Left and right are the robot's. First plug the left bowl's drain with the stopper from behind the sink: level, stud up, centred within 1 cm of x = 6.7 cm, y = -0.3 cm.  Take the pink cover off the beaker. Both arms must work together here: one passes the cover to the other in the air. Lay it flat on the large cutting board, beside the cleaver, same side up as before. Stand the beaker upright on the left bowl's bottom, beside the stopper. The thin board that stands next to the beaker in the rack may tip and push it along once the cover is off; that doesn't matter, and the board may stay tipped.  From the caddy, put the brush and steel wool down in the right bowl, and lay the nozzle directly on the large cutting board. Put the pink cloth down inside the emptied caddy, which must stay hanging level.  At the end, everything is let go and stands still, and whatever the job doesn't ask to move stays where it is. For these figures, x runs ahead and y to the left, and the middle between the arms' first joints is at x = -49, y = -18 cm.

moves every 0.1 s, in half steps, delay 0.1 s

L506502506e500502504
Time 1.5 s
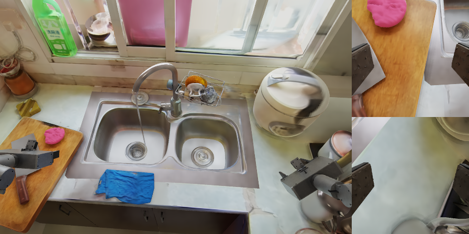C555 R604695340505583556583465543078e621678221 L381694352504583556600500494078e368686239

L519514521500508500500e495504518
L544524539500516500500e494506536
L568532556498520500500e493510557
L588538571498524500500e495510576
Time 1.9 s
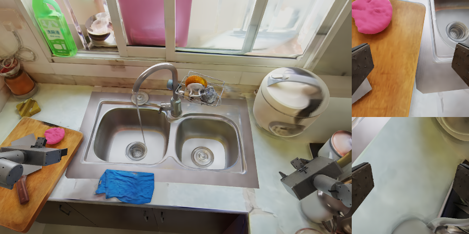C555 R604695340505583556583465543078e621678221 L389698358509583555599498487078e368687245

L603540582500528500500e495508590
L612542587498530500500e498504600
L618542591498532500500e501498614
L618538595498530500500e503490620
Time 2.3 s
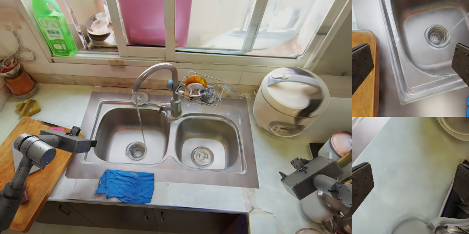C555 R604695340505583556583465543078e621678221 L413707375521584550594496466078e368689264

L612536595498528502500e508480626
L604530598500526504500e512470626
L590524601498522504500e518462625
L576514602498518504500e522452625
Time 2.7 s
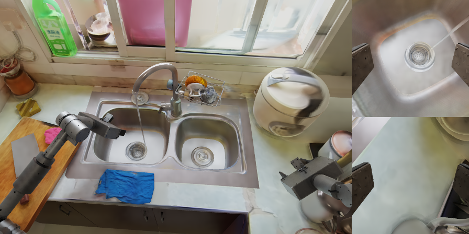C555 R604695340505583556583465543078e621678221 L438715394530586542585496448078e371684291

L564502602500514506500e523444617
L546494603500508506500e523438607
L532484602502504504500e522434597
L520476599e521434583
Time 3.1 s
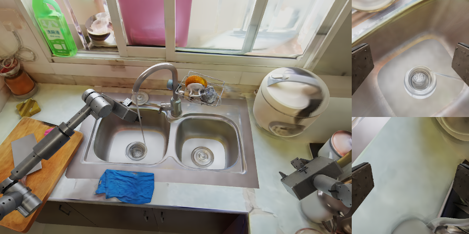C555 R604695340505583556583465543078e621678221 L453716418531587538580498440078e376671316

L510470592e522436571
L503468578502498502500e520442559
L496470564e515452545
L493476549502496502500e510464531
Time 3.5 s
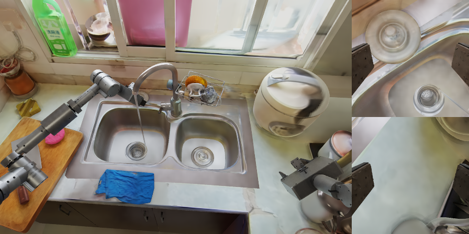C555 R604695340505583556583465543078e621678221 L455710434530587539581499441078e381659329

L494486530e503480518
L493496514e498492506
L492500506
L492502502
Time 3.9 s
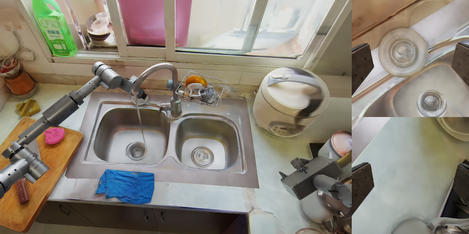C555 R604695340505583556583465543078e621678221 L456707437530587540581499442078e382655333

L490502503
L490504503
L494502502
hold
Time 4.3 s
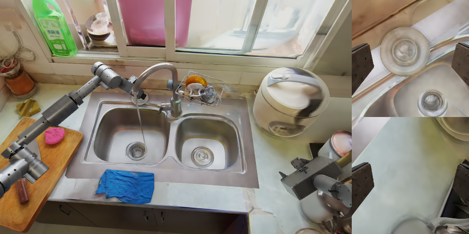C555 R604695340505583556583465543078e621678221 L455708437529587540581499442078e382655332

hold
L500508504502500500460
L502516506502500500460
L502518506500500500479
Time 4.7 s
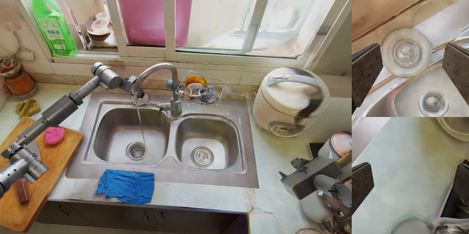C555 R604695340505583556583465543078e621678221 L454708438529586541582500442051e382656332

L502516508500500500495
L502516508
L504516506
L502516506
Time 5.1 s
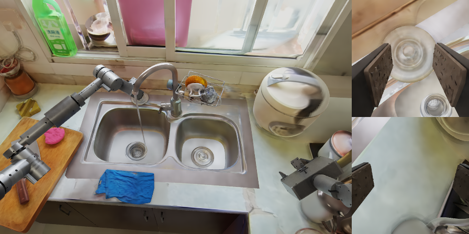C555 R604695340505583556583465543078e621678221 L454712440529586541582500442039e383656332

L502512506
L502510504
L502510504
L502510504
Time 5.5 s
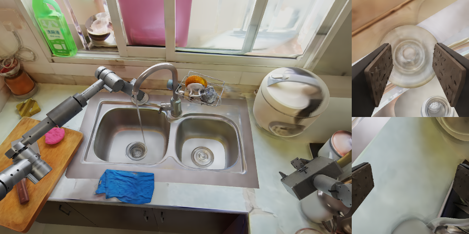C555 R604695340505583556583465543078e621678221 L455715441529586541582500442039e385655333

L502508504
L502506504
L502506504
L502506502
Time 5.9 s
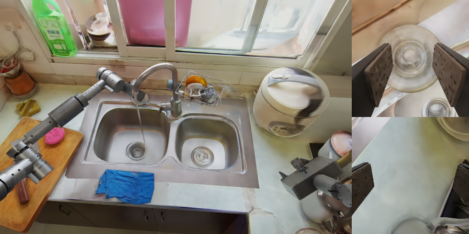C555 R604695340505583556583465543078e621678221 L455717442529586541582500442039e386655333

L502506502
L502506502
L500504502
L500504502
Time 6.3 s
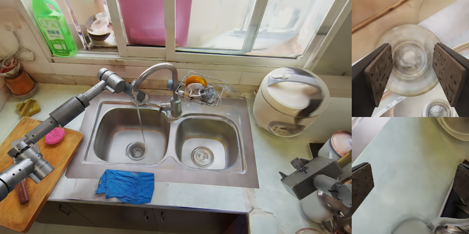C555 R604695340505583556583465543078e621678221 L456718442529586541582500442039e387655333

L502506502
L502506504
L500504504
L500504502
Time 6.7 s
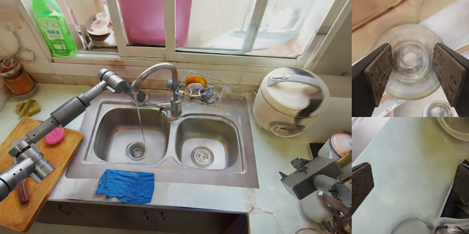C555 R604695340505583556583465543078e621678221 L456720443529586541582500442039e387655333

L502504502
L502504502
L500504502
hold
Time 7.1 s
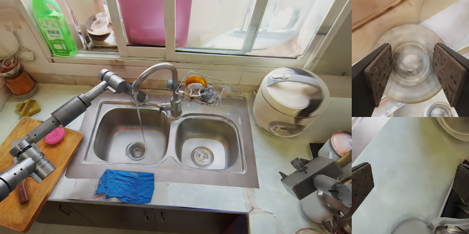C555 R604695340505583556583465543078e621678221 L456721443529586541582500442039e388655333

hold
hold
hold
L502500500500500500461
L502500500498500500462
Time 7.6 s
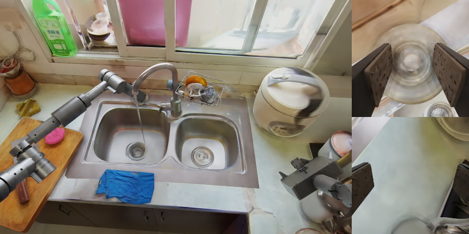C555 R604695340505583556583465543078e621678221 L456721443529586541582500442029e388654333

L498500500500500500482
L500500500500500500486
L500502500498500500486
L502498500500500500486
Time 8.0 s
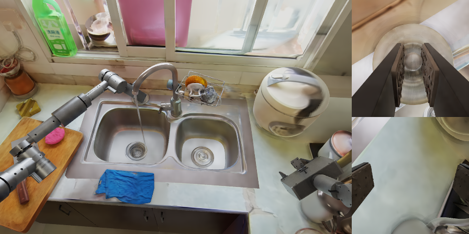C555 R604695340505583556583465543078e621678221 L456721443529587541581500442015e387655333

L495478488
L493456480
L481452453
L470450430
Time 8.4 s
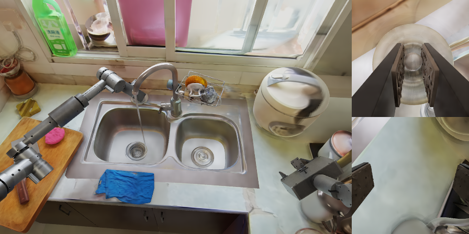C555 R604695340505583556583465543078e621678221 L456714439529587541581500442015e384656332

L465454420
L465452420
L474462437
L481472451
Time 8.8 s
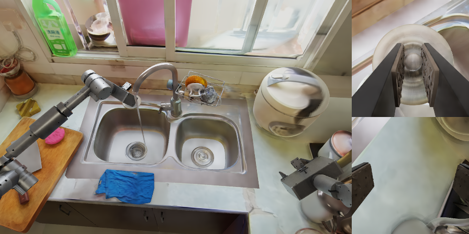C555 R604695340505583556583465543078e621678221 L450703423529587541581500442015e372662325

L488486475
L496498494
hold
hold
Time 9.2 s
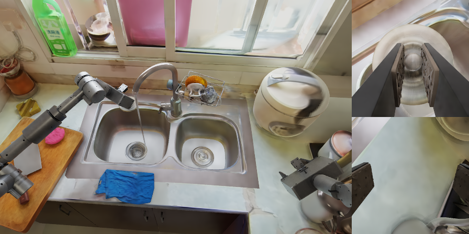C555 R604695340505583556583465543078e621678221 L448700418529587541581500442015e369665322

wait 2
L500516498500498500490e498504496
L496554492500490502490e495512484
L493600480498480504490e492524470
L494638464498476504490e489532459
L497660446500476504490e489536449
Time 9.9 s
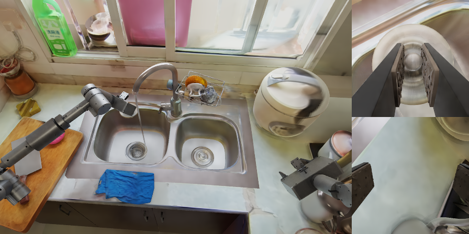C555 R604695340505583556583465543078e621678221 L447719415522587544589501454015e367668317

L502666426502478502490e489536445
L507658411500482500490e489534445
L511636411500488498490e493528450
L511604421500494498490e493522458
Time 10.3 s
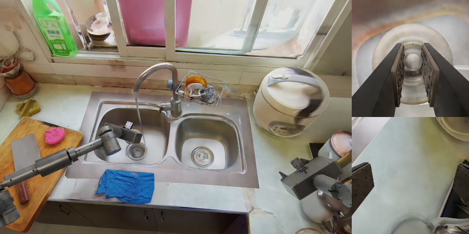C555 R604695340505583556583465543078e621678221 L448748401516587547594501467015e365674308

L507562449e496514474
L503524480e499506490
L500504496
hold
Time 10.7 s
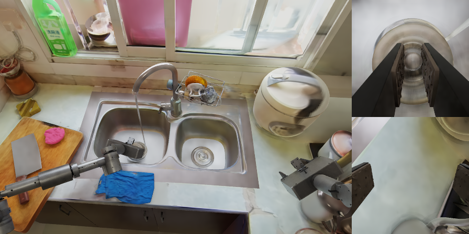C555 R604695340505583556583465543078e621678221 L449760392515587547595501468015e365677303

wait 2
L504514506e508500502
L507538518e522502507
L507542520e525502509
L504518508e512500505
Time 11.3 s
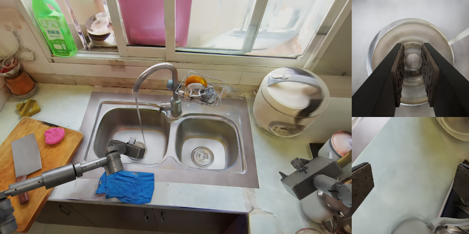C555 R604695340505583556583465543078e621678221 L449765394515587548595501468015e367677303

L502502502
hold
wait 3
L500500500500500498540
L500500500500500498540
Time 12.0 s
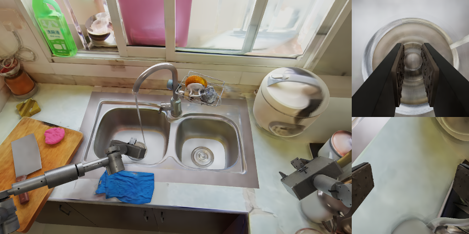C555 R604695340505583556583465543078e621678221 L450766395515587548595500469022e369677304

L500500500500500500527
hold
hold
hold
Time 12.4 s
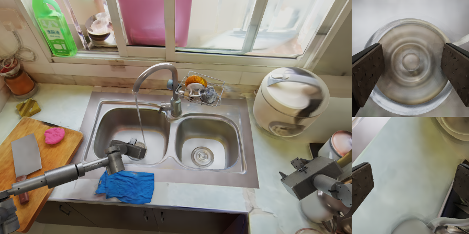C555 R604695340505583556583465543078e621678221 L450766395516586548595500468056e368677304

hold
L500480496
L500458492
L499434486
L499416484
L499414478
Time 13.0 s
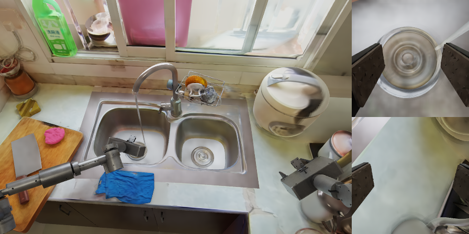C555 R604695340505583556583465543078e621678221 L451753392516586548595500468056e364676304

L500414472
L502416470
L500418472
L499436478
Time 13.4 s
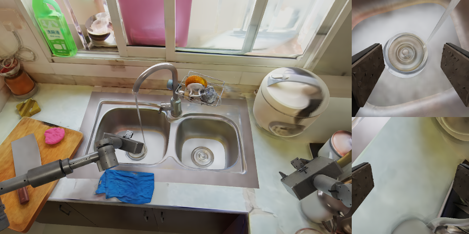C555 R604695340505583556583465543078e621678221 L451734386516586548595500468056e360675304

L499452482
L502476492
L500494500
hold
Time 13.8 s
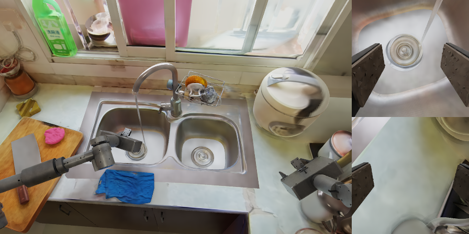C555 R604695340505583556583465543078e621678221 L451728384517586548595500468056e359674304

hold
R486486507506504506483 L506476492
R471470514513510511483 L509452483
R459458521519514513495 L513434477500504500500
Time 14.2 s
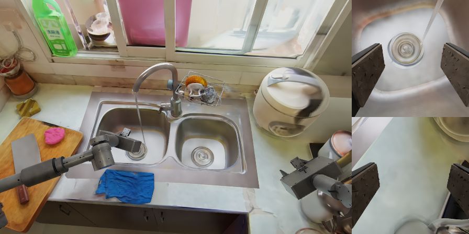C555 R602694340505581558585466540065e619679221 L451725382515587547595500468056e359674305

R451452525523514515500 L514424473
R449452525523514517500 L517418475502504498500
R451452525521516519500 L517418475
R449450525523516517500 L514420473502502500500
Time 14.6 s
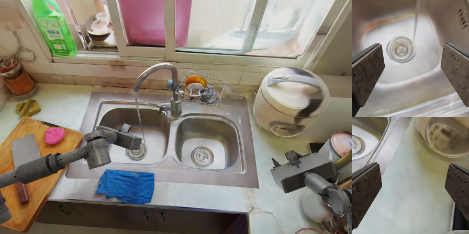C555 R591682346503570571594473522062e607683220 L454707376517586547594500466056e362672309

R449450523523514517500 L516418473
R449452523523514517500 L516418473502504500500
R451452525523516517500 L519418475
R449450523521516517500 L517420475502504498500
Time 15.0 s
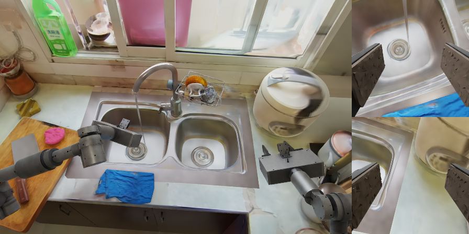C555 R582673351505558581598480509062e596685220 L457691371518586548593501464056e366670315

R449450523521514517500 L516418473
R451450525523514517500 L516418473502504500500
R451450525523516517500 L518418473
R457456521519512515500 L517430479
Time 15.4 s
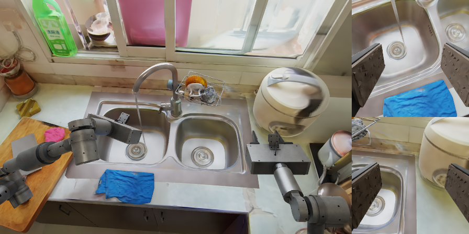C555 R570660357509542590600494492062e580686220 L460672364520585548592501461056e375665322

R465466516515510513500 L513442481502504498500
R482482507508506506500 L508468492
R494496500e506502504 L502492498
Re512504505
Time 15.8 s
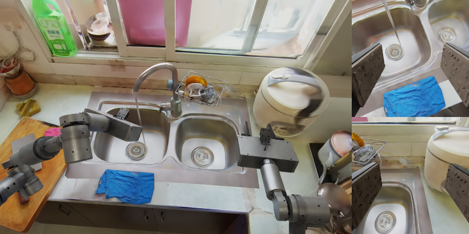C555 R565656359511536593599501488062e572685219 L462664362522584549591500459056e380662326

hold
hold
hold
R494504506500498502500e503504510
R476516526498496504500e500510532
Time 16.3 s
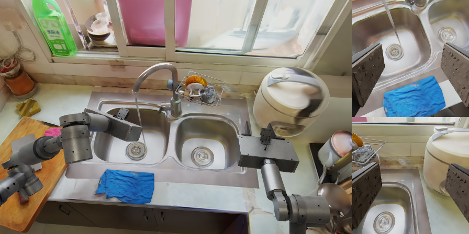C555 R565656360510536593599501489062e574686223 L462664362522584549591500459056e380663326

R449528549496496504500e496518562
R426532569494494504500e491520589
R409532582494492504500e486518603
R397524586496492502500e483510613
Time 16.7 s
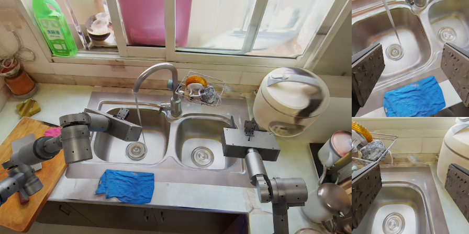C555 R553663371506540591600503492062e573689235 L462664362522584549591500459056e380663326

R389518587496492500500e481502617
R391504583498492498500e477494618
R398496572500494496500e474486606
R415488557500496496500e475482590
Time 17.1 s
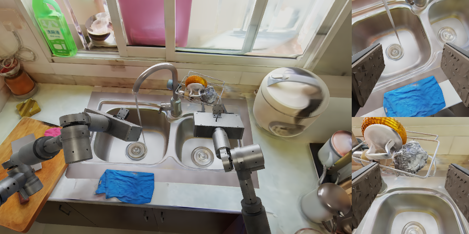C555 R528667391501543590600503497062e568689260 L462664362522584549591500459056e380663326

R437486544500496496500e480482569
R464488526e488488541
R487492509e495496514
hold
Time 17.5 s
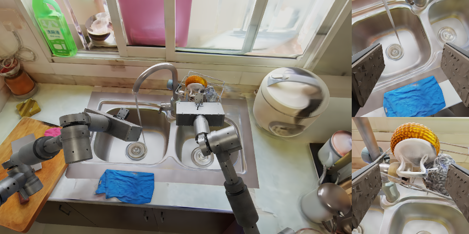C555 R519665397500543590600501500062e565686271 L462664362522584549591500459056e380663326

hold
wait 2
R503508516506502498500e508502500
R509526550516502499500e526506502
R510542568520500499500e538508504
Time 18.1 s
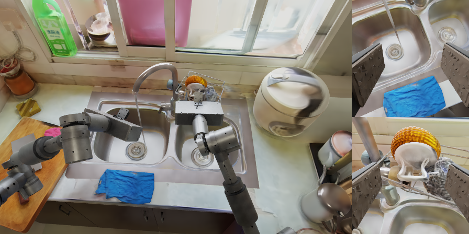C555 R518665400500539592600502499062e566686271 L462664362522584549591500459056e380663326

R511538551516498497500e530506502
R505516522506498498500e514502501
R502504504
hold
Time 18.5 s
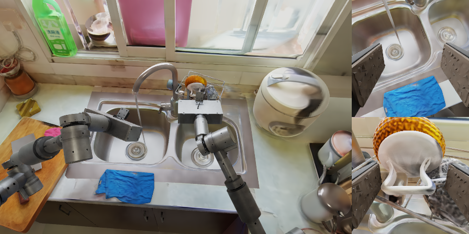C555 R520672408500531595600500499062e571687272 L462664362522584549591500459056e380663326

hold
hold
R500500500500500502460
R500500500500502502460
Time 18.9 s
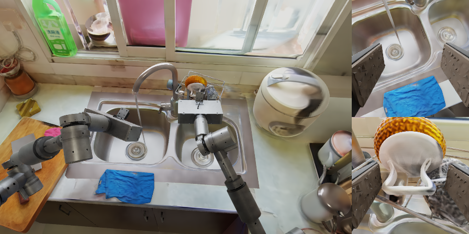C555 R520672408500532595600501500048e571687271 L462664362522584549591500459056e380663326

R500500500500500500460
R500500500500500500460
R500500500500500500460
R502472498
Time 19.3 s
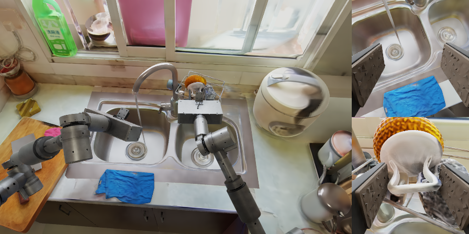C555 R520672408500532595600501499047e570687272 L462664362522584549591500459056e380663326

R500446496
R499430476496498500490
R499422454488496499490
R500426436484492499490
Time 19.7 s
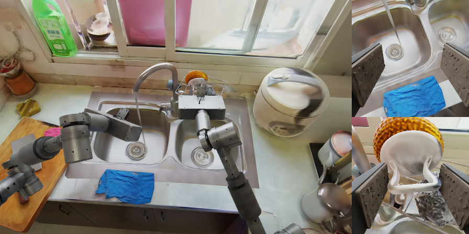C555 R521661404500535594600500500047e568686275 L462664362522584549591500459056e380663326

R501432422480490501490
R501436418478490501490
R501434420480490499490e471472550
R501436420480490499490e472464562
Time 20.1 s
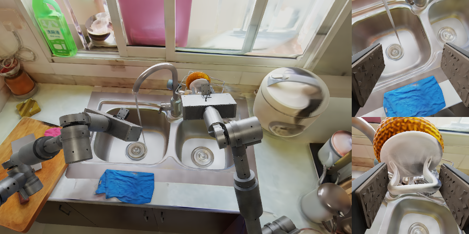C555 R521647388494549587600500508047e561682281 L462664362522584549591500459056e380663326

R501434422480490499490
R500444436484492499490
R497456450488494501490
R499476476494498500490e494478532
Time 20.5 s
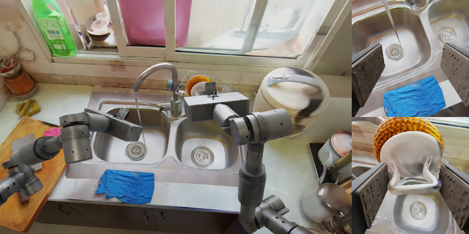C555 R522634371488562577599500515047e554673293 L462664362522584549591500459056e380663326

R500492496e509494515
hold
hold
hold
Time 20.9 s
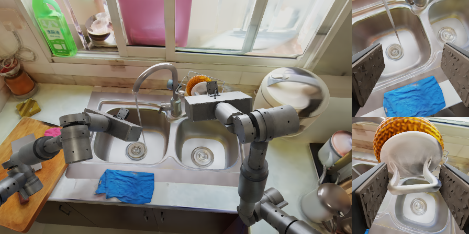C555 R521632371488562578599501515047e553671296 L462664362522584549591500459056e380663326

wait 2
R494506502500498498490e506502500
R479524511498492494490e518504505
R463550522493486490490e535508512
R454580531487482485490e551508517
R452616531481478481490e563510518
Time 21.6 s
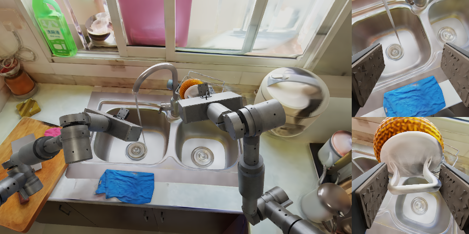C555 R514642374485567573597495525047e561672298 L462664362522584549591500459056e380663326

R462650530475478481490e579512517
R483680523467482482490e589508517
R511704513461488482490e595506514
R540718500455494485490e597502510
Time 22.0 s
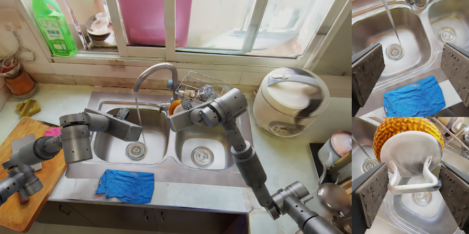C555 R508674379485582556592490539047e575674301 L462664362522584549591500459056e380663326

R570718490453502489490e598498504
R595704480455510491490e594496500
R612680471457516493490e588492499
R614650469462520494490e578490497
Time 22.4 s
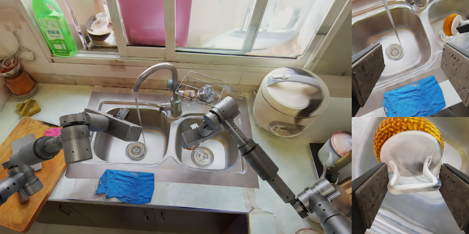C555 R523719376493596525592497538047e595674302 L462664362522584549591500459056e380663326

R605618474470522496490e562490496
R585584479478518497490e548492495
R553546487488510497490e528494496
R520516495e510498499
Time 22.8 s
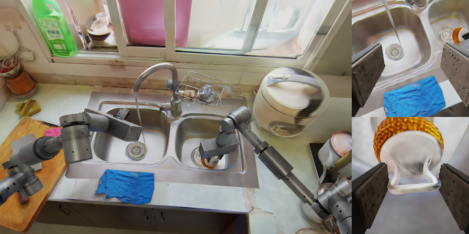C555 R544743370498600505597500525047e607672301 L462664362522584549591500459056e380663326

hold
hold
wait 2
R500508500e500502498
R500526498e498506494
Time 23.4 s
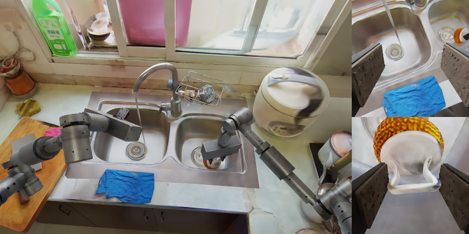C555 R545744370498600505597500525047e608672301 L462664362522584549591500459056e380663326

R500530498e498506492
R502516498e500504496
hold
hold
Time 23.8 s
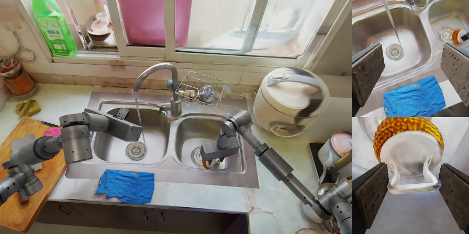C555 R544747370498600505597500525047e608673300 L462664362522584549591500459056e380663326

hold
hold
R500500500500500500522
R500500500500500500522
R500500500500500500514
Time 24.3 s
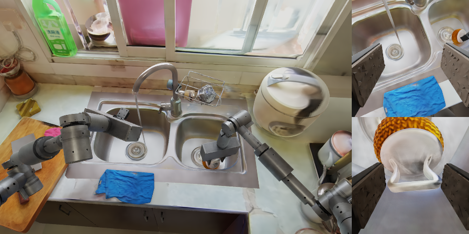C555 R544747370498600505597500525061e608673300 L462664362522584549591500459056e380663326

hold
hold
hold
R498472500
R496444502
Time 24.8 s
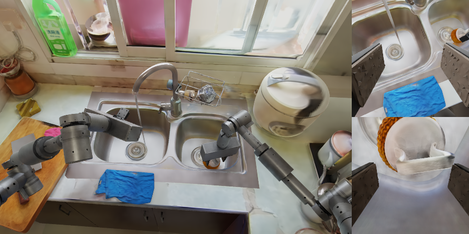C555 R544746369499600504597500525068e608672301 L462664362522584549591500459056e380663326

R494420502
R490400507
R489400511510508501500
R487406513522516503500
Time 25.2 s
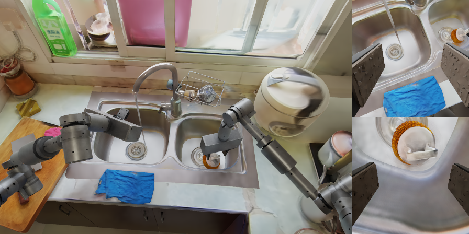C555 R542726371498600507598500522068e609669304 L462664362522584549591500459056e380663326

R487402513526516502500
R485396513524516503500
R483396513524516503500
R483396513524516503500
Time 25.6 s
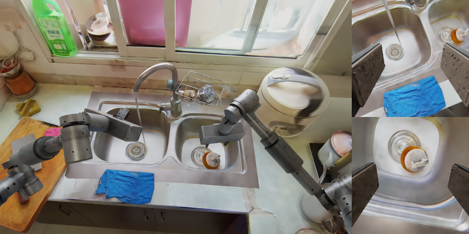C555 R539705373499597526600499509068e609666307 L462664362522584549591500459056e380663326

R481396515526518502500
R481396519528518502500
R480406531526520500500
R476414542524522499500
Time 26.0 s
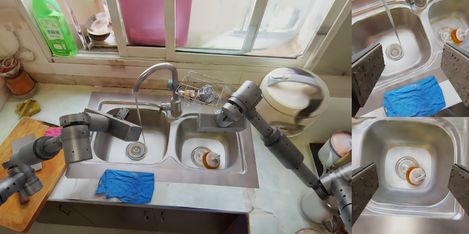C555 R536683378503589545600500494068e604661314 L462664362522584549591500459056e380663326

R473426554524526497500
R472438562522528497500e422478533
R470446566520528497500e415482525
R470450566520528495500
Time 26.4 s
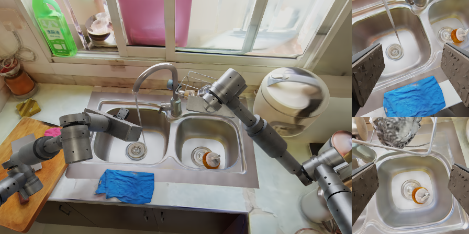C555 R531671389515582555597499475068e593656320 L462664362522584549591500459056e380663326

R475458556518522495500
R480468541514516497500e440488506
R489482521506508500500e460502496
R494498502
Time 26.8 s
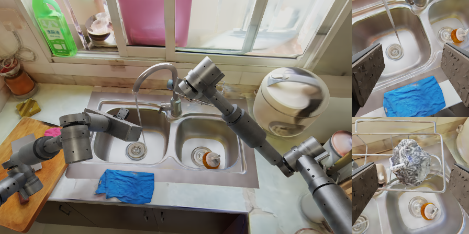C555 R527663400526575561592501461068e580652324 L462664362522584549591500459056e380663326

hold
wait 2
R516520529498502500500e508502500
R549562581494504502500e528506496
R559570587494504502500e532508496
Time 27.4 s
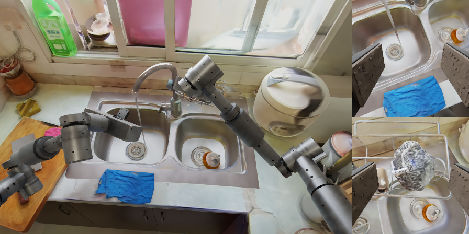C555 R530668408525576560592501460068e580652324 L462664362522584549591500459056e380663326

R532536540e518504497
R506508506
hold
hold
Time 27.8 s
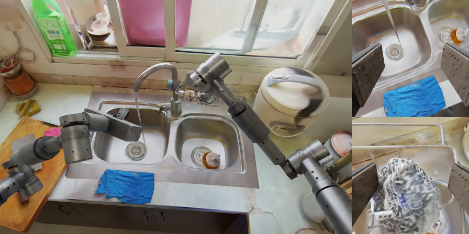C555 R535674413526577558591501458068e583653323 L462664362522584549591500459056e380663326

hold
R500502500
R500504500
R500504500
R500506500e483518485
R500506498e477522481
R498508498
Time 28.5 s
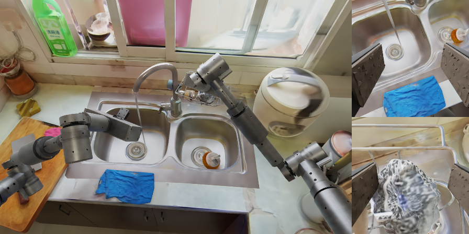C555 R535674413526577558591500459068e582655322 L462664362522584549591500459056e380663326

R498506500
R500504500
R500504500e485514487
R500506500e481518483
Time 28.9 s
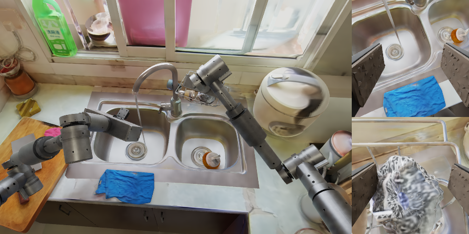C555 R535675413526577558591500459068e580656321 L462664362522584549591500459056e380663326

R496508496
R498506498
hold
R500504500
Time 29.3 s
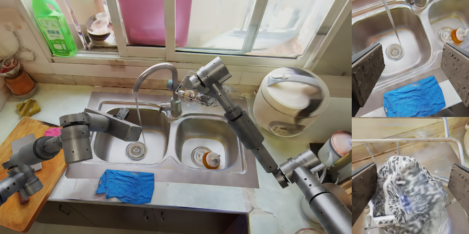C555 R535676413526577558591500459068e577659318 L462664362522584549591500459056e380663326

R500506500e483514487
R500506500e481516483
R498506498
R498506500
R500506500
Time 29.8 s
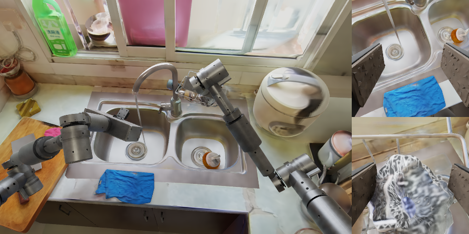C555 R535677413526577558591500458068e575661316 L462664362522584549591500459056e380663326

R500504500
R500504500e485510487
R500506500e483512485
R498508498
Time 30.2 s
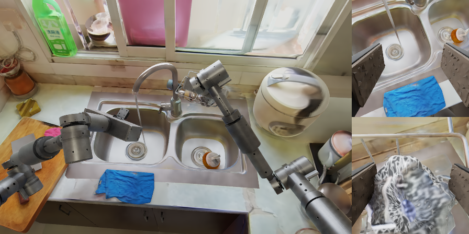C555 R535678413526577558591500458068e574662315 L462664362522584549591500459056e380663326

R498506500
hold
hold
Re492504494
Re492504494
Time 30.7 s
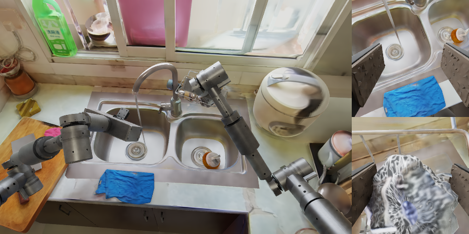C555 R535679413526577558591500459068e573663314 L462664362522584549591500459056e380663326

hold
hold
hold
R500500500500500500460
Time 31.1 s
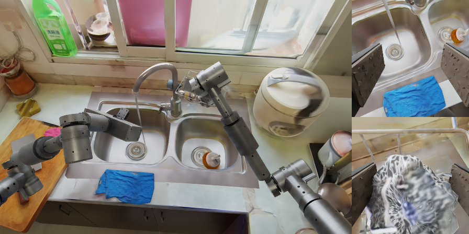C555 R535679413526577558591500459068e573663314 L462664362522584549591500459056e380663326

R500500500500500500460
R500500500500500500460
R502498500500500500460
R500502498500500500460
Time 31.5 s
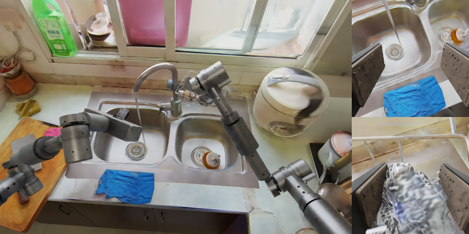C555 R535678414526576559591502458047e572663314 L462664362522584549591500459056e380663326

R500502498500500500460
R500502500498498500460
R500472500
R500442498
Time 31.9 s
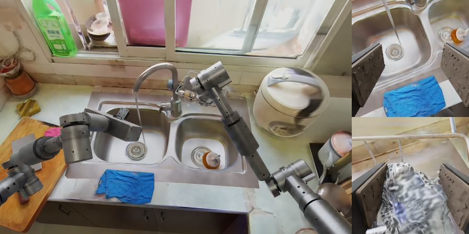C555 R535678413526577559591501458047e573663314 L462664362522584549591500459056e380663326

R495424476502494498490
R489414453504488498460
R484424431506482500460e497512488
R481436417506478500460e497522478
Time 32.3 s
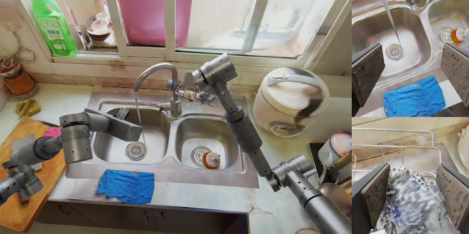C555 R533662406522576561594501465042e572660316 L462664362522584549591500459056e380663326

R481442411504478500460
R481442413506478500490
R481440413506478500490
R479438413506478500490
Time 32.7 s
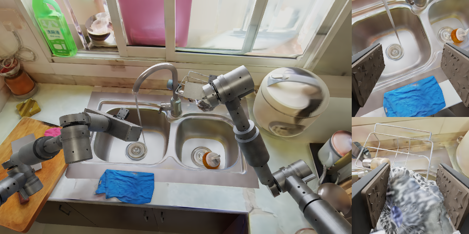C555 R529649387512573567598501481042e572663314 L462664362522584549591500459056e380663326

R484450429504482500490
R487460445504486500490e476498495
R492480472502492500490e480502493
R498496494
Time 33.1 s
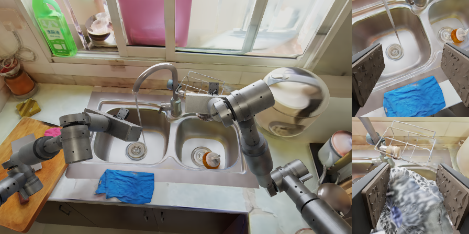C555 R526640373504571570600501494042e570662314 L462664362522584549591500459056e380663326

hold
hold
hold
R496504504502500498490e502500500
R483518517502496496490e508502502
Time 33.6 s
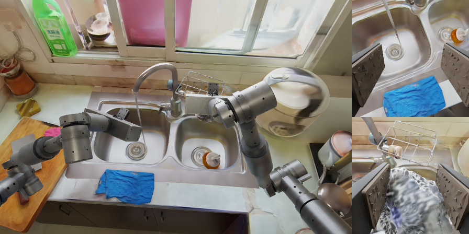C555 R525639373504571570600500494042e570663313 L462664362522584549591500459056e380663326

R466538534500492494490e518504501
R453560547499488490490e526504502
R445588555497484490490e534506502
R443618558493484490490e542506501
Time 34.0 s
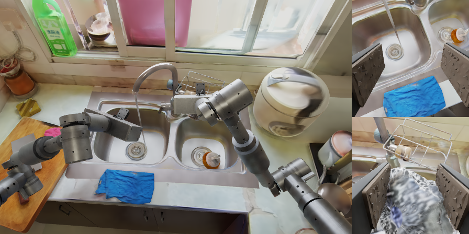C555 R515652382501571570600495504042e575663314 L462664362522584549591500459056e380663326

R451648557490486493490e546506501
R465672554486488495490e550506501
R487694549482494497490e552504499
R513708543480498499490e556504499
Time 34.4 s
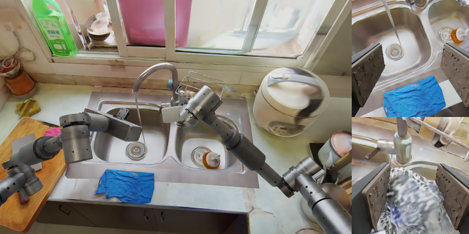C555 R507683393498577564599492512042e584664314 L462664362522584549591500459056e380663326

R542708536482504501490e558502496
R568700530482510505490e556502495
R588686525482514505490e552500493
R600662522486518505490e546498495
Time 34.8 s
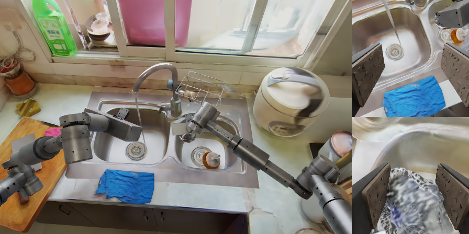C555 R516727400498585553600496509042e595665313 L462664362522584549591500459056e380663326

R601634520490518505490e542498495
R593602516494516504490e536498494
R573572512498514502490e526498494
R546540505498508500490e516498497
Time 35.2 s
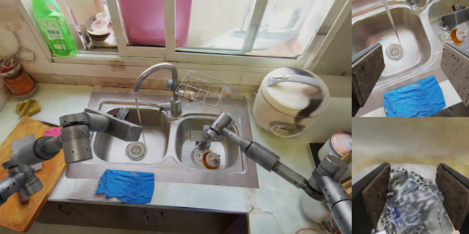C555 R540756404503588547600500494042e603665312 L462664362522584549591500459056e380663326

R516512501e508500500
hold
hold
hold
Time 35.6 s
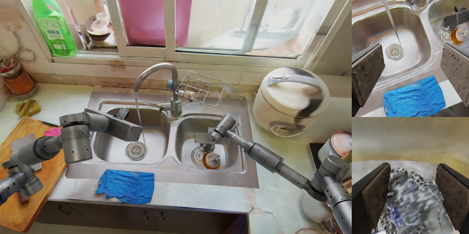C555 R541758404503589546600500493041e605665312 L462664362522584549591500459056e380663326

hold
R500506500
R500510500
R498510500
R498508500
R500508500
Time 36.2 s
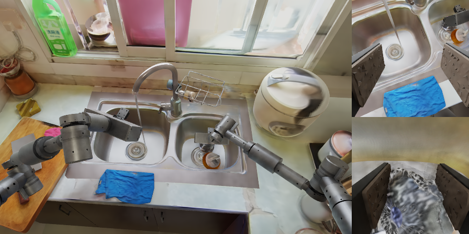C555 R541759404503589546600500493041e603665311 L462664362522584549591500459056e380663326

R500508502e493514486
R498506502e491516485
hold
R500504498
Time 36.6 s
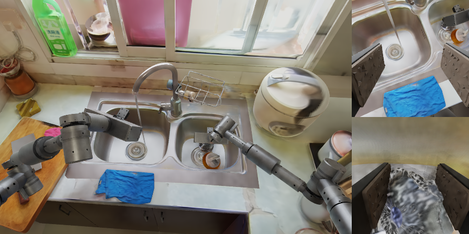C555 R540760405503589546600500494041e602667310 L462664362522584549591500459056e380663326

R502504500
R500504502
R500506500
R498506498
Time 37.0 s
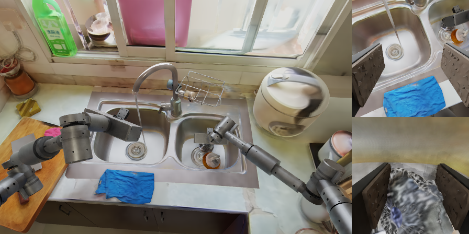C555 R540761405503589546600500493041e602667310 L462664362522584549591500459056e380663326

R500504500
R500504500e495510488
R500506500e493512488
R500508498
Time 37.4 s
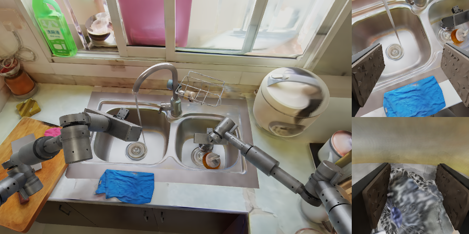C555 R540761406502588547600501494041e601668309 L462664362522584549591500459056e380663326

R500504500
R500504500
R500504500
hold
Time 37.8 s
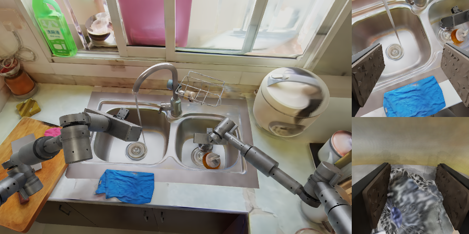C555 R540762406502588547600501493041e600669309 L462664362522584549591500459056e380663326

hold
hold
hold
R500502498500500500531
R500502498500500500531
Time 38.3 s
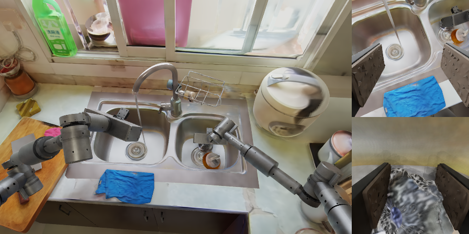C555 R540762406502588547600501494049e600669309 L462664362522584549591500459056e380663326

R500502498500500500522
hold
hold
hold
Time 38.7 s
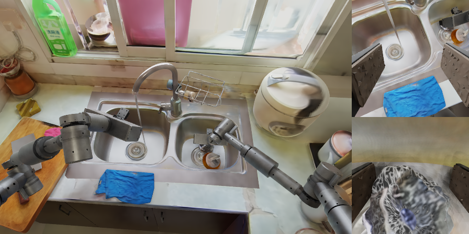C555 R540763405502588547600501494071e601668308 L462664362522584549591500459056e380663326

R500474494
R499448488
R501426478
R502410470502502500500
R502408462504506500500
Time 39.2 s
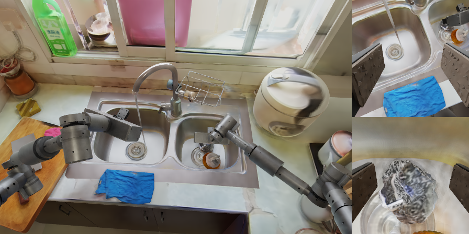C555 R539748400502588547600501493071e607667308 L462664362522584549591500459056e380663326

R499408456506510500500
R503412454504510500500
R501412454504508500500
R503410456506508500500
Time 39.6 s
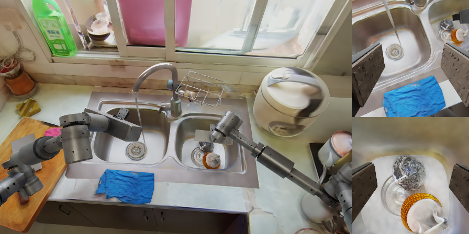C555 R540731391506587549599501487071e613665308 L462664362522584549591500459056e380663326

R505408458506508500500
R516410459506512498500
R518410459508516498500
R524408464512522495500e489498509
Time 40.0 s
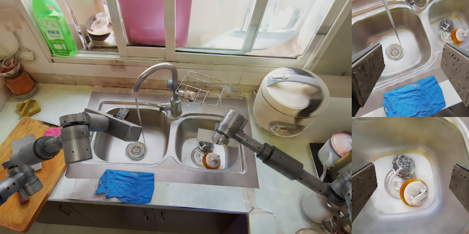C555 R543710380513585552597500476071e615663309 L462664362522584549591500459056e380663326

R528408466514526493500
R532410468514526495500
R536410470514526495500
R536410470514526493500
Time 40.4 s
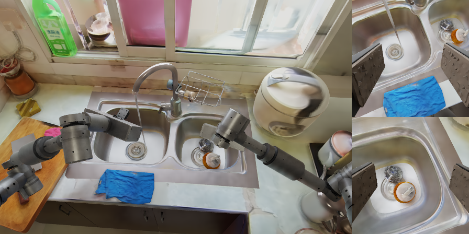C555 R551690373528578556590499457071e612661312 L462664362522584549591500459056e380663326

R536410470514526493500
R529428476512522495500e475496514
R523446483510516497500e476502505
R509472491506508500500
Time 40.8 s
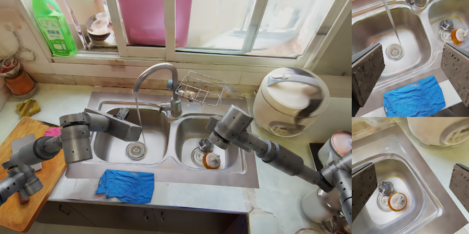C555 R557675368539572557583500444071e608658316 L462664362522584549591500459056e380663326

R502494500
hold
hold
L504502504e504498504
L517506509498500502500e513492509
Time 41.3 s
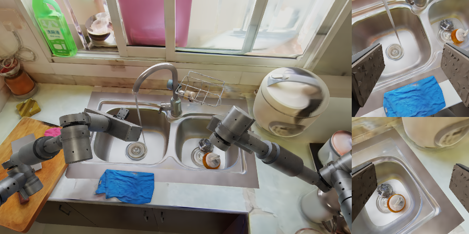C555 R558673367541571557581500442071e607659316 L462664362522584549591500460056e381662326

L533510516496502504500e523484517
L549514523496506504500e529476522
L562516530494506506500e536470526
L570520538492506508500e546462531
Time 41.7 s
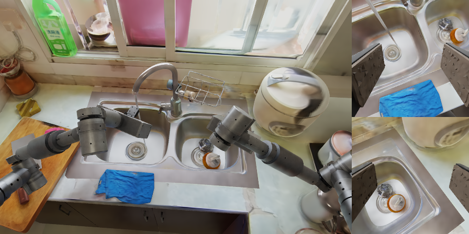C555 R558673367541571557581500442071e607659316 L470667366520587546591501458056e385659329

L577520541492506506500e550456531
L577520547492504506500e552450531
L577516551494502506500e558444531
L577512551494500506500e562438526
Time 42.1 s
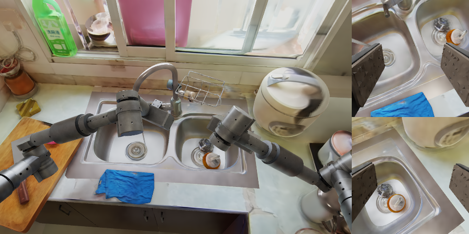C555 R558673367541571557581500442071e607659316 L486673376516590539589504455056e396649336

L573508554492500504500e562436524
L568502558494498502500e561434518
L562496560496494500500e559432514
L556490561496492500500e559432508
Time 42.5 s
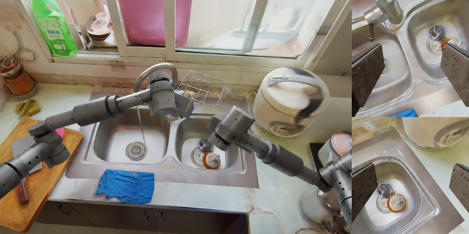C555 R558673367541571557581500442071e607659316 L501675388513593535590504456056e409636340

L546482557498492498500e554436505
L539476556500492498500e546442501
L533474552502492496500e544446497
L527472544502490496500e534454496
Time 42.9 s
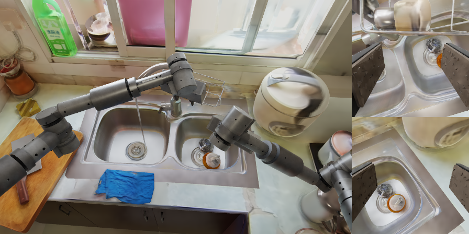C555 R558673367541571557581500442071e607659316 L511672401512593534593502463056e420622341

L518476535502492496500e530462496
L514480527502496496500e520474497
L509488515e514484497
L502494506e506492498
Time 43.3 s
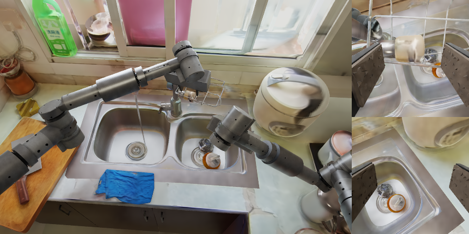C555 R558673367541571557581500442071e607659316 L513668407512593535594500467056e424616340

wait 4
L500502500
L500504502
L500506502
L498506502
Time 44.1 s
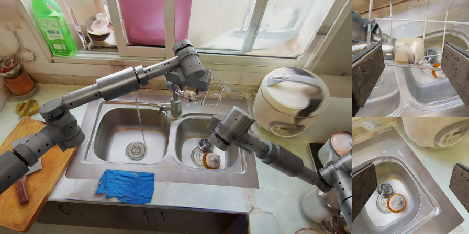C555 R558673367541571557581500442071e607659316 L514668408513593535594500466056e425616340

L500506502502502500500
L500506502
L498506502
L500506502502502500500
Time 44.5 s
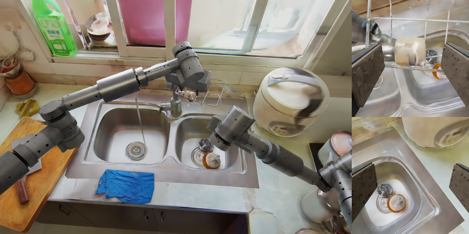C555 R558673367541571557581500442071e607659316 L514670408513592536594500466056e424617340

L500506502
L498506502
L500506504
L500506504500502498500
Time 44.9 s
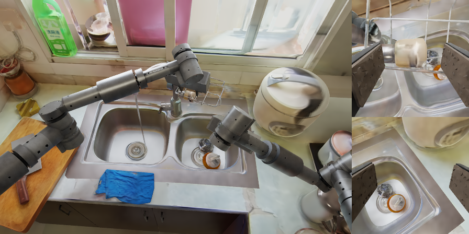C555 R558673367541571557581500442071e607659316 L514671409513592537594500465056e424617340

L500504502
L498506502
L500504500502502500500
L498506502
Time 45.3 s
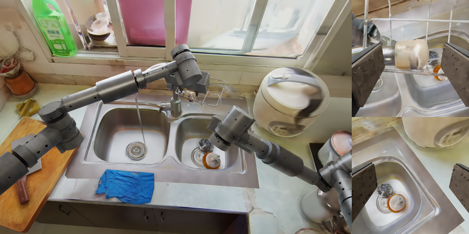C555 R558673367541571557581500442071e607659316 L514672409514592537593500464056e423618341

L498506502
L498506502
L500506502502502500500
L500506502
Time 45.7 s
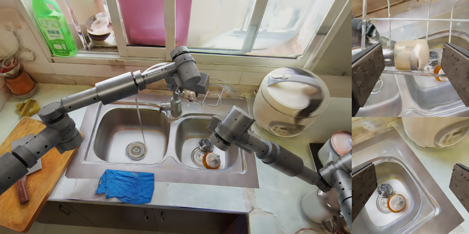C555 R558673367541571557581500442071e607659316 L513673410515591538593500463056e422619341

L498506502
L498506502
L500506504502502498500
L500506504
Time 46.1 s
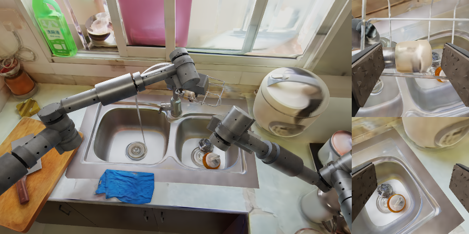C555 R558673367541571557581500442071e607659316 L513674410515591538593500462056e422620341

L498506502
L498504502
L498506502
L500506502502502500500
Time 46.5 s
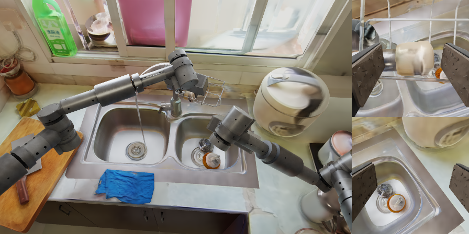C555 R558673367541571557581500442071e607659316 L513675410516591538592500462056e421621341

L500504502
hold
hold
hold
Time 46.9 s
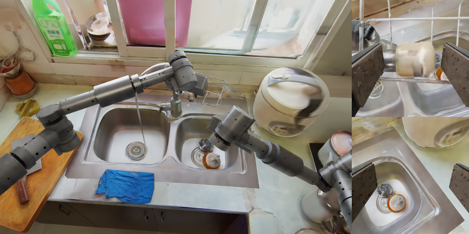C555 R558673367541571557581500442071e607659316 L513675411516591539592500461056e420621341

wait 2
L500500500500500500495
L500500500500500500495
L500500500500500500492
L500500500500500500492
L500500500500500500492
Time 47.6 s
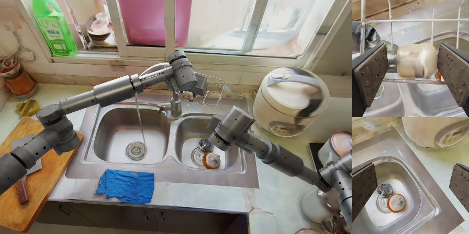C555 R558673367541571557581500442071e607659316 L513675411516590539592500461047e420621341

L500500500500500500492
L500500500500500500492
L500500500500500500492
L500500500500500500492
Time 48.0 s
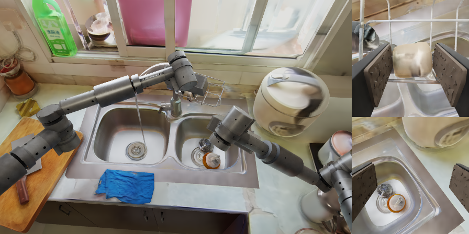C555 R558673367541571557581500442071e607659316 L513675411517590539592500461039e420621341

L500500500500500500495
L500500500500500500506
L508488502
L518474503
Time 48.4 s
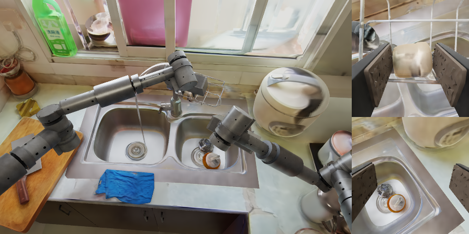C555 R558673367541571557581500442071e607659316 L513675411516591539592500461039e421621341

L516458503502494500500
L512448501506486498500
L497430486510482497500
L482416471510482497500
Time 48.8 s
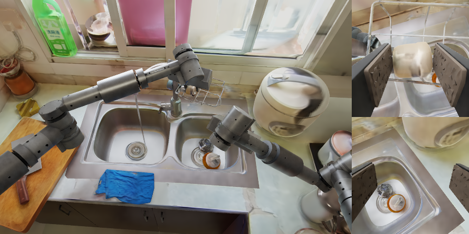C555 R558673367541571557581500442071e607659316 L515664410514589544595500469039e422616341

L469424450510492497500
L456438437510498497500
L450446433508500498500
L448448435508500498500
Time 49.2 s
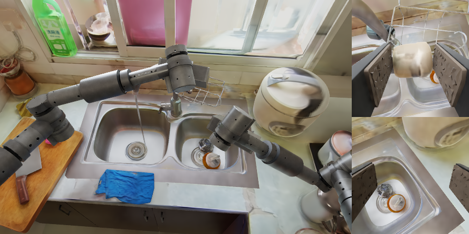C555 R558673367541571557581500442071e607659316 L509650399513586550596501473039e415615344

L450446433510500497500
L452444431510500497500
L450444433508500498500
L450444433508500498500
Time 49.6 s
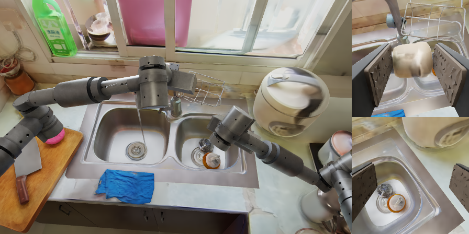C555 R558673367541571557581500442071e607659316 L497637382515581556596500473039e405616347

L452446433510500497500
L454446433510500497500
L463454444506500498500
L471464458506500500500
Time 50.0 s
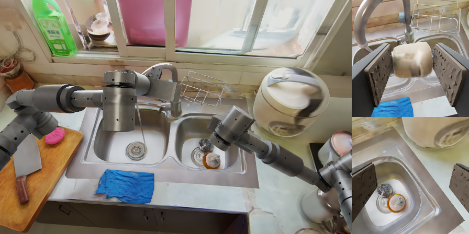C555 R558673367541571557581500442071e607659316 L488627369517578561596500473039e402615348

L485482479
L498496496
hold
hold
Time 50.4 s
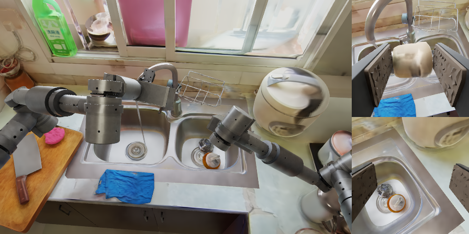C555 R558673367541571557581500442071e607659316 L485623365517576563596501473039e402614348

hold
L498500502498502498500e496504500
L498498506e494510500
L497494512498504496500e494518498
L495490518498508494500e490528497
L491490525496510494500e488536497
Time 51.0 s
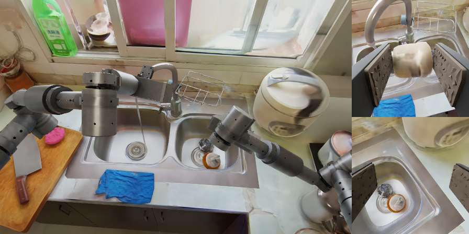C555 R558673367541571557581500442071e607659316 L484622367520577561596499471039e401616348

L486490533496510492500e486544493
L479490543495508490500e481550491
L469494552495508490500e479556487
L456498563495508488500e475564483
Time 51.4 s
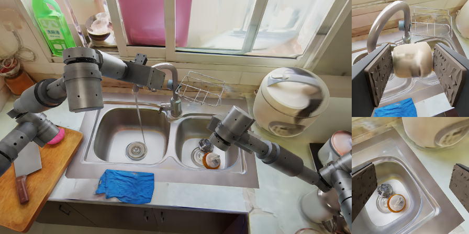C555 R558673367541571557581500442071e607659316 L481619375529577557593493464039e397626347

L442504570495506488500e473568480
L427512577497504490500e472570476
L413524583500502492500e472574470
L395538587500500492500e472576464
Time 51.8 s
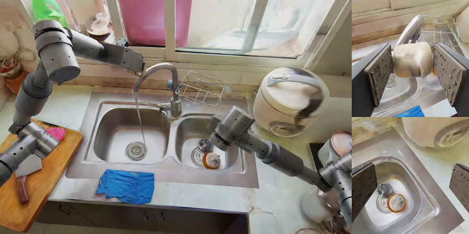C555 R558673367541571557581500442071e607659316 L465621394537575555590485459039e391642341

L379552584498498494500e470574460
L361568581498494496500e469572456
L348582573498492498500e473572450
L337596560496490502500e475570445
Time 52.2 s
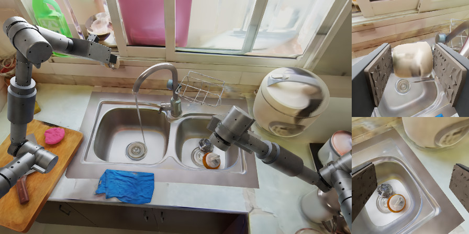C555 R558673367541571557581500442071e607659316 L440632409538574555590483460039e386655333

L330610544496488504500e474566441
L325620529494488506500e476562439
L322628509493488510500e478556437
L323632491491488511500e480552437
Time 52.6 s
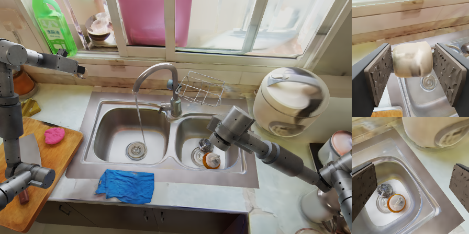C555 R558673367541571557581500442071e607659316 L404655418530577556594487468039e381669321

L330632472489490511500e482546437
L341626458489490513500e484542441
L353618447489490511500e487536443
L368608440489492511500e489530447
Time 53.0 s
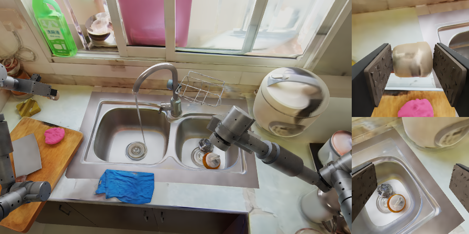C555 R558673367541571557581500442071e607659316 L365685410518584551597494476039e377679308

L384596437489494511500e491524454
L402582440489496509500e492520460
L425564448490496507500e494514468
L445544459494496504500e497510476
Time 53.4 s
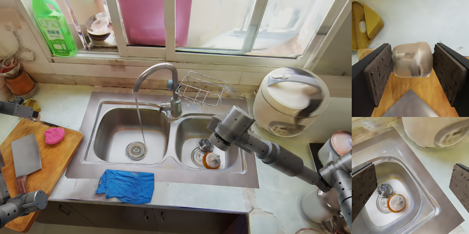C555 R558673367541571557581500442071e607659316 L344703398510589544598499480039e376683300

L468524476e499506486
L487510491e500502494
L496502498
hold
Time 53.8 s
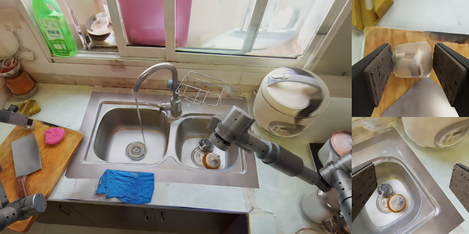C555 R558673367541571557581500442071e607659316 L340706395509590543598500480039e376684297

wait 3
L498502500
L500506500
L500506500
L500506498
L500506498
L500506500
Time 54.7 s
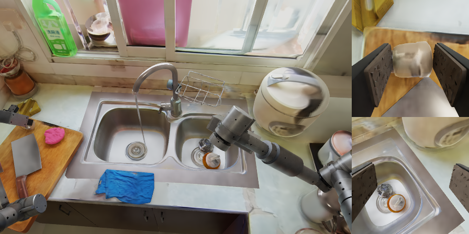C555 R558673367541571557581500442071e607659316 L340707395509590544598500480039e376684297

L500506500
L500508498
L500506500
L498506500
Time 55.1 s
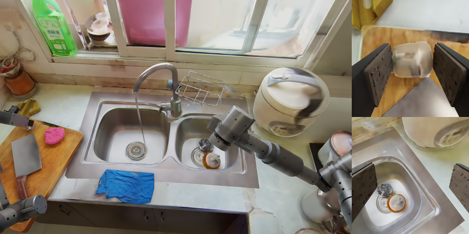C555 R558673367541571557581500442071e607659316 L340708395509590544598500480039e376685296

L498506500
L500506498
L500506500
L500506500
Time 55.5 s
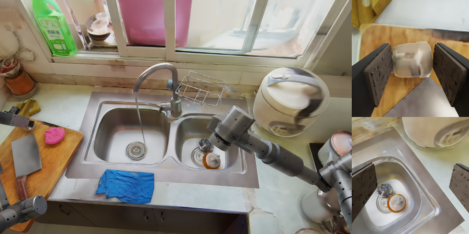C555 R558673367541571557581500442071e607659316 L340709395509589544598500480039e376685295

L500506498
L500508498
L500508500
L500500500
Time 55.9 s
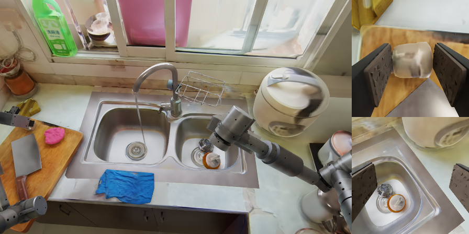C555 R558673367541571557581500442071e607659316 L340709396509589545598500480039e376685295

L500500500
hold
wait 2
L500502498500500500540
L500502498500500500540
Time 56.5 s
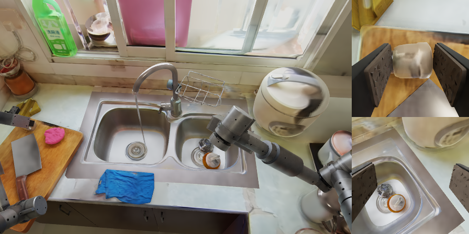C555 R558673367541571557581500442071e607659316 L340710396509589544598500480048e376685295

L500502500500500500521
hold
hold
hold
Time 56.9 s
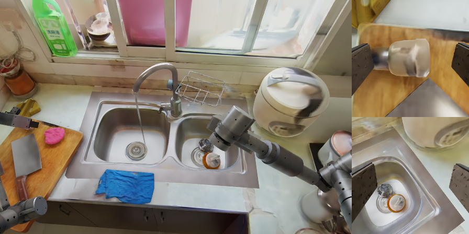C555 R558673367541571557581500442071e607659316 L340710396509589544598500480078e376685295

L500482498
L500462496
L500458496
L500458496
L500478498
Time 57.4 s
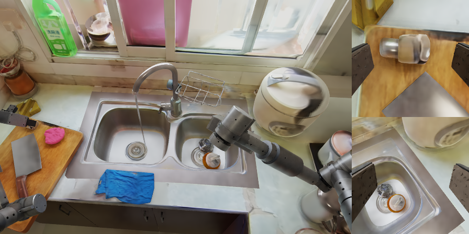C555 R558673367541571557581500442071e607659316 L340705394509590543598500480078e376684297

L500494502
L500498500
hold
L502500500e500500500
L508500500498496500500e498500498
L516500497496490498500e496502494
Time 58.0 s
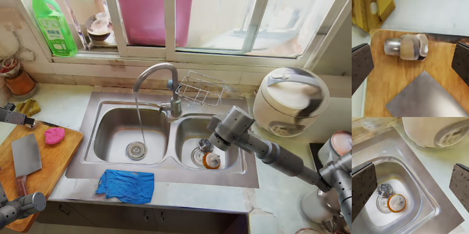C555 R558673367541571557581500442071e607659316 L340702394509590544598500481078e375684298

L524500495494488498500e493502490
L529500490492486500500e491504489
L537500488492482500500e491504487
L543504485492480498500e491504485
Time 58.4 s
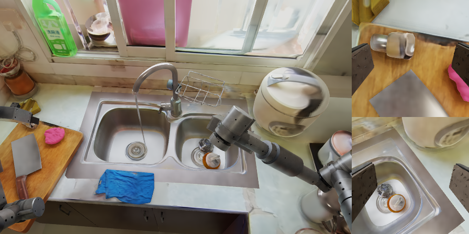C555 R558673367541571557581500442071e607659316 L347702393505592539600498494078e373684295

L547506483490480499500e489504485
L549508481490478501500e489502483
L551510479492478500500e491504481
L553512475492478500500e491504481
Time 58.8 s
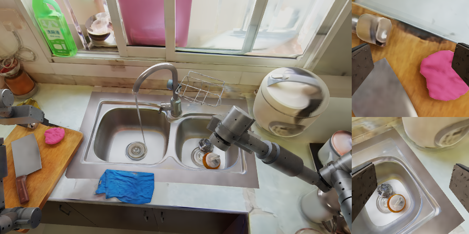C555 R558673367541571557581500442071e607659316 L357703389500594534600497509078e372685292

L552514473492478502500e493504482
L550514473494480502500e493504482
L546514473496482500500e495504482
L541514475496486500500e495502486
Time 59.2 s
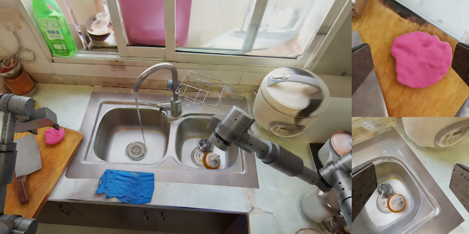C555 R558673367541571557581500442071e607659316 L368706384494596529596498526078e370686289

L531512478496488502500e495502488
L523508483498490502500e498502492
L513506491e500502494
L506502496e500500498
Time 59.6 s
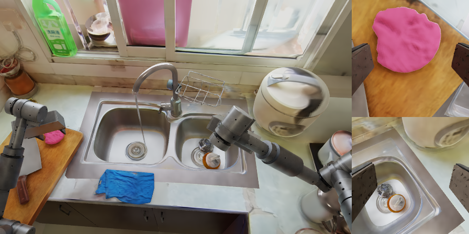C555 R558673367541571557581500442071e607659316 L374708380490596526594500534078e369686286

L502500498
hold
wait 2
L492518508e498500498
L477552525e492500492
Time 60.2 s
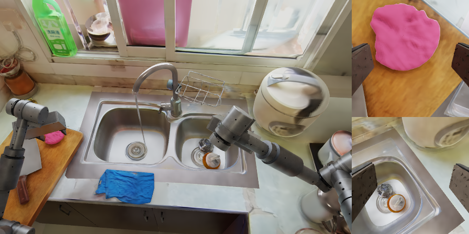C555 R558673367541571557581500442071e607659316 L374708380490596526594500535078e369686286

L474558526e489500491
L487528509e494500496
L498504500
hold
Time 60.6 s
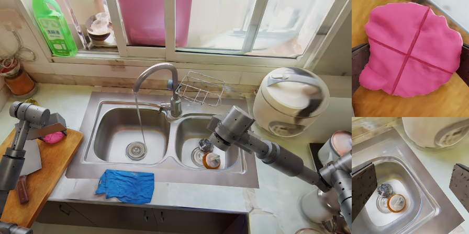C555 R558673367541571557581500442071e607659316 L370716384490596527594500535078e368687284

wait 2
L500502500
L500504500
L500506500
L498506500
L498506500
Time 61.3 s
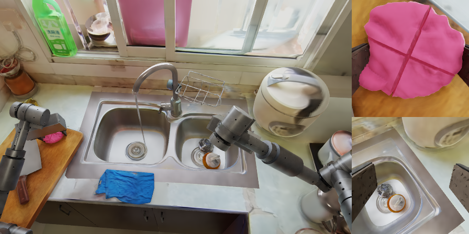C555 R558673367541571557581500442071e607659316 L370717384490596527594500535078e368687284

L500500500
L500500500
hold
hold
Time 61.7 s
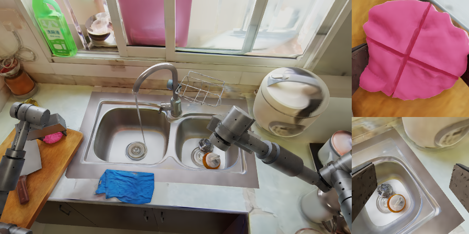C555 R558673367541571557581500442071e607659316 L370717384490596527594500535078e368687284

hold
L500500500500500500495
L500500500500500500495
L500500500500500500494
L500502500500500500495
L500500500500500500494
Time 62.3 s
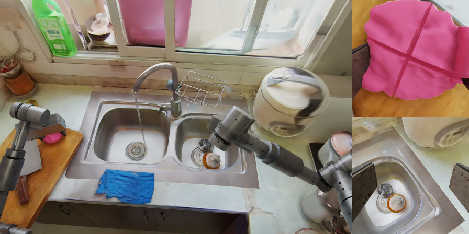C555 R558673367541571557581500442071e607659316 L370717384490596527594500535074e368687284

L500500500500500500495
L500500500500500500495
L506472500500500500507
L512446497
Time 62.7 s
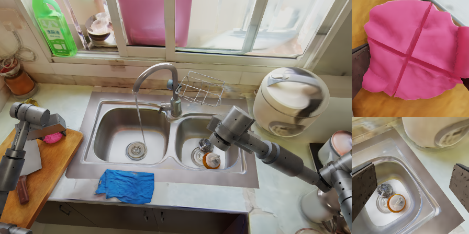C555 R558673367541571557581500442071e607659316 L370716383490596525594500535074e368686285

L540436496504506500500
L566434496508514500500
L582438491508516500500
L588440491508514500500
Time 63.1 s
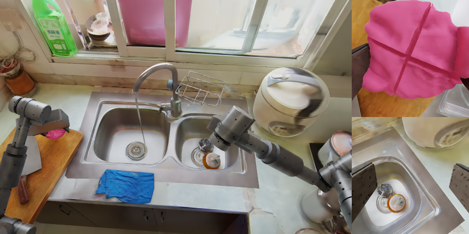C555 R558673367541571557581500442071e607659316 L380704382492595529596499529074e371686289

L590440491506514500500
L588440491506516502500
L590440491508516502500
L590440491508516500500
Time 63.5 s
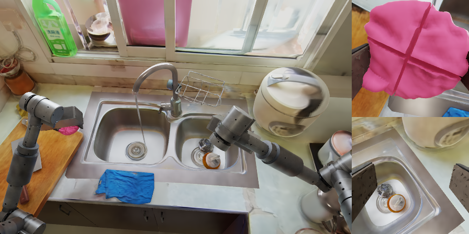C555 R558673367541571557581500442071e607659316 L399691379495594534598498517074e379684294

L590440491508516500500
L588440491508514500500
L590440491508514500500
L590438491508516500500
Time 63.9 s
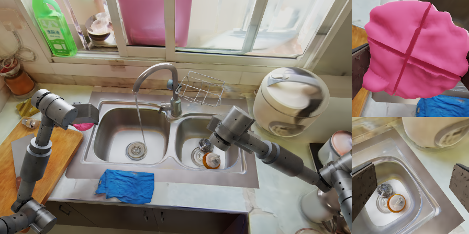C555 R558673367541571557581500442071e607659316 L421677377500592540600498505074e390680303

L592438490508516500500
L590438491508514500500
L589438489508516500500
L589438489508516500500
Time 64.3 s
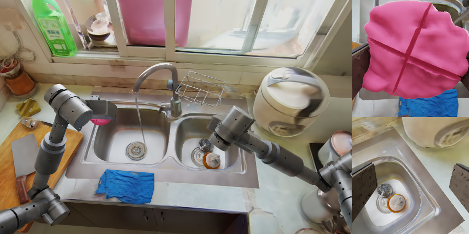C555 R558673367541571557581500442071e607659316 L438666374505589545600497494074e400675309

L589438489508516500500
L591438488508516500500
L592438490508514500500
L592438490508516500500e540448540
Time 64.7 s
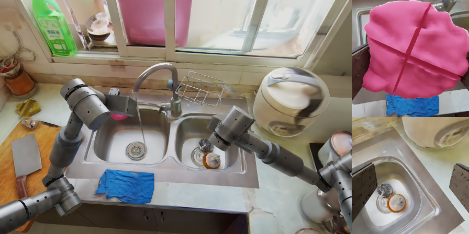C555 R558673367541571557581500442071e607659316 L457653372511587549598498483074e412667316

L589438489508516500500e536446540
L587436489508516500500
L589436489508516500500
L589438489508514500500
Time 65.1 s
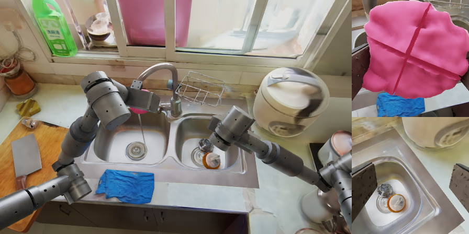C555 R558673367541571557581500442071e607659316 L479639369517584551595499469073e422655323

L573450490508512500500e528448524
L558458492506510500500e514454525
L526478498
L504492500
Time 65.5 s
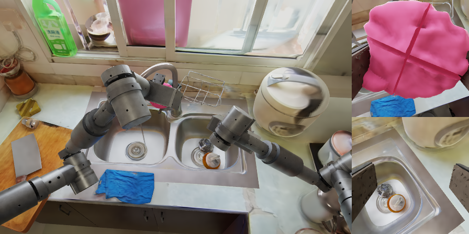C555 R558673367541571557581500442071e607659316 L491631367521582553593500463073e428646326

hold
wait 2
L506502506e500500500
L525510517500502500500e500494502
L548520529500504502500e502488506
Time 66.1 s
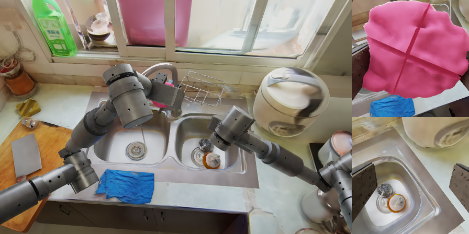C555 R558673367541571557581500442071e607659316 L493631368521582553593500462073e428645327

L565530542500506504500e505482510
L575542554500506504500e505478510
L578552563500504504500e505476512
L576562571e505472512
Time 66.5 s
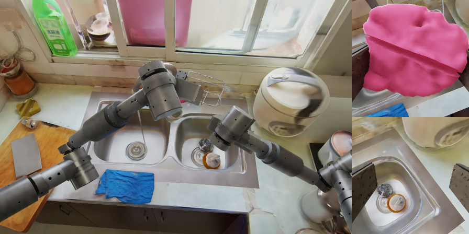C555 R558673367541571557581500442071e607659316 L510641380521583552591503459072e429641329

L567570580498502502500e505472512
L555574585498500500500e505470512
L541568586498496498500e505472512
L525564585500496498500e507472510
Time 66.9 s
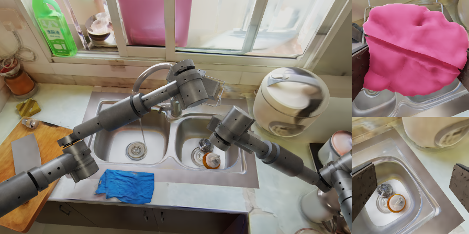C555 R558673367541571557581500442071e607659316 L522657397521584550591502459072e430635331

L513554579500494498500e504476508
L504544568500494498500e504478506
L499530552502496498500e502486504
L498516530e500494502
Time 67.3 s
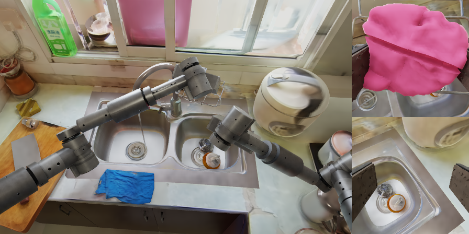C555 R558673367541571557581500442071e607659316 L524668412520583551593500463072e431631332

L499506512e500496502
hold
hold
hold
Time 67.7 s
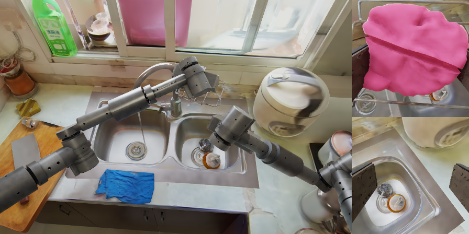C555 R558673367541571557581500442071e607659316 L524669414520583552593500463072e431630333

hold
L500518500e498510496
L500552500e495526490
L500560498e495528490
L500532496e498516494
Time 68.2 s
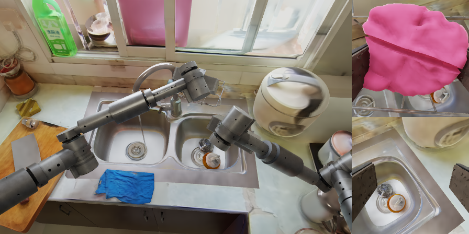C555 R558673367541571557581500442071e607659316 L523676414520583552593501463072e431633332

L500506500
hold
hold
hold
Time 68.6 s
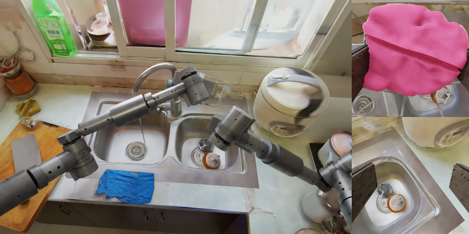C555 R558673367541571557581500442071e607659316 L523677414520583552593501463072e431634331

hold
L500500500500498500514
L500500500500498500506
hold
hold
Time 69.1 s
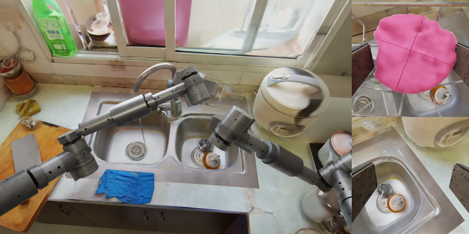C555 R558673367541571557581500442071e607659316 L524677414520583552593501463078e431634331

hold
hold
L498472492
L493444486
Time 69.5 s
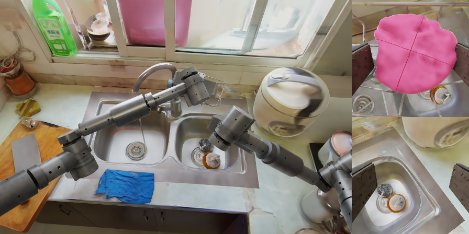C555 R558673367541571557581500442071e607659316 L524676413520583552593501463078e431634331

L488436475506506502500
L482440465514510505500
L477450459521516509500
L473462454525520513500
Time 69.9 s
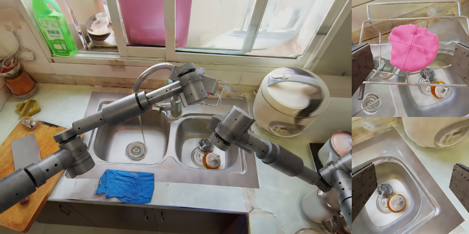C555 R558673367541571557581500442071e607659316 L521662407521579557591506458078e426636333

L469466450527520514500
L473464448527520514500
L471464448527520512500
L469464450527520512500
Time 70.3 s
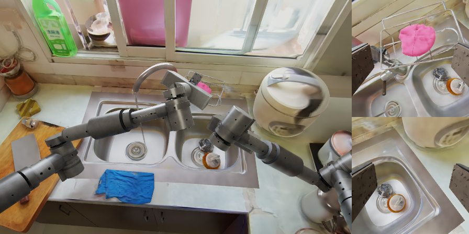C555 R558673367541571557581500442071e607659316 L515652395524567570580527447078e416643334

L469464450527520514500
L471464450527520514500
L477470459523516511500
L482478469518514507500
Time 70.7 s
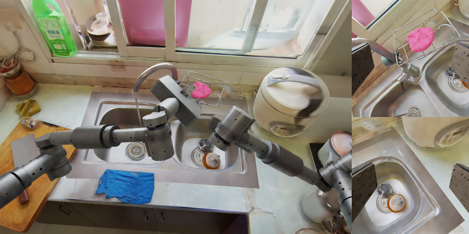C555 R558673367541571557581500442071e607659316 L510645385529556578570543443078e409646335

L489488485508508504500
L496498496
hold
hold
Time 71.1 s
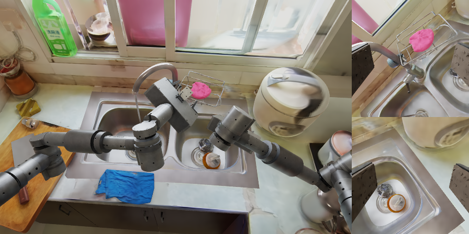C555 R558673367541571557581500442071e607659316 L508643382532552579566548442078e405646336

hold
L498496502504500502500e498498502
L494488506514500503500e488492507
L489476511526502506500e475486514
L485468513539506510500e461480518
L484466505547510513500e449476521
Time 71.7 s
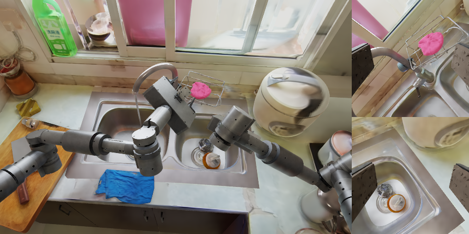C555 R558673367541571557581500442071e607659316 L506638384531538587562561452078e400643338

L482470495553514515500e439470522
L483480481555518519500e431466522
L480498467554522525500e427462520
L479518451550528527500e423460517
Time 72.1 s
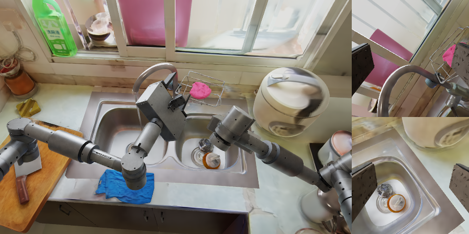C555 R558673367541571557581500442071e607659316 L503633381539509592549582471078e389637342

L474542441544530529500e421460511
L466562432538530530500e424460507
L457576426530532530500e426460502
L449584427524530531500e426462498
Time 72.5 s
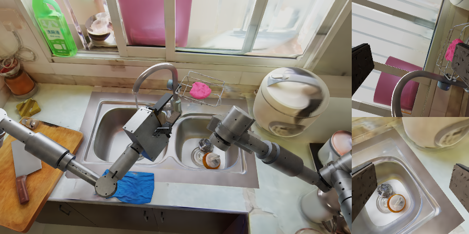C555 R558673367541571557581500442071e607659316 L497643367560492580525596491078e373629344

L446584431516526527500e436468494
L446574437509522523500e443472493
L451562447507518520500e453474493
L462548460503514514500e468482494
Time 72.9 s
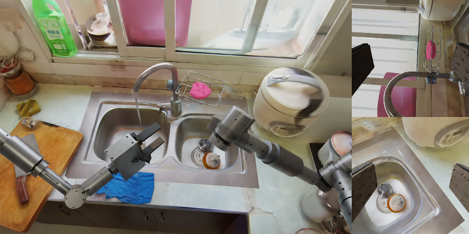C555 R558673367541571557581500442071e607659316 L486660352575496566505600500078e360622344

L477526477500508508500e480488495
L490508495e492496498
L498502500
hold
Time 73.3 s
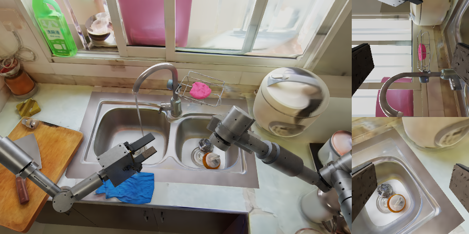C555 R558673367541571557581500442071e607659316 L482665348578500562500600500078e355620343

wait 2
R500496504e498500500
R503486514504504504500e494504498
R508474530510510507500e488508497
R515464541513516509500e482510495
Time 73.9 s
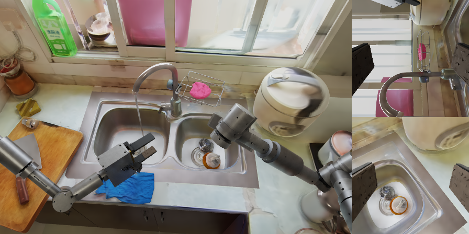C555 R558669371541570559579505439071e605659316 L482665348578500562500600500078e355620343

R525456549515522511500e476512493
R541450556517526513500e473516492
R560448556517530513500e471518490
R577452551517536511500e467518488
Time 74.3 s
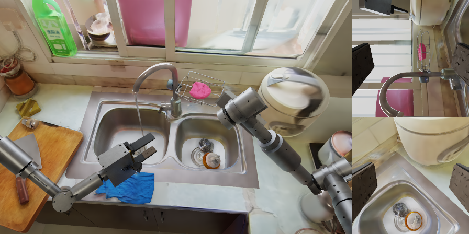C555 R568658383546566559565520426071e600662314 L482665348578500562500600500078e355620343

R593462542515540509500e465518486
R612472531510544507500e465518486
R629484516504546504500e465516486
R636498498500546502500e465516484
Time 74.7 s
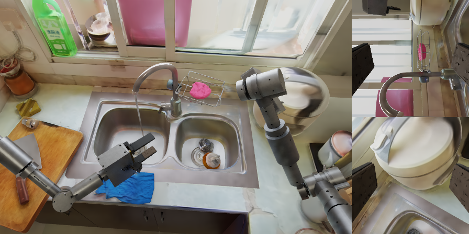C555 R588652390559565549541529413071e594665312 L482665348578500562500600500078e355620343

R635512480494546500500e465516482
R632526464488546499500e465514484
R623534450486542497500e467514484
R613540441482538495500e471512484
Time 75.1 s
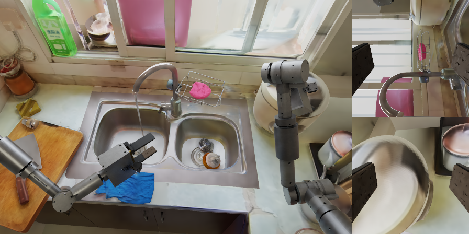C555 R617655384572566523509524403071e586669308 L482665348578500562500600500078e355620343

R598544436480536495500e473510486
R582540435478530495500e477508487
R564536438480524495500e481506489
R549530447482520497500e485506489
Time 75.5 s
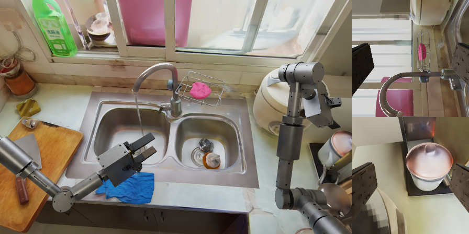C555 R637663371576564494485509402071e581671305 L482665348578500562500600500078e355620343

R534522462486512499500e490502495
R519512477492508498500e494502494
R506506492e498500498
hold
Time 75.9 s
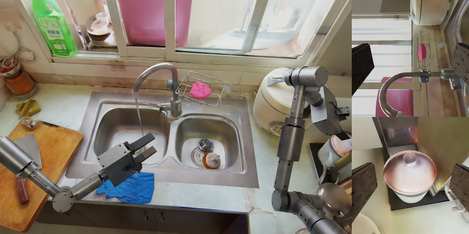C555 R644667364576562482476500403071e579672304 L482665348578500562500600500078e355620343

hold
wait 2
R536526498e515510487
R603574488e544528463
R617584479e549530457
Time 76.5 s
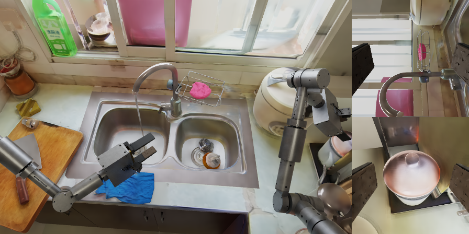C555 R650672364576562482477500403071e581673302 L482665348578500562500600500078e355620343

R559544484e525516476
R510510495
hold
hold
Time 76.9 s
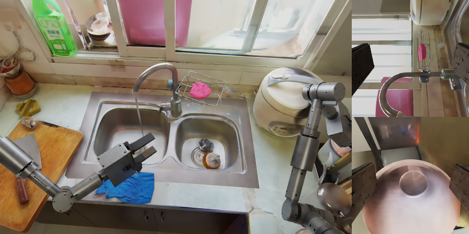C555 R662681360576562480476499403071e587676297 L482665348578500562500600500078e355620343

hold
R500500500500500500460
R500500500500500500460
R500500502500500500460
R500500502500498500464
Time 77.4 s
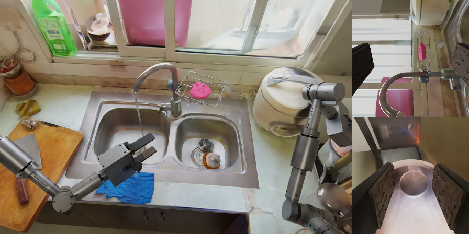C555 R662681361576562480476499403024e587676297 L482665348578500562500600500078e355620343

R500500500500498500477
R500500498500500500477
R500500500500500500477
R494474500
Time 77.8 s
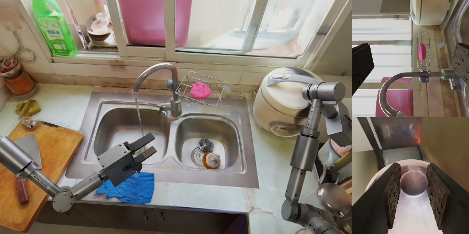C555 R662681361576562481476500403023e586676298 L482665348578500562500600500078e355620343

R488448501
R464444506502488500490
R444446509502474500490
R427448510500470500490
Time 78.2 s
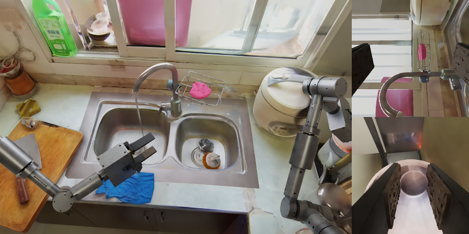C555 R655669362578562489486500401023e584675299 L482665348578500562500600500078e355620343

R417446511500470500490
R415446511500468500490
R415444511502468500490
R414444509502470500490
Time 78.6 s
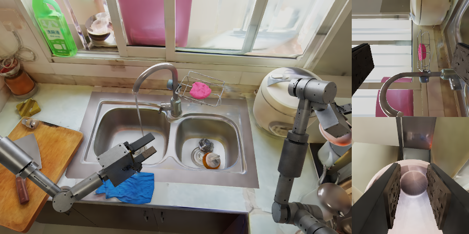C555 R639659364579562505507499400023e578676297 L482665348578500562500600500078e355620343

R415444511500468500490
R413444511500468502490
R413444511502468502490
R413442511502468500490
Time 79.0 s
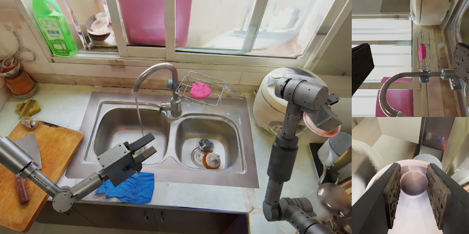C555 R620647366575562523531499405023e572674299 L482665348578500562500600500078e355620343

R415442511502470500490
R430452510502474500490
R446464507500480500490
R472482504500490500490
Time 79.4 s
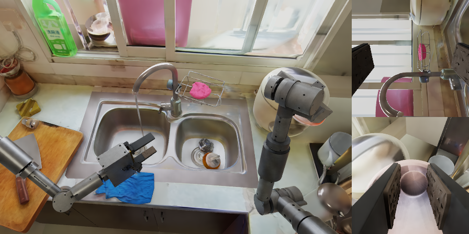C555 R604636369568562539550500413023e566670303 L482665348578500562500600500078e355620343

R492496500
hold
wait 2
R496500504500498500490e500500500
R485500515500490498490e502502498
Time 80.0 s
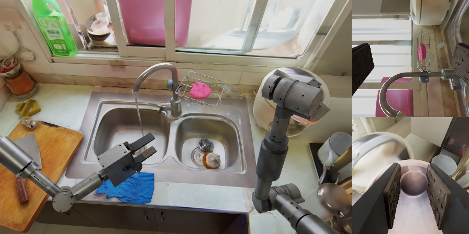C555 R601634369567562541552500415023e564669303 L482665348578500562500600500078e355620343

R466502528502478496490e508508494
R446504539502468496490e509512489
R429508546502462494490e511512487
R409512550502454492490e515516485
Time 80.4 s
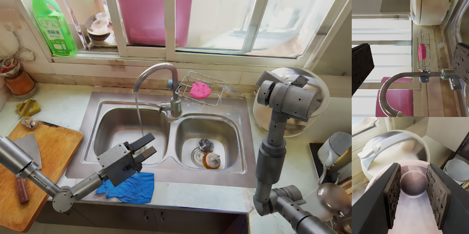C555 R590635378558559556570499429023e566672301 L482665348578500562500600500078e355620343

R389516547502448492490e517518483
R372522538500444494490e517518481
R357530525498442496490e517518479
R346538509498440496490e521520475
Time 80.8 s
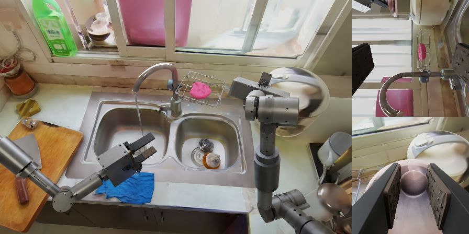C555 R566639386536557574591496459023e569675298 L482665348578500562500600500078e355620343

R341542494498438498490e522522473
R342546476496440500490e520520473
R349546457494444502490e521518475
R360544444494448504490e519516477
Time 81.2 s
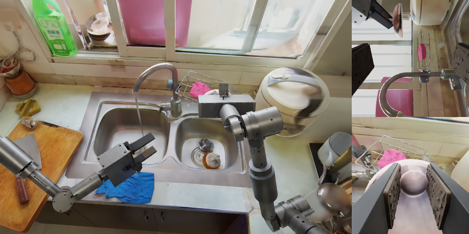C555 R532647383500558581600495504023e573679293 L482665348578500562500600500078e355620343

R376542439494452504490e517514477
R396538438494460504490e515512481
R416530443494468504490e511508485
R441522455494476502490e507506490
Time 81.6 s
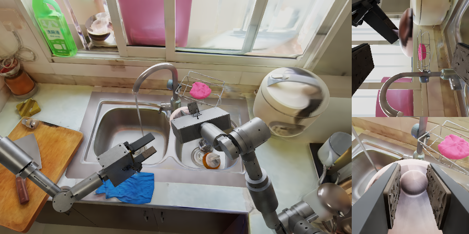C555 R506656370471561574593499537023e577682289 L482665348578500562500600500078e355620343

R468514472496486502490e504504494
R489504491e502502498
hold
hold
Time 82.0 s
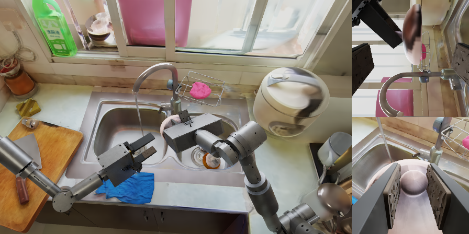C555 R500658365464562570590501544023e578683287 L482665348578500562500600500078e357620343

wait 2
L527502520e523500509
L580502559e561496520
L592494567e569492522
L548490531e537496512
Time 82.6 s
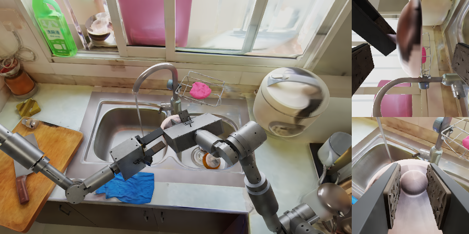C555 R500658365464562570590501545023e578683287 L492666356578500562500600500078e362620345

L510496503
hold
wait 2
L500500500500500500495
L500500500500500500495
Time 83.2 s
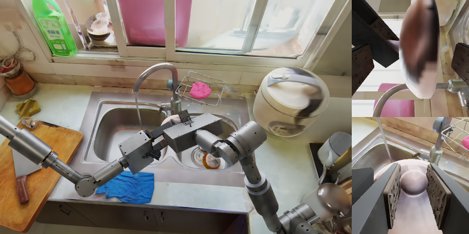C555 R500658365464562570590501545023e578683287 L496664358579499562500600501075e366619346

L500500500500500500492
L500500500500500500492
L500500500500500500492
L500500500500500500492
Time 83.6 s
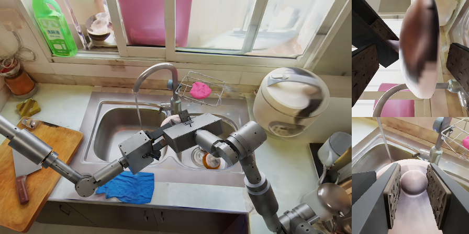C555 R500658365464562570590501545023e578683287 L496664358579499562500600501064e366619346

L500500500500500500492
L500500500500500500492
L500500500500500500492
L500500500500500500492
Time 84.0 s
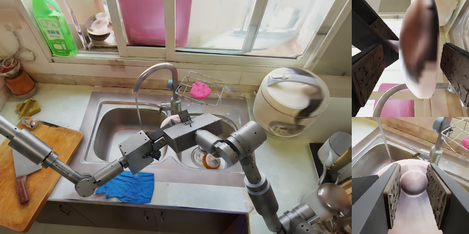C555 R500658365464562570590501545023e578683287 L496664358579499562500600501053e366619346

L500500500500500500492
L500500500500500500492
L500500500500500500492
L500500500500500500492
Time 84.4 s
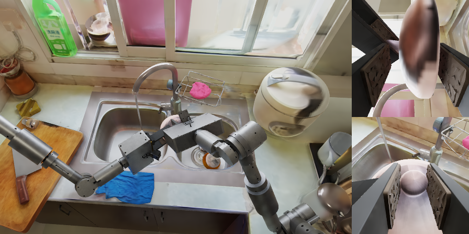C555 R500658365464562570590501545023e578683287 L496664358579499562500600501041e366619346

L500500500500500500492
L500500500500500500492
L500500500500500500492
L500500500500500500492
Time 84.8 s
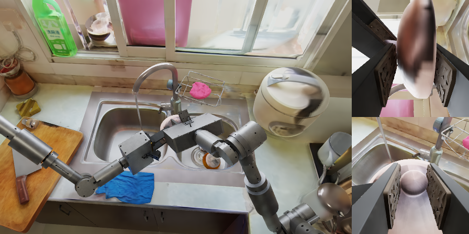C555 R500658365464562570590502545023e578683287 L496665358579500562500600500030e366619346

L500500500500500500492
L500500500500500500495
L500500500500500500495
L500500500500500500506
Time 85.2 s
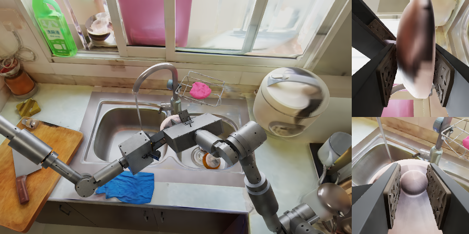C555 R500658365464562570590502545023e578683287 L496665358579500562500600500029e366619346

hold
hold
hold
R500500500500500498514
R500500500500500500510
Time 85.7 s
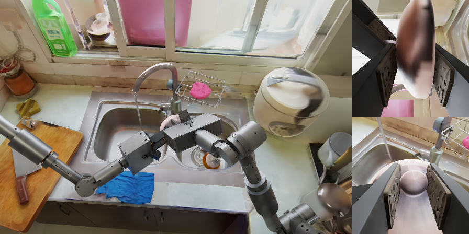C555 R500658365464562570590501545026e578683287 L496665358579500562500600500029e366619346

hold
hold
hold
hold
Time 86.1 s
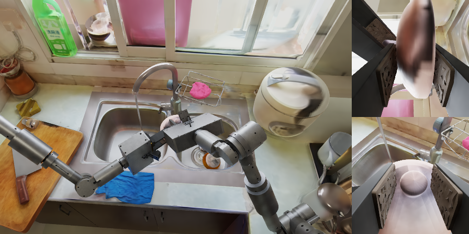C555 R500658365464562570589501545033e577682288 L496665358579500562500600500029e366619346

hold
R506480492
R511460485
R525454486502510500500
R539456486504522500500
R549456485506526502500
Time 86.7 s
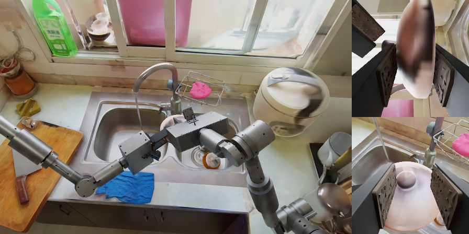C555 R507650362471561573593501537033e574680292 L496665358579500562500600500029e366619346

R557456487506528502500
R559456486506530502500
R557456487506530502500
R545464489504524502500
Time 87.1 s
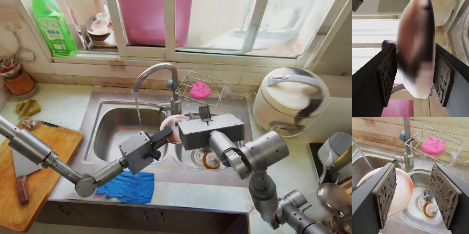C555 R519640359487558581599500515033e571677296 L496665358579500562500600500029e366619346

R534474492504516500500
R516486495502508500500
R502496498
hold
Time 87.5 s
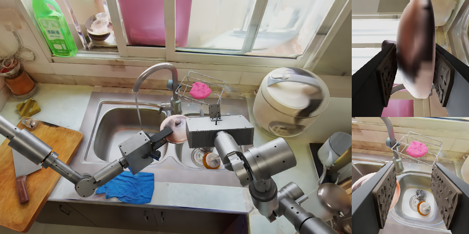C555 R523637358493556582600501508033e569674299 L496665358579500562500600500029e365620346

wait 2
L492500508498494498500e496508498
L468500536494480492500e483528489
L430504568487462489500e466552476
L383518593483444487500e450570463
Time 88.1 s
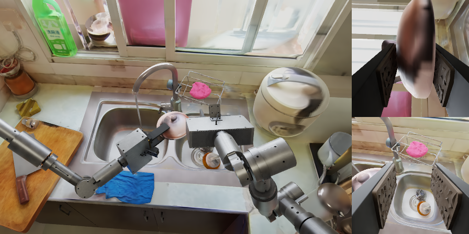C555 R523637358493556582600501508033e569674299 L488664365569500573506600495029e361626342

L334542604477428487500e439586446
L287568595473416492500e432592430
L252592567470412498500e427590416
L229606530466410504500e426580406
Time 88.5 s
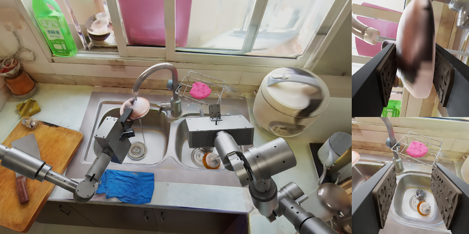C555 R523637358493556582600501508033e569674299 L452674384523510597517598486029e350640332

L227610489465412510500e432570400
L242602450467420512500e438556402
L285582429469434514500e449540411
L337560430475452514500e462526430
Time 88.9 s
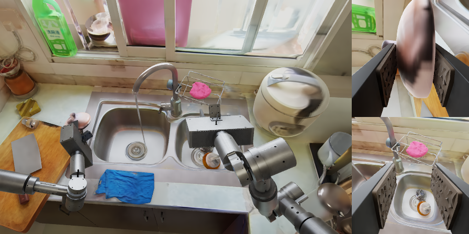C555 R523637358493556582600501508033e569674299 L396695380462532587522594475029e337654313

L405534454484472507500e475514457
L465514480494490502500e491506483
L494502496
hold
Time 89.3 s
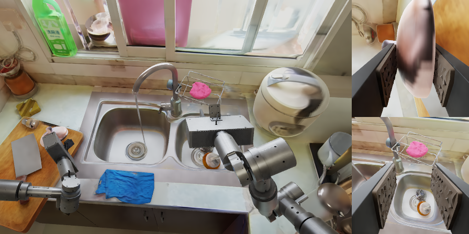C555 R523637358493556582600501508033e569674299 L379702373446538575523592470029e332657304

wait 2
L500512500e504504498
L502532498e508512496
L502536498e510512495
L502520498e506506498
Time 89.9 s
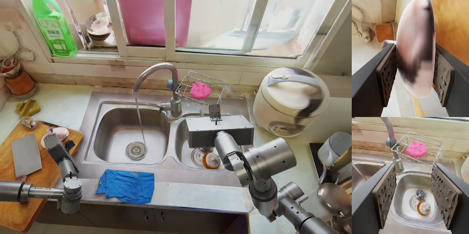C555 R523637358493556582600501508033e569674299 L379706372445537575522593470029e333658304

L502504498
hold
hold
hold
L500500500500500500540
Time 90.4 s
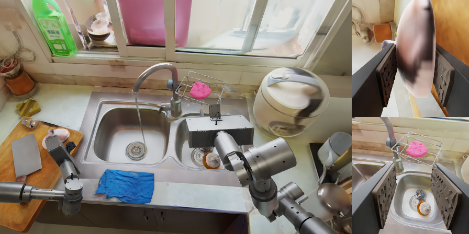C555 R523637358493556582600501508033e569674299 L379706373445537575522593470029e333659304

L500500500500500500540
L500500500500500500525
hold
hold
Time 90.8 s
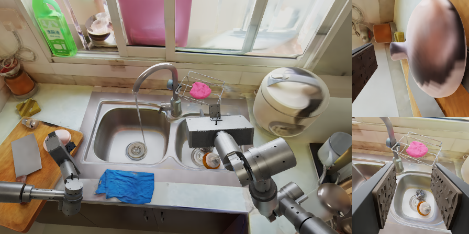C555 R523637358493556582600501508033e569674299 L379706372445537575522593470071e333659303

hold
hold
L500502502492500494500
L498502502485500489500
L498502502481500485500
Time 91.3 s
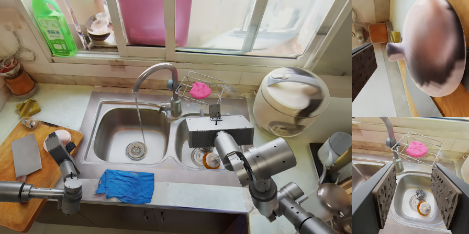C555 R523637358493556582600501508033e569674299 L379708372446542573525591466072e332658303

L498504502475500481500
L502504496475500481500
L507502488477500483500
L517490477481500485500
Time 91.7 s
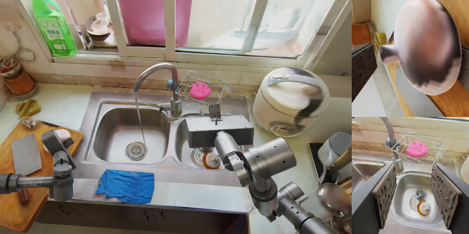C555 R523637358493556582600501508033e569674299 L380709371454563562537577449072e328655302

L522478469485498489500
L520448473492500494500
L517420481
L511424489
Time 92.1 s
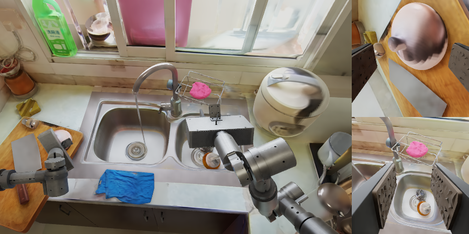C555 R523637358493556582600501508033e569674299 L383698366457570558541572444072e328654303

L508440492
L506468494
L502492500
hold
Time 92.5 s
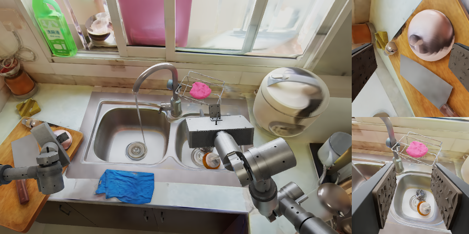C555 R523637358493556582600501508033e570675299 L385690364458570558542572444072e329654306

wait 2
R519504513498506502500e504504496
R573520546494524506500e515512483
R647544577489546509500e528524468
R720570587482566507500e539530456
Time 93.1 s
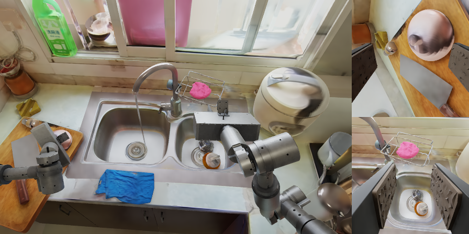C555 R534639365502558581600504495033e572676297 L385690364458570558542572444072e329654306

R777598569478578503500e547532447
R806616527478580497500e552532439
R811620479475576491500e550530435
R785608443475568489500e545524441
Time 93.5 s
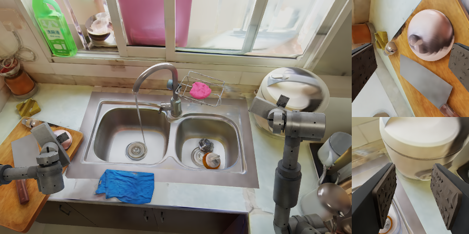C555 R602664374547570554577498436033e582683284 L385690364458570558542572444072e329654306

R718580431481552489500e535516454
R629546446488530493500e522508471
R547518477494512498500e509502489
R508502498
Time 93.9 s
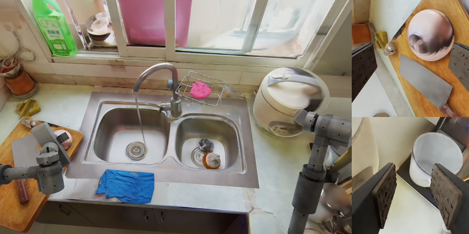C555 R633675364562572532558486419033e588686277 L385690364458570558542572444072e329654306

hold
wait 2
R521522515e506502492
R569574544500502498500e521504481
R600616558500504498500e530504474
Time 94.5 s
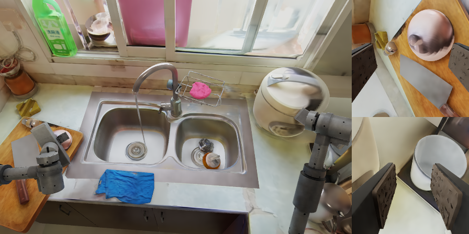C555 R640682369562571532557487419033e589686276 L385690364458570558542572444072e329654306

R584604537498504500500e525504480
R537546512e511502491
R508508500
hold
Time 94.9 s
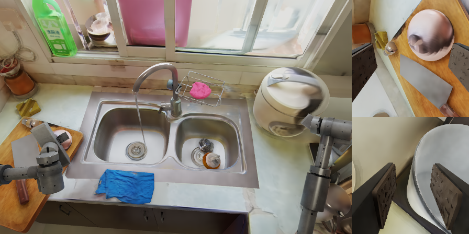C555 R651696373563572529555485418033e593687272 L385690364458570558542572444072e329654306

hold
hold
R500500500500500500467
R500500500500500500467
R500500500500500500486
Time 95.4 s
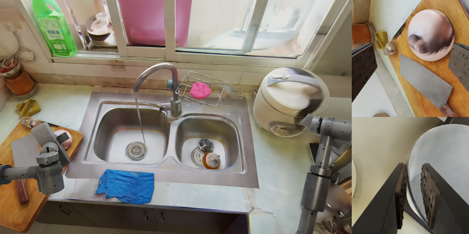C555 R651696373563572530555486418006e593687273 L385690364458570558542572444072e329654306

R500500500500500500494
R500500500500500500494
R500500500500500500494
R482482499
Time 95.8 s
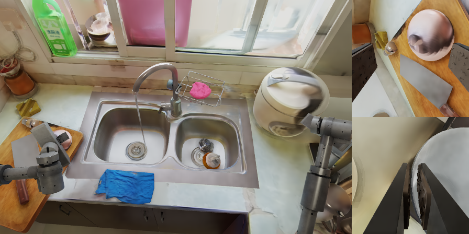C555 R651696373563572530556486418006e593687273 L385690364458570558542572444072e329654306

R464464500
R452458503
R444458503
R436456504500496500494
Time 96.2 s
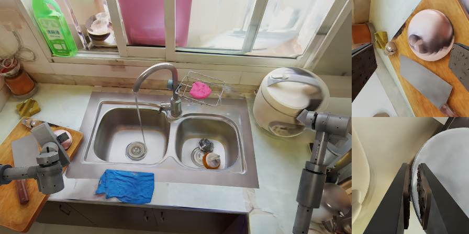C555 R643689373563572530555486418006e590686276 L385690364458570558542572444072e329654306

R430452504502492500494
R420446501502488500494
R410442499500486500494
R413442493500478500494
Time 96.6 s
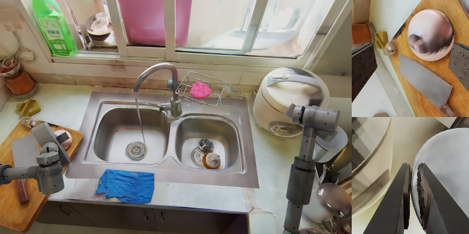C555 R627678373561572534560486421006e585685280 L385690364458570558542572444072e329654306

R419446487500472500494
R419444479500470500494
R414442471500468500494
R412440469502468502494
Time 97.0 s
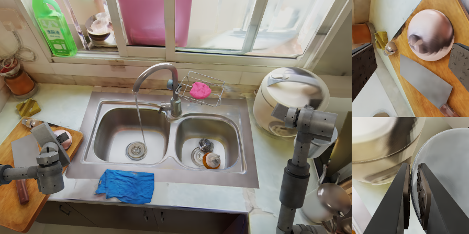C555 R609666369552572545575486436006e581684283 L385690364458570558542572444072e329654306

R412440471500468502494
R412440471500468500494
R412438471502468500494
R412438469502468500494
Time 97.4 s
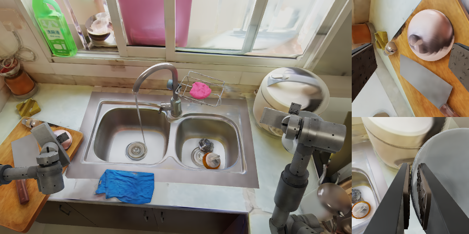C555 R590653363539572557589486456006e576681289 L385690364458570558542572444072e329654306

R412440469500468500494
R426448476500474500494
R443460483502480500494
R471478492502488500494
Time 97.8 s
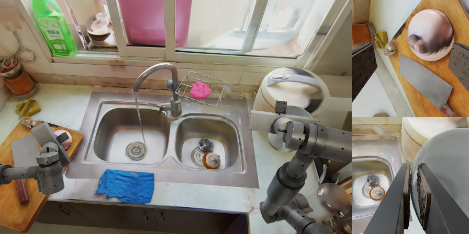C555 R573641357526572564596486476006e570675298 L385690364458570558542572444072e329654306

R494494498
Re490500497
hold
hold
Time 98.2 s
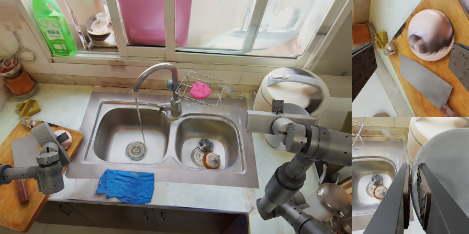C555 R570639356524572566597487480006e568673300 L385690364458570558542572444072e329654306

hold
hold
R485496511502496498494e496498502
R444490539506486494494e494496504
R388490569509472491494e494494508
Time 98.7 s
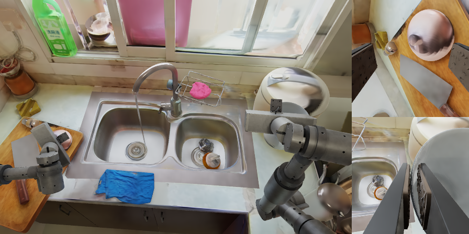C555 R567638359523571567597486482006e567673300 L385690364458570558542572444072e329654306

R329498585513460489494e495494510
R277518582513450491494e493492512
R237550560508446496494e493490514
R221590529500446500494e493488516
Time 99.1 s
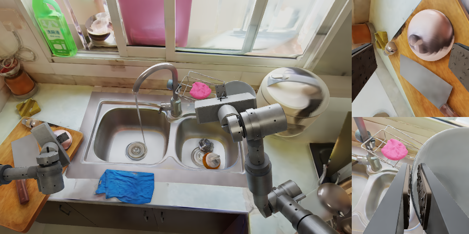C555 R519643377500563578597480516006e566671303 L385690364458570558542572444072e329654306

R233628494492450504494e495490516
R270652468484458507494e497488516
R319662455478468507494e499488516
R369648456478480507494e499490514
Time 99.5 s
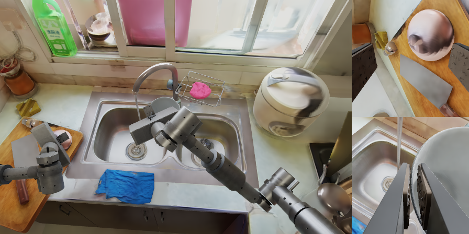C555 R473669373475568569589488544006e565669306 L385690364458570558542572444072e329654306

R416614467482488505494e497490512
R457566481490494503494e498494506
R486522493e498498502
R496502498
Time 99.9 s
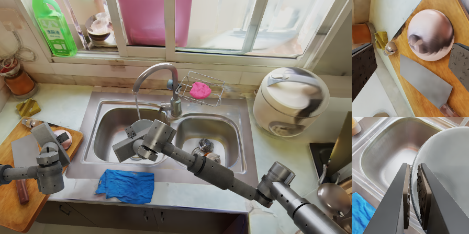C555 R457690367468574558586496552006e565668308 L385690364458570558542572444072e329654306

hold
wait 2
R496506506e500500500
R489524521498498500494e496500500
R482544539e492498498
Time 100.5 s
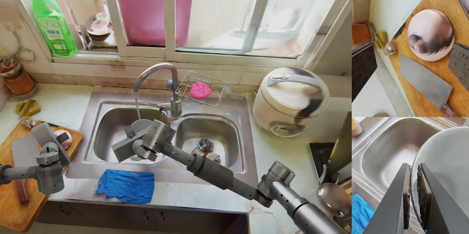C555 R456692369467574558585497552006e564667308 L385690364458570558542572444072e329654306

R481566553e490498499
R482582565498498500494e488496499
R486594573e484496499
R497600574e484496497
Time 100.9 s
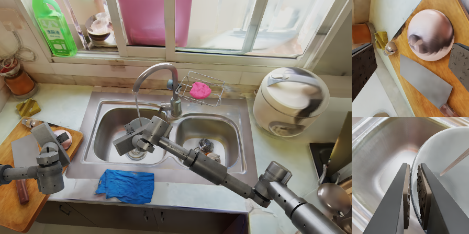C555 R452706381466575557585498553006e562667308 L385690364458570558542572444072e329654306

R506604572e484496497
R518602567e484496499
R524590559500502500494e486496499
R527574548502504500494e488496499
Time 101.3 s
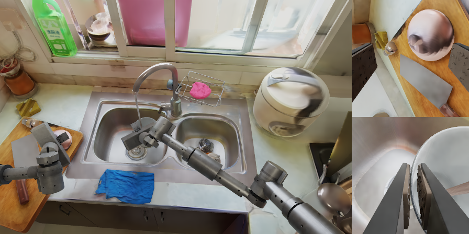C555 R455728396466575557585498553006e559666307 L385690364458570558542572444072e329654306

R524556535e490498499
R513532519e494498498
R504510506e496498500
hold
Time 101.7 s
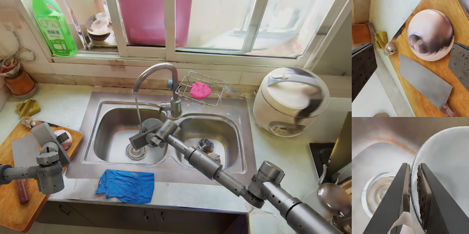C555 R459739403468575558586497552006e558666307 L385690364458570558542572444072e329654306

hold
hold
hold
R498506500
R498510500
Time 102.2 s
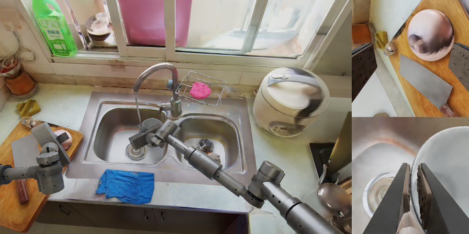C555 R459739402467574558585497552006e558666307 L385690364458570558542572444072e329654306

R500510500
R500508500
R498508500e487508481
R498508498e485510479
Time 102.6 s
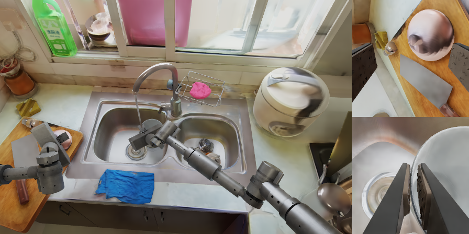C555 R459741403467574558585497552006e557666306 L385690364458570558542572444072e329654306

R500508496
R500504498
R500502500
R498504500
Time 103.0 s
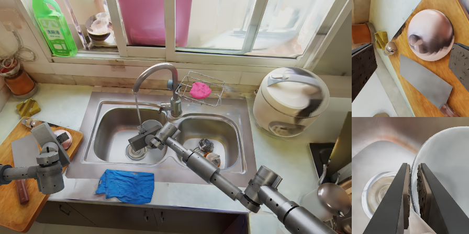C555 R458742402467574558585497552006e555667304 L385690364458570558542572444072e329654306

R498506500e489504487
R500506500e489506485
R500506498
R500504500
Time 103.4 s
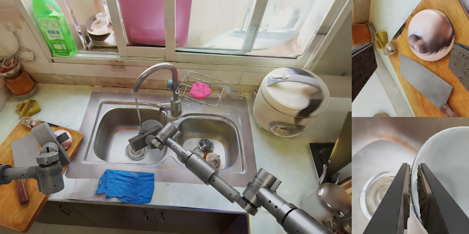C555 R458742402467574558585497552006e553667302 L385690364458570558542572444072e329654306

R500504500
R500506500
R498506498
R498504498
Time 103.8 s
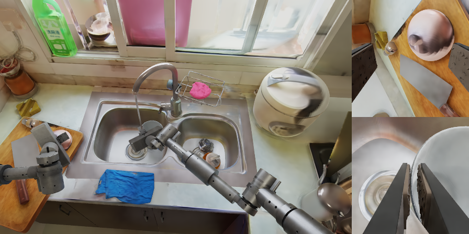C555 R458744402467574558585497552006e552667302 L385690364458570558542572444072e329654306

R500504500
Re489504489
Re491504489
hold
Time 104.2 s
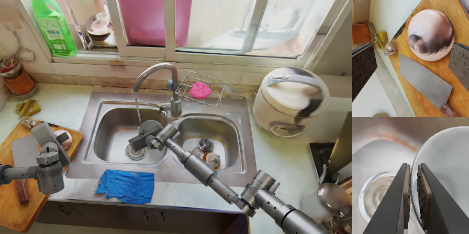C555 R458744403467574559585497552006e551667301 L385690364458570558542572444072e329654306

hold
hold
R500502500500500500527
R500500500500500500527
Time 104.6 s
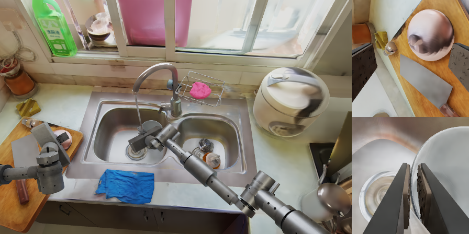C555 R457744403467574559585497552020e551668301 L385690364458570558542572444072e329654306

R500498500500500500513
R500500500
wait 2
R509480483
R516462469
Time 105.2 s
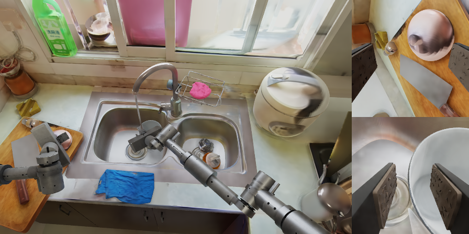C555 R457743402467574559585497552032e552669300 L385690364458570558542572444072e329654306

R525444454
R531428446502502500500
R531422446502506502500
R525418448502506504500
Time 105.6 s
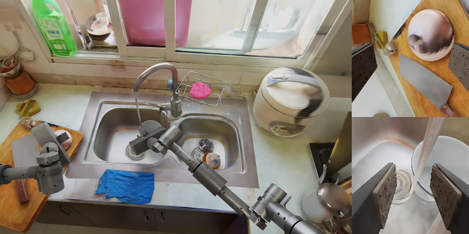C555 R462729392467573560586497551032e561676294 L385690364458570558542572444072e329654306

R525418450502506504500
R525418450502506504500
R525418450502506504500
R523416453502508504500
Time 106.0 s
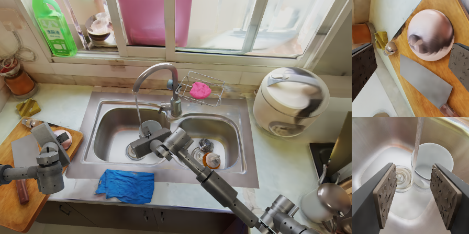C555 R468708380468571563588499547032e567681287 L385690364458570558542572444072e329654306

R523416451502508504500
R525416450504506504500
R518434461502504504500
R512448471502504504500
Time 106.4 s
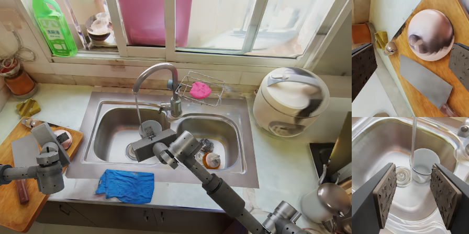C555 R473691370469569566590500543032e568683284 L385690364458570558542572444072e329654306

R507474484
R502494496
hold
hold
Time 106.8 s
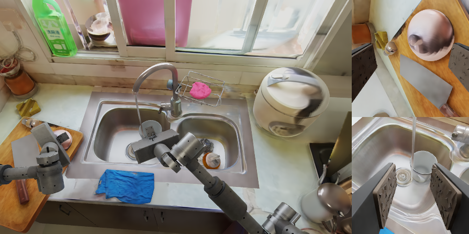C555 R474687368469568566591501542032e567683284 L385690364458570558542572444072e329654306

hold
hold
hold
hold
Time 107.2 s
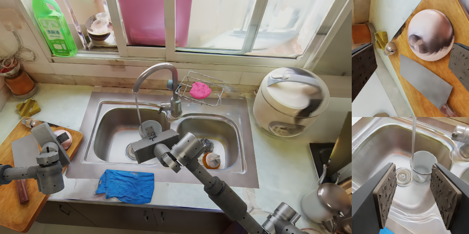C555 R474687368469568566591501542032e567683284 L385690364458570558542572444072e329654306

hold
hold
hold
hold
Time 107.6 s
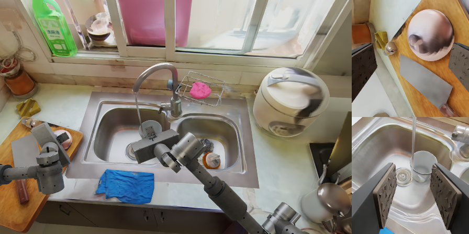C555 R474687368469568566591501542032e567683284 L385690364458570558542572444072e329654306

hold
hold
hold
hold
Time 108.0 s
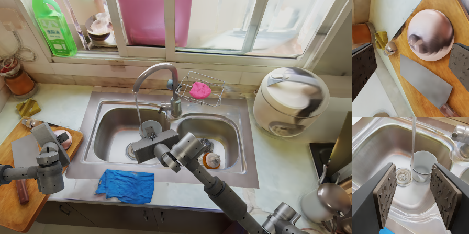C555 R474687368469568566591501542032e567683284 L385690364458570558542572444072e329654306

done
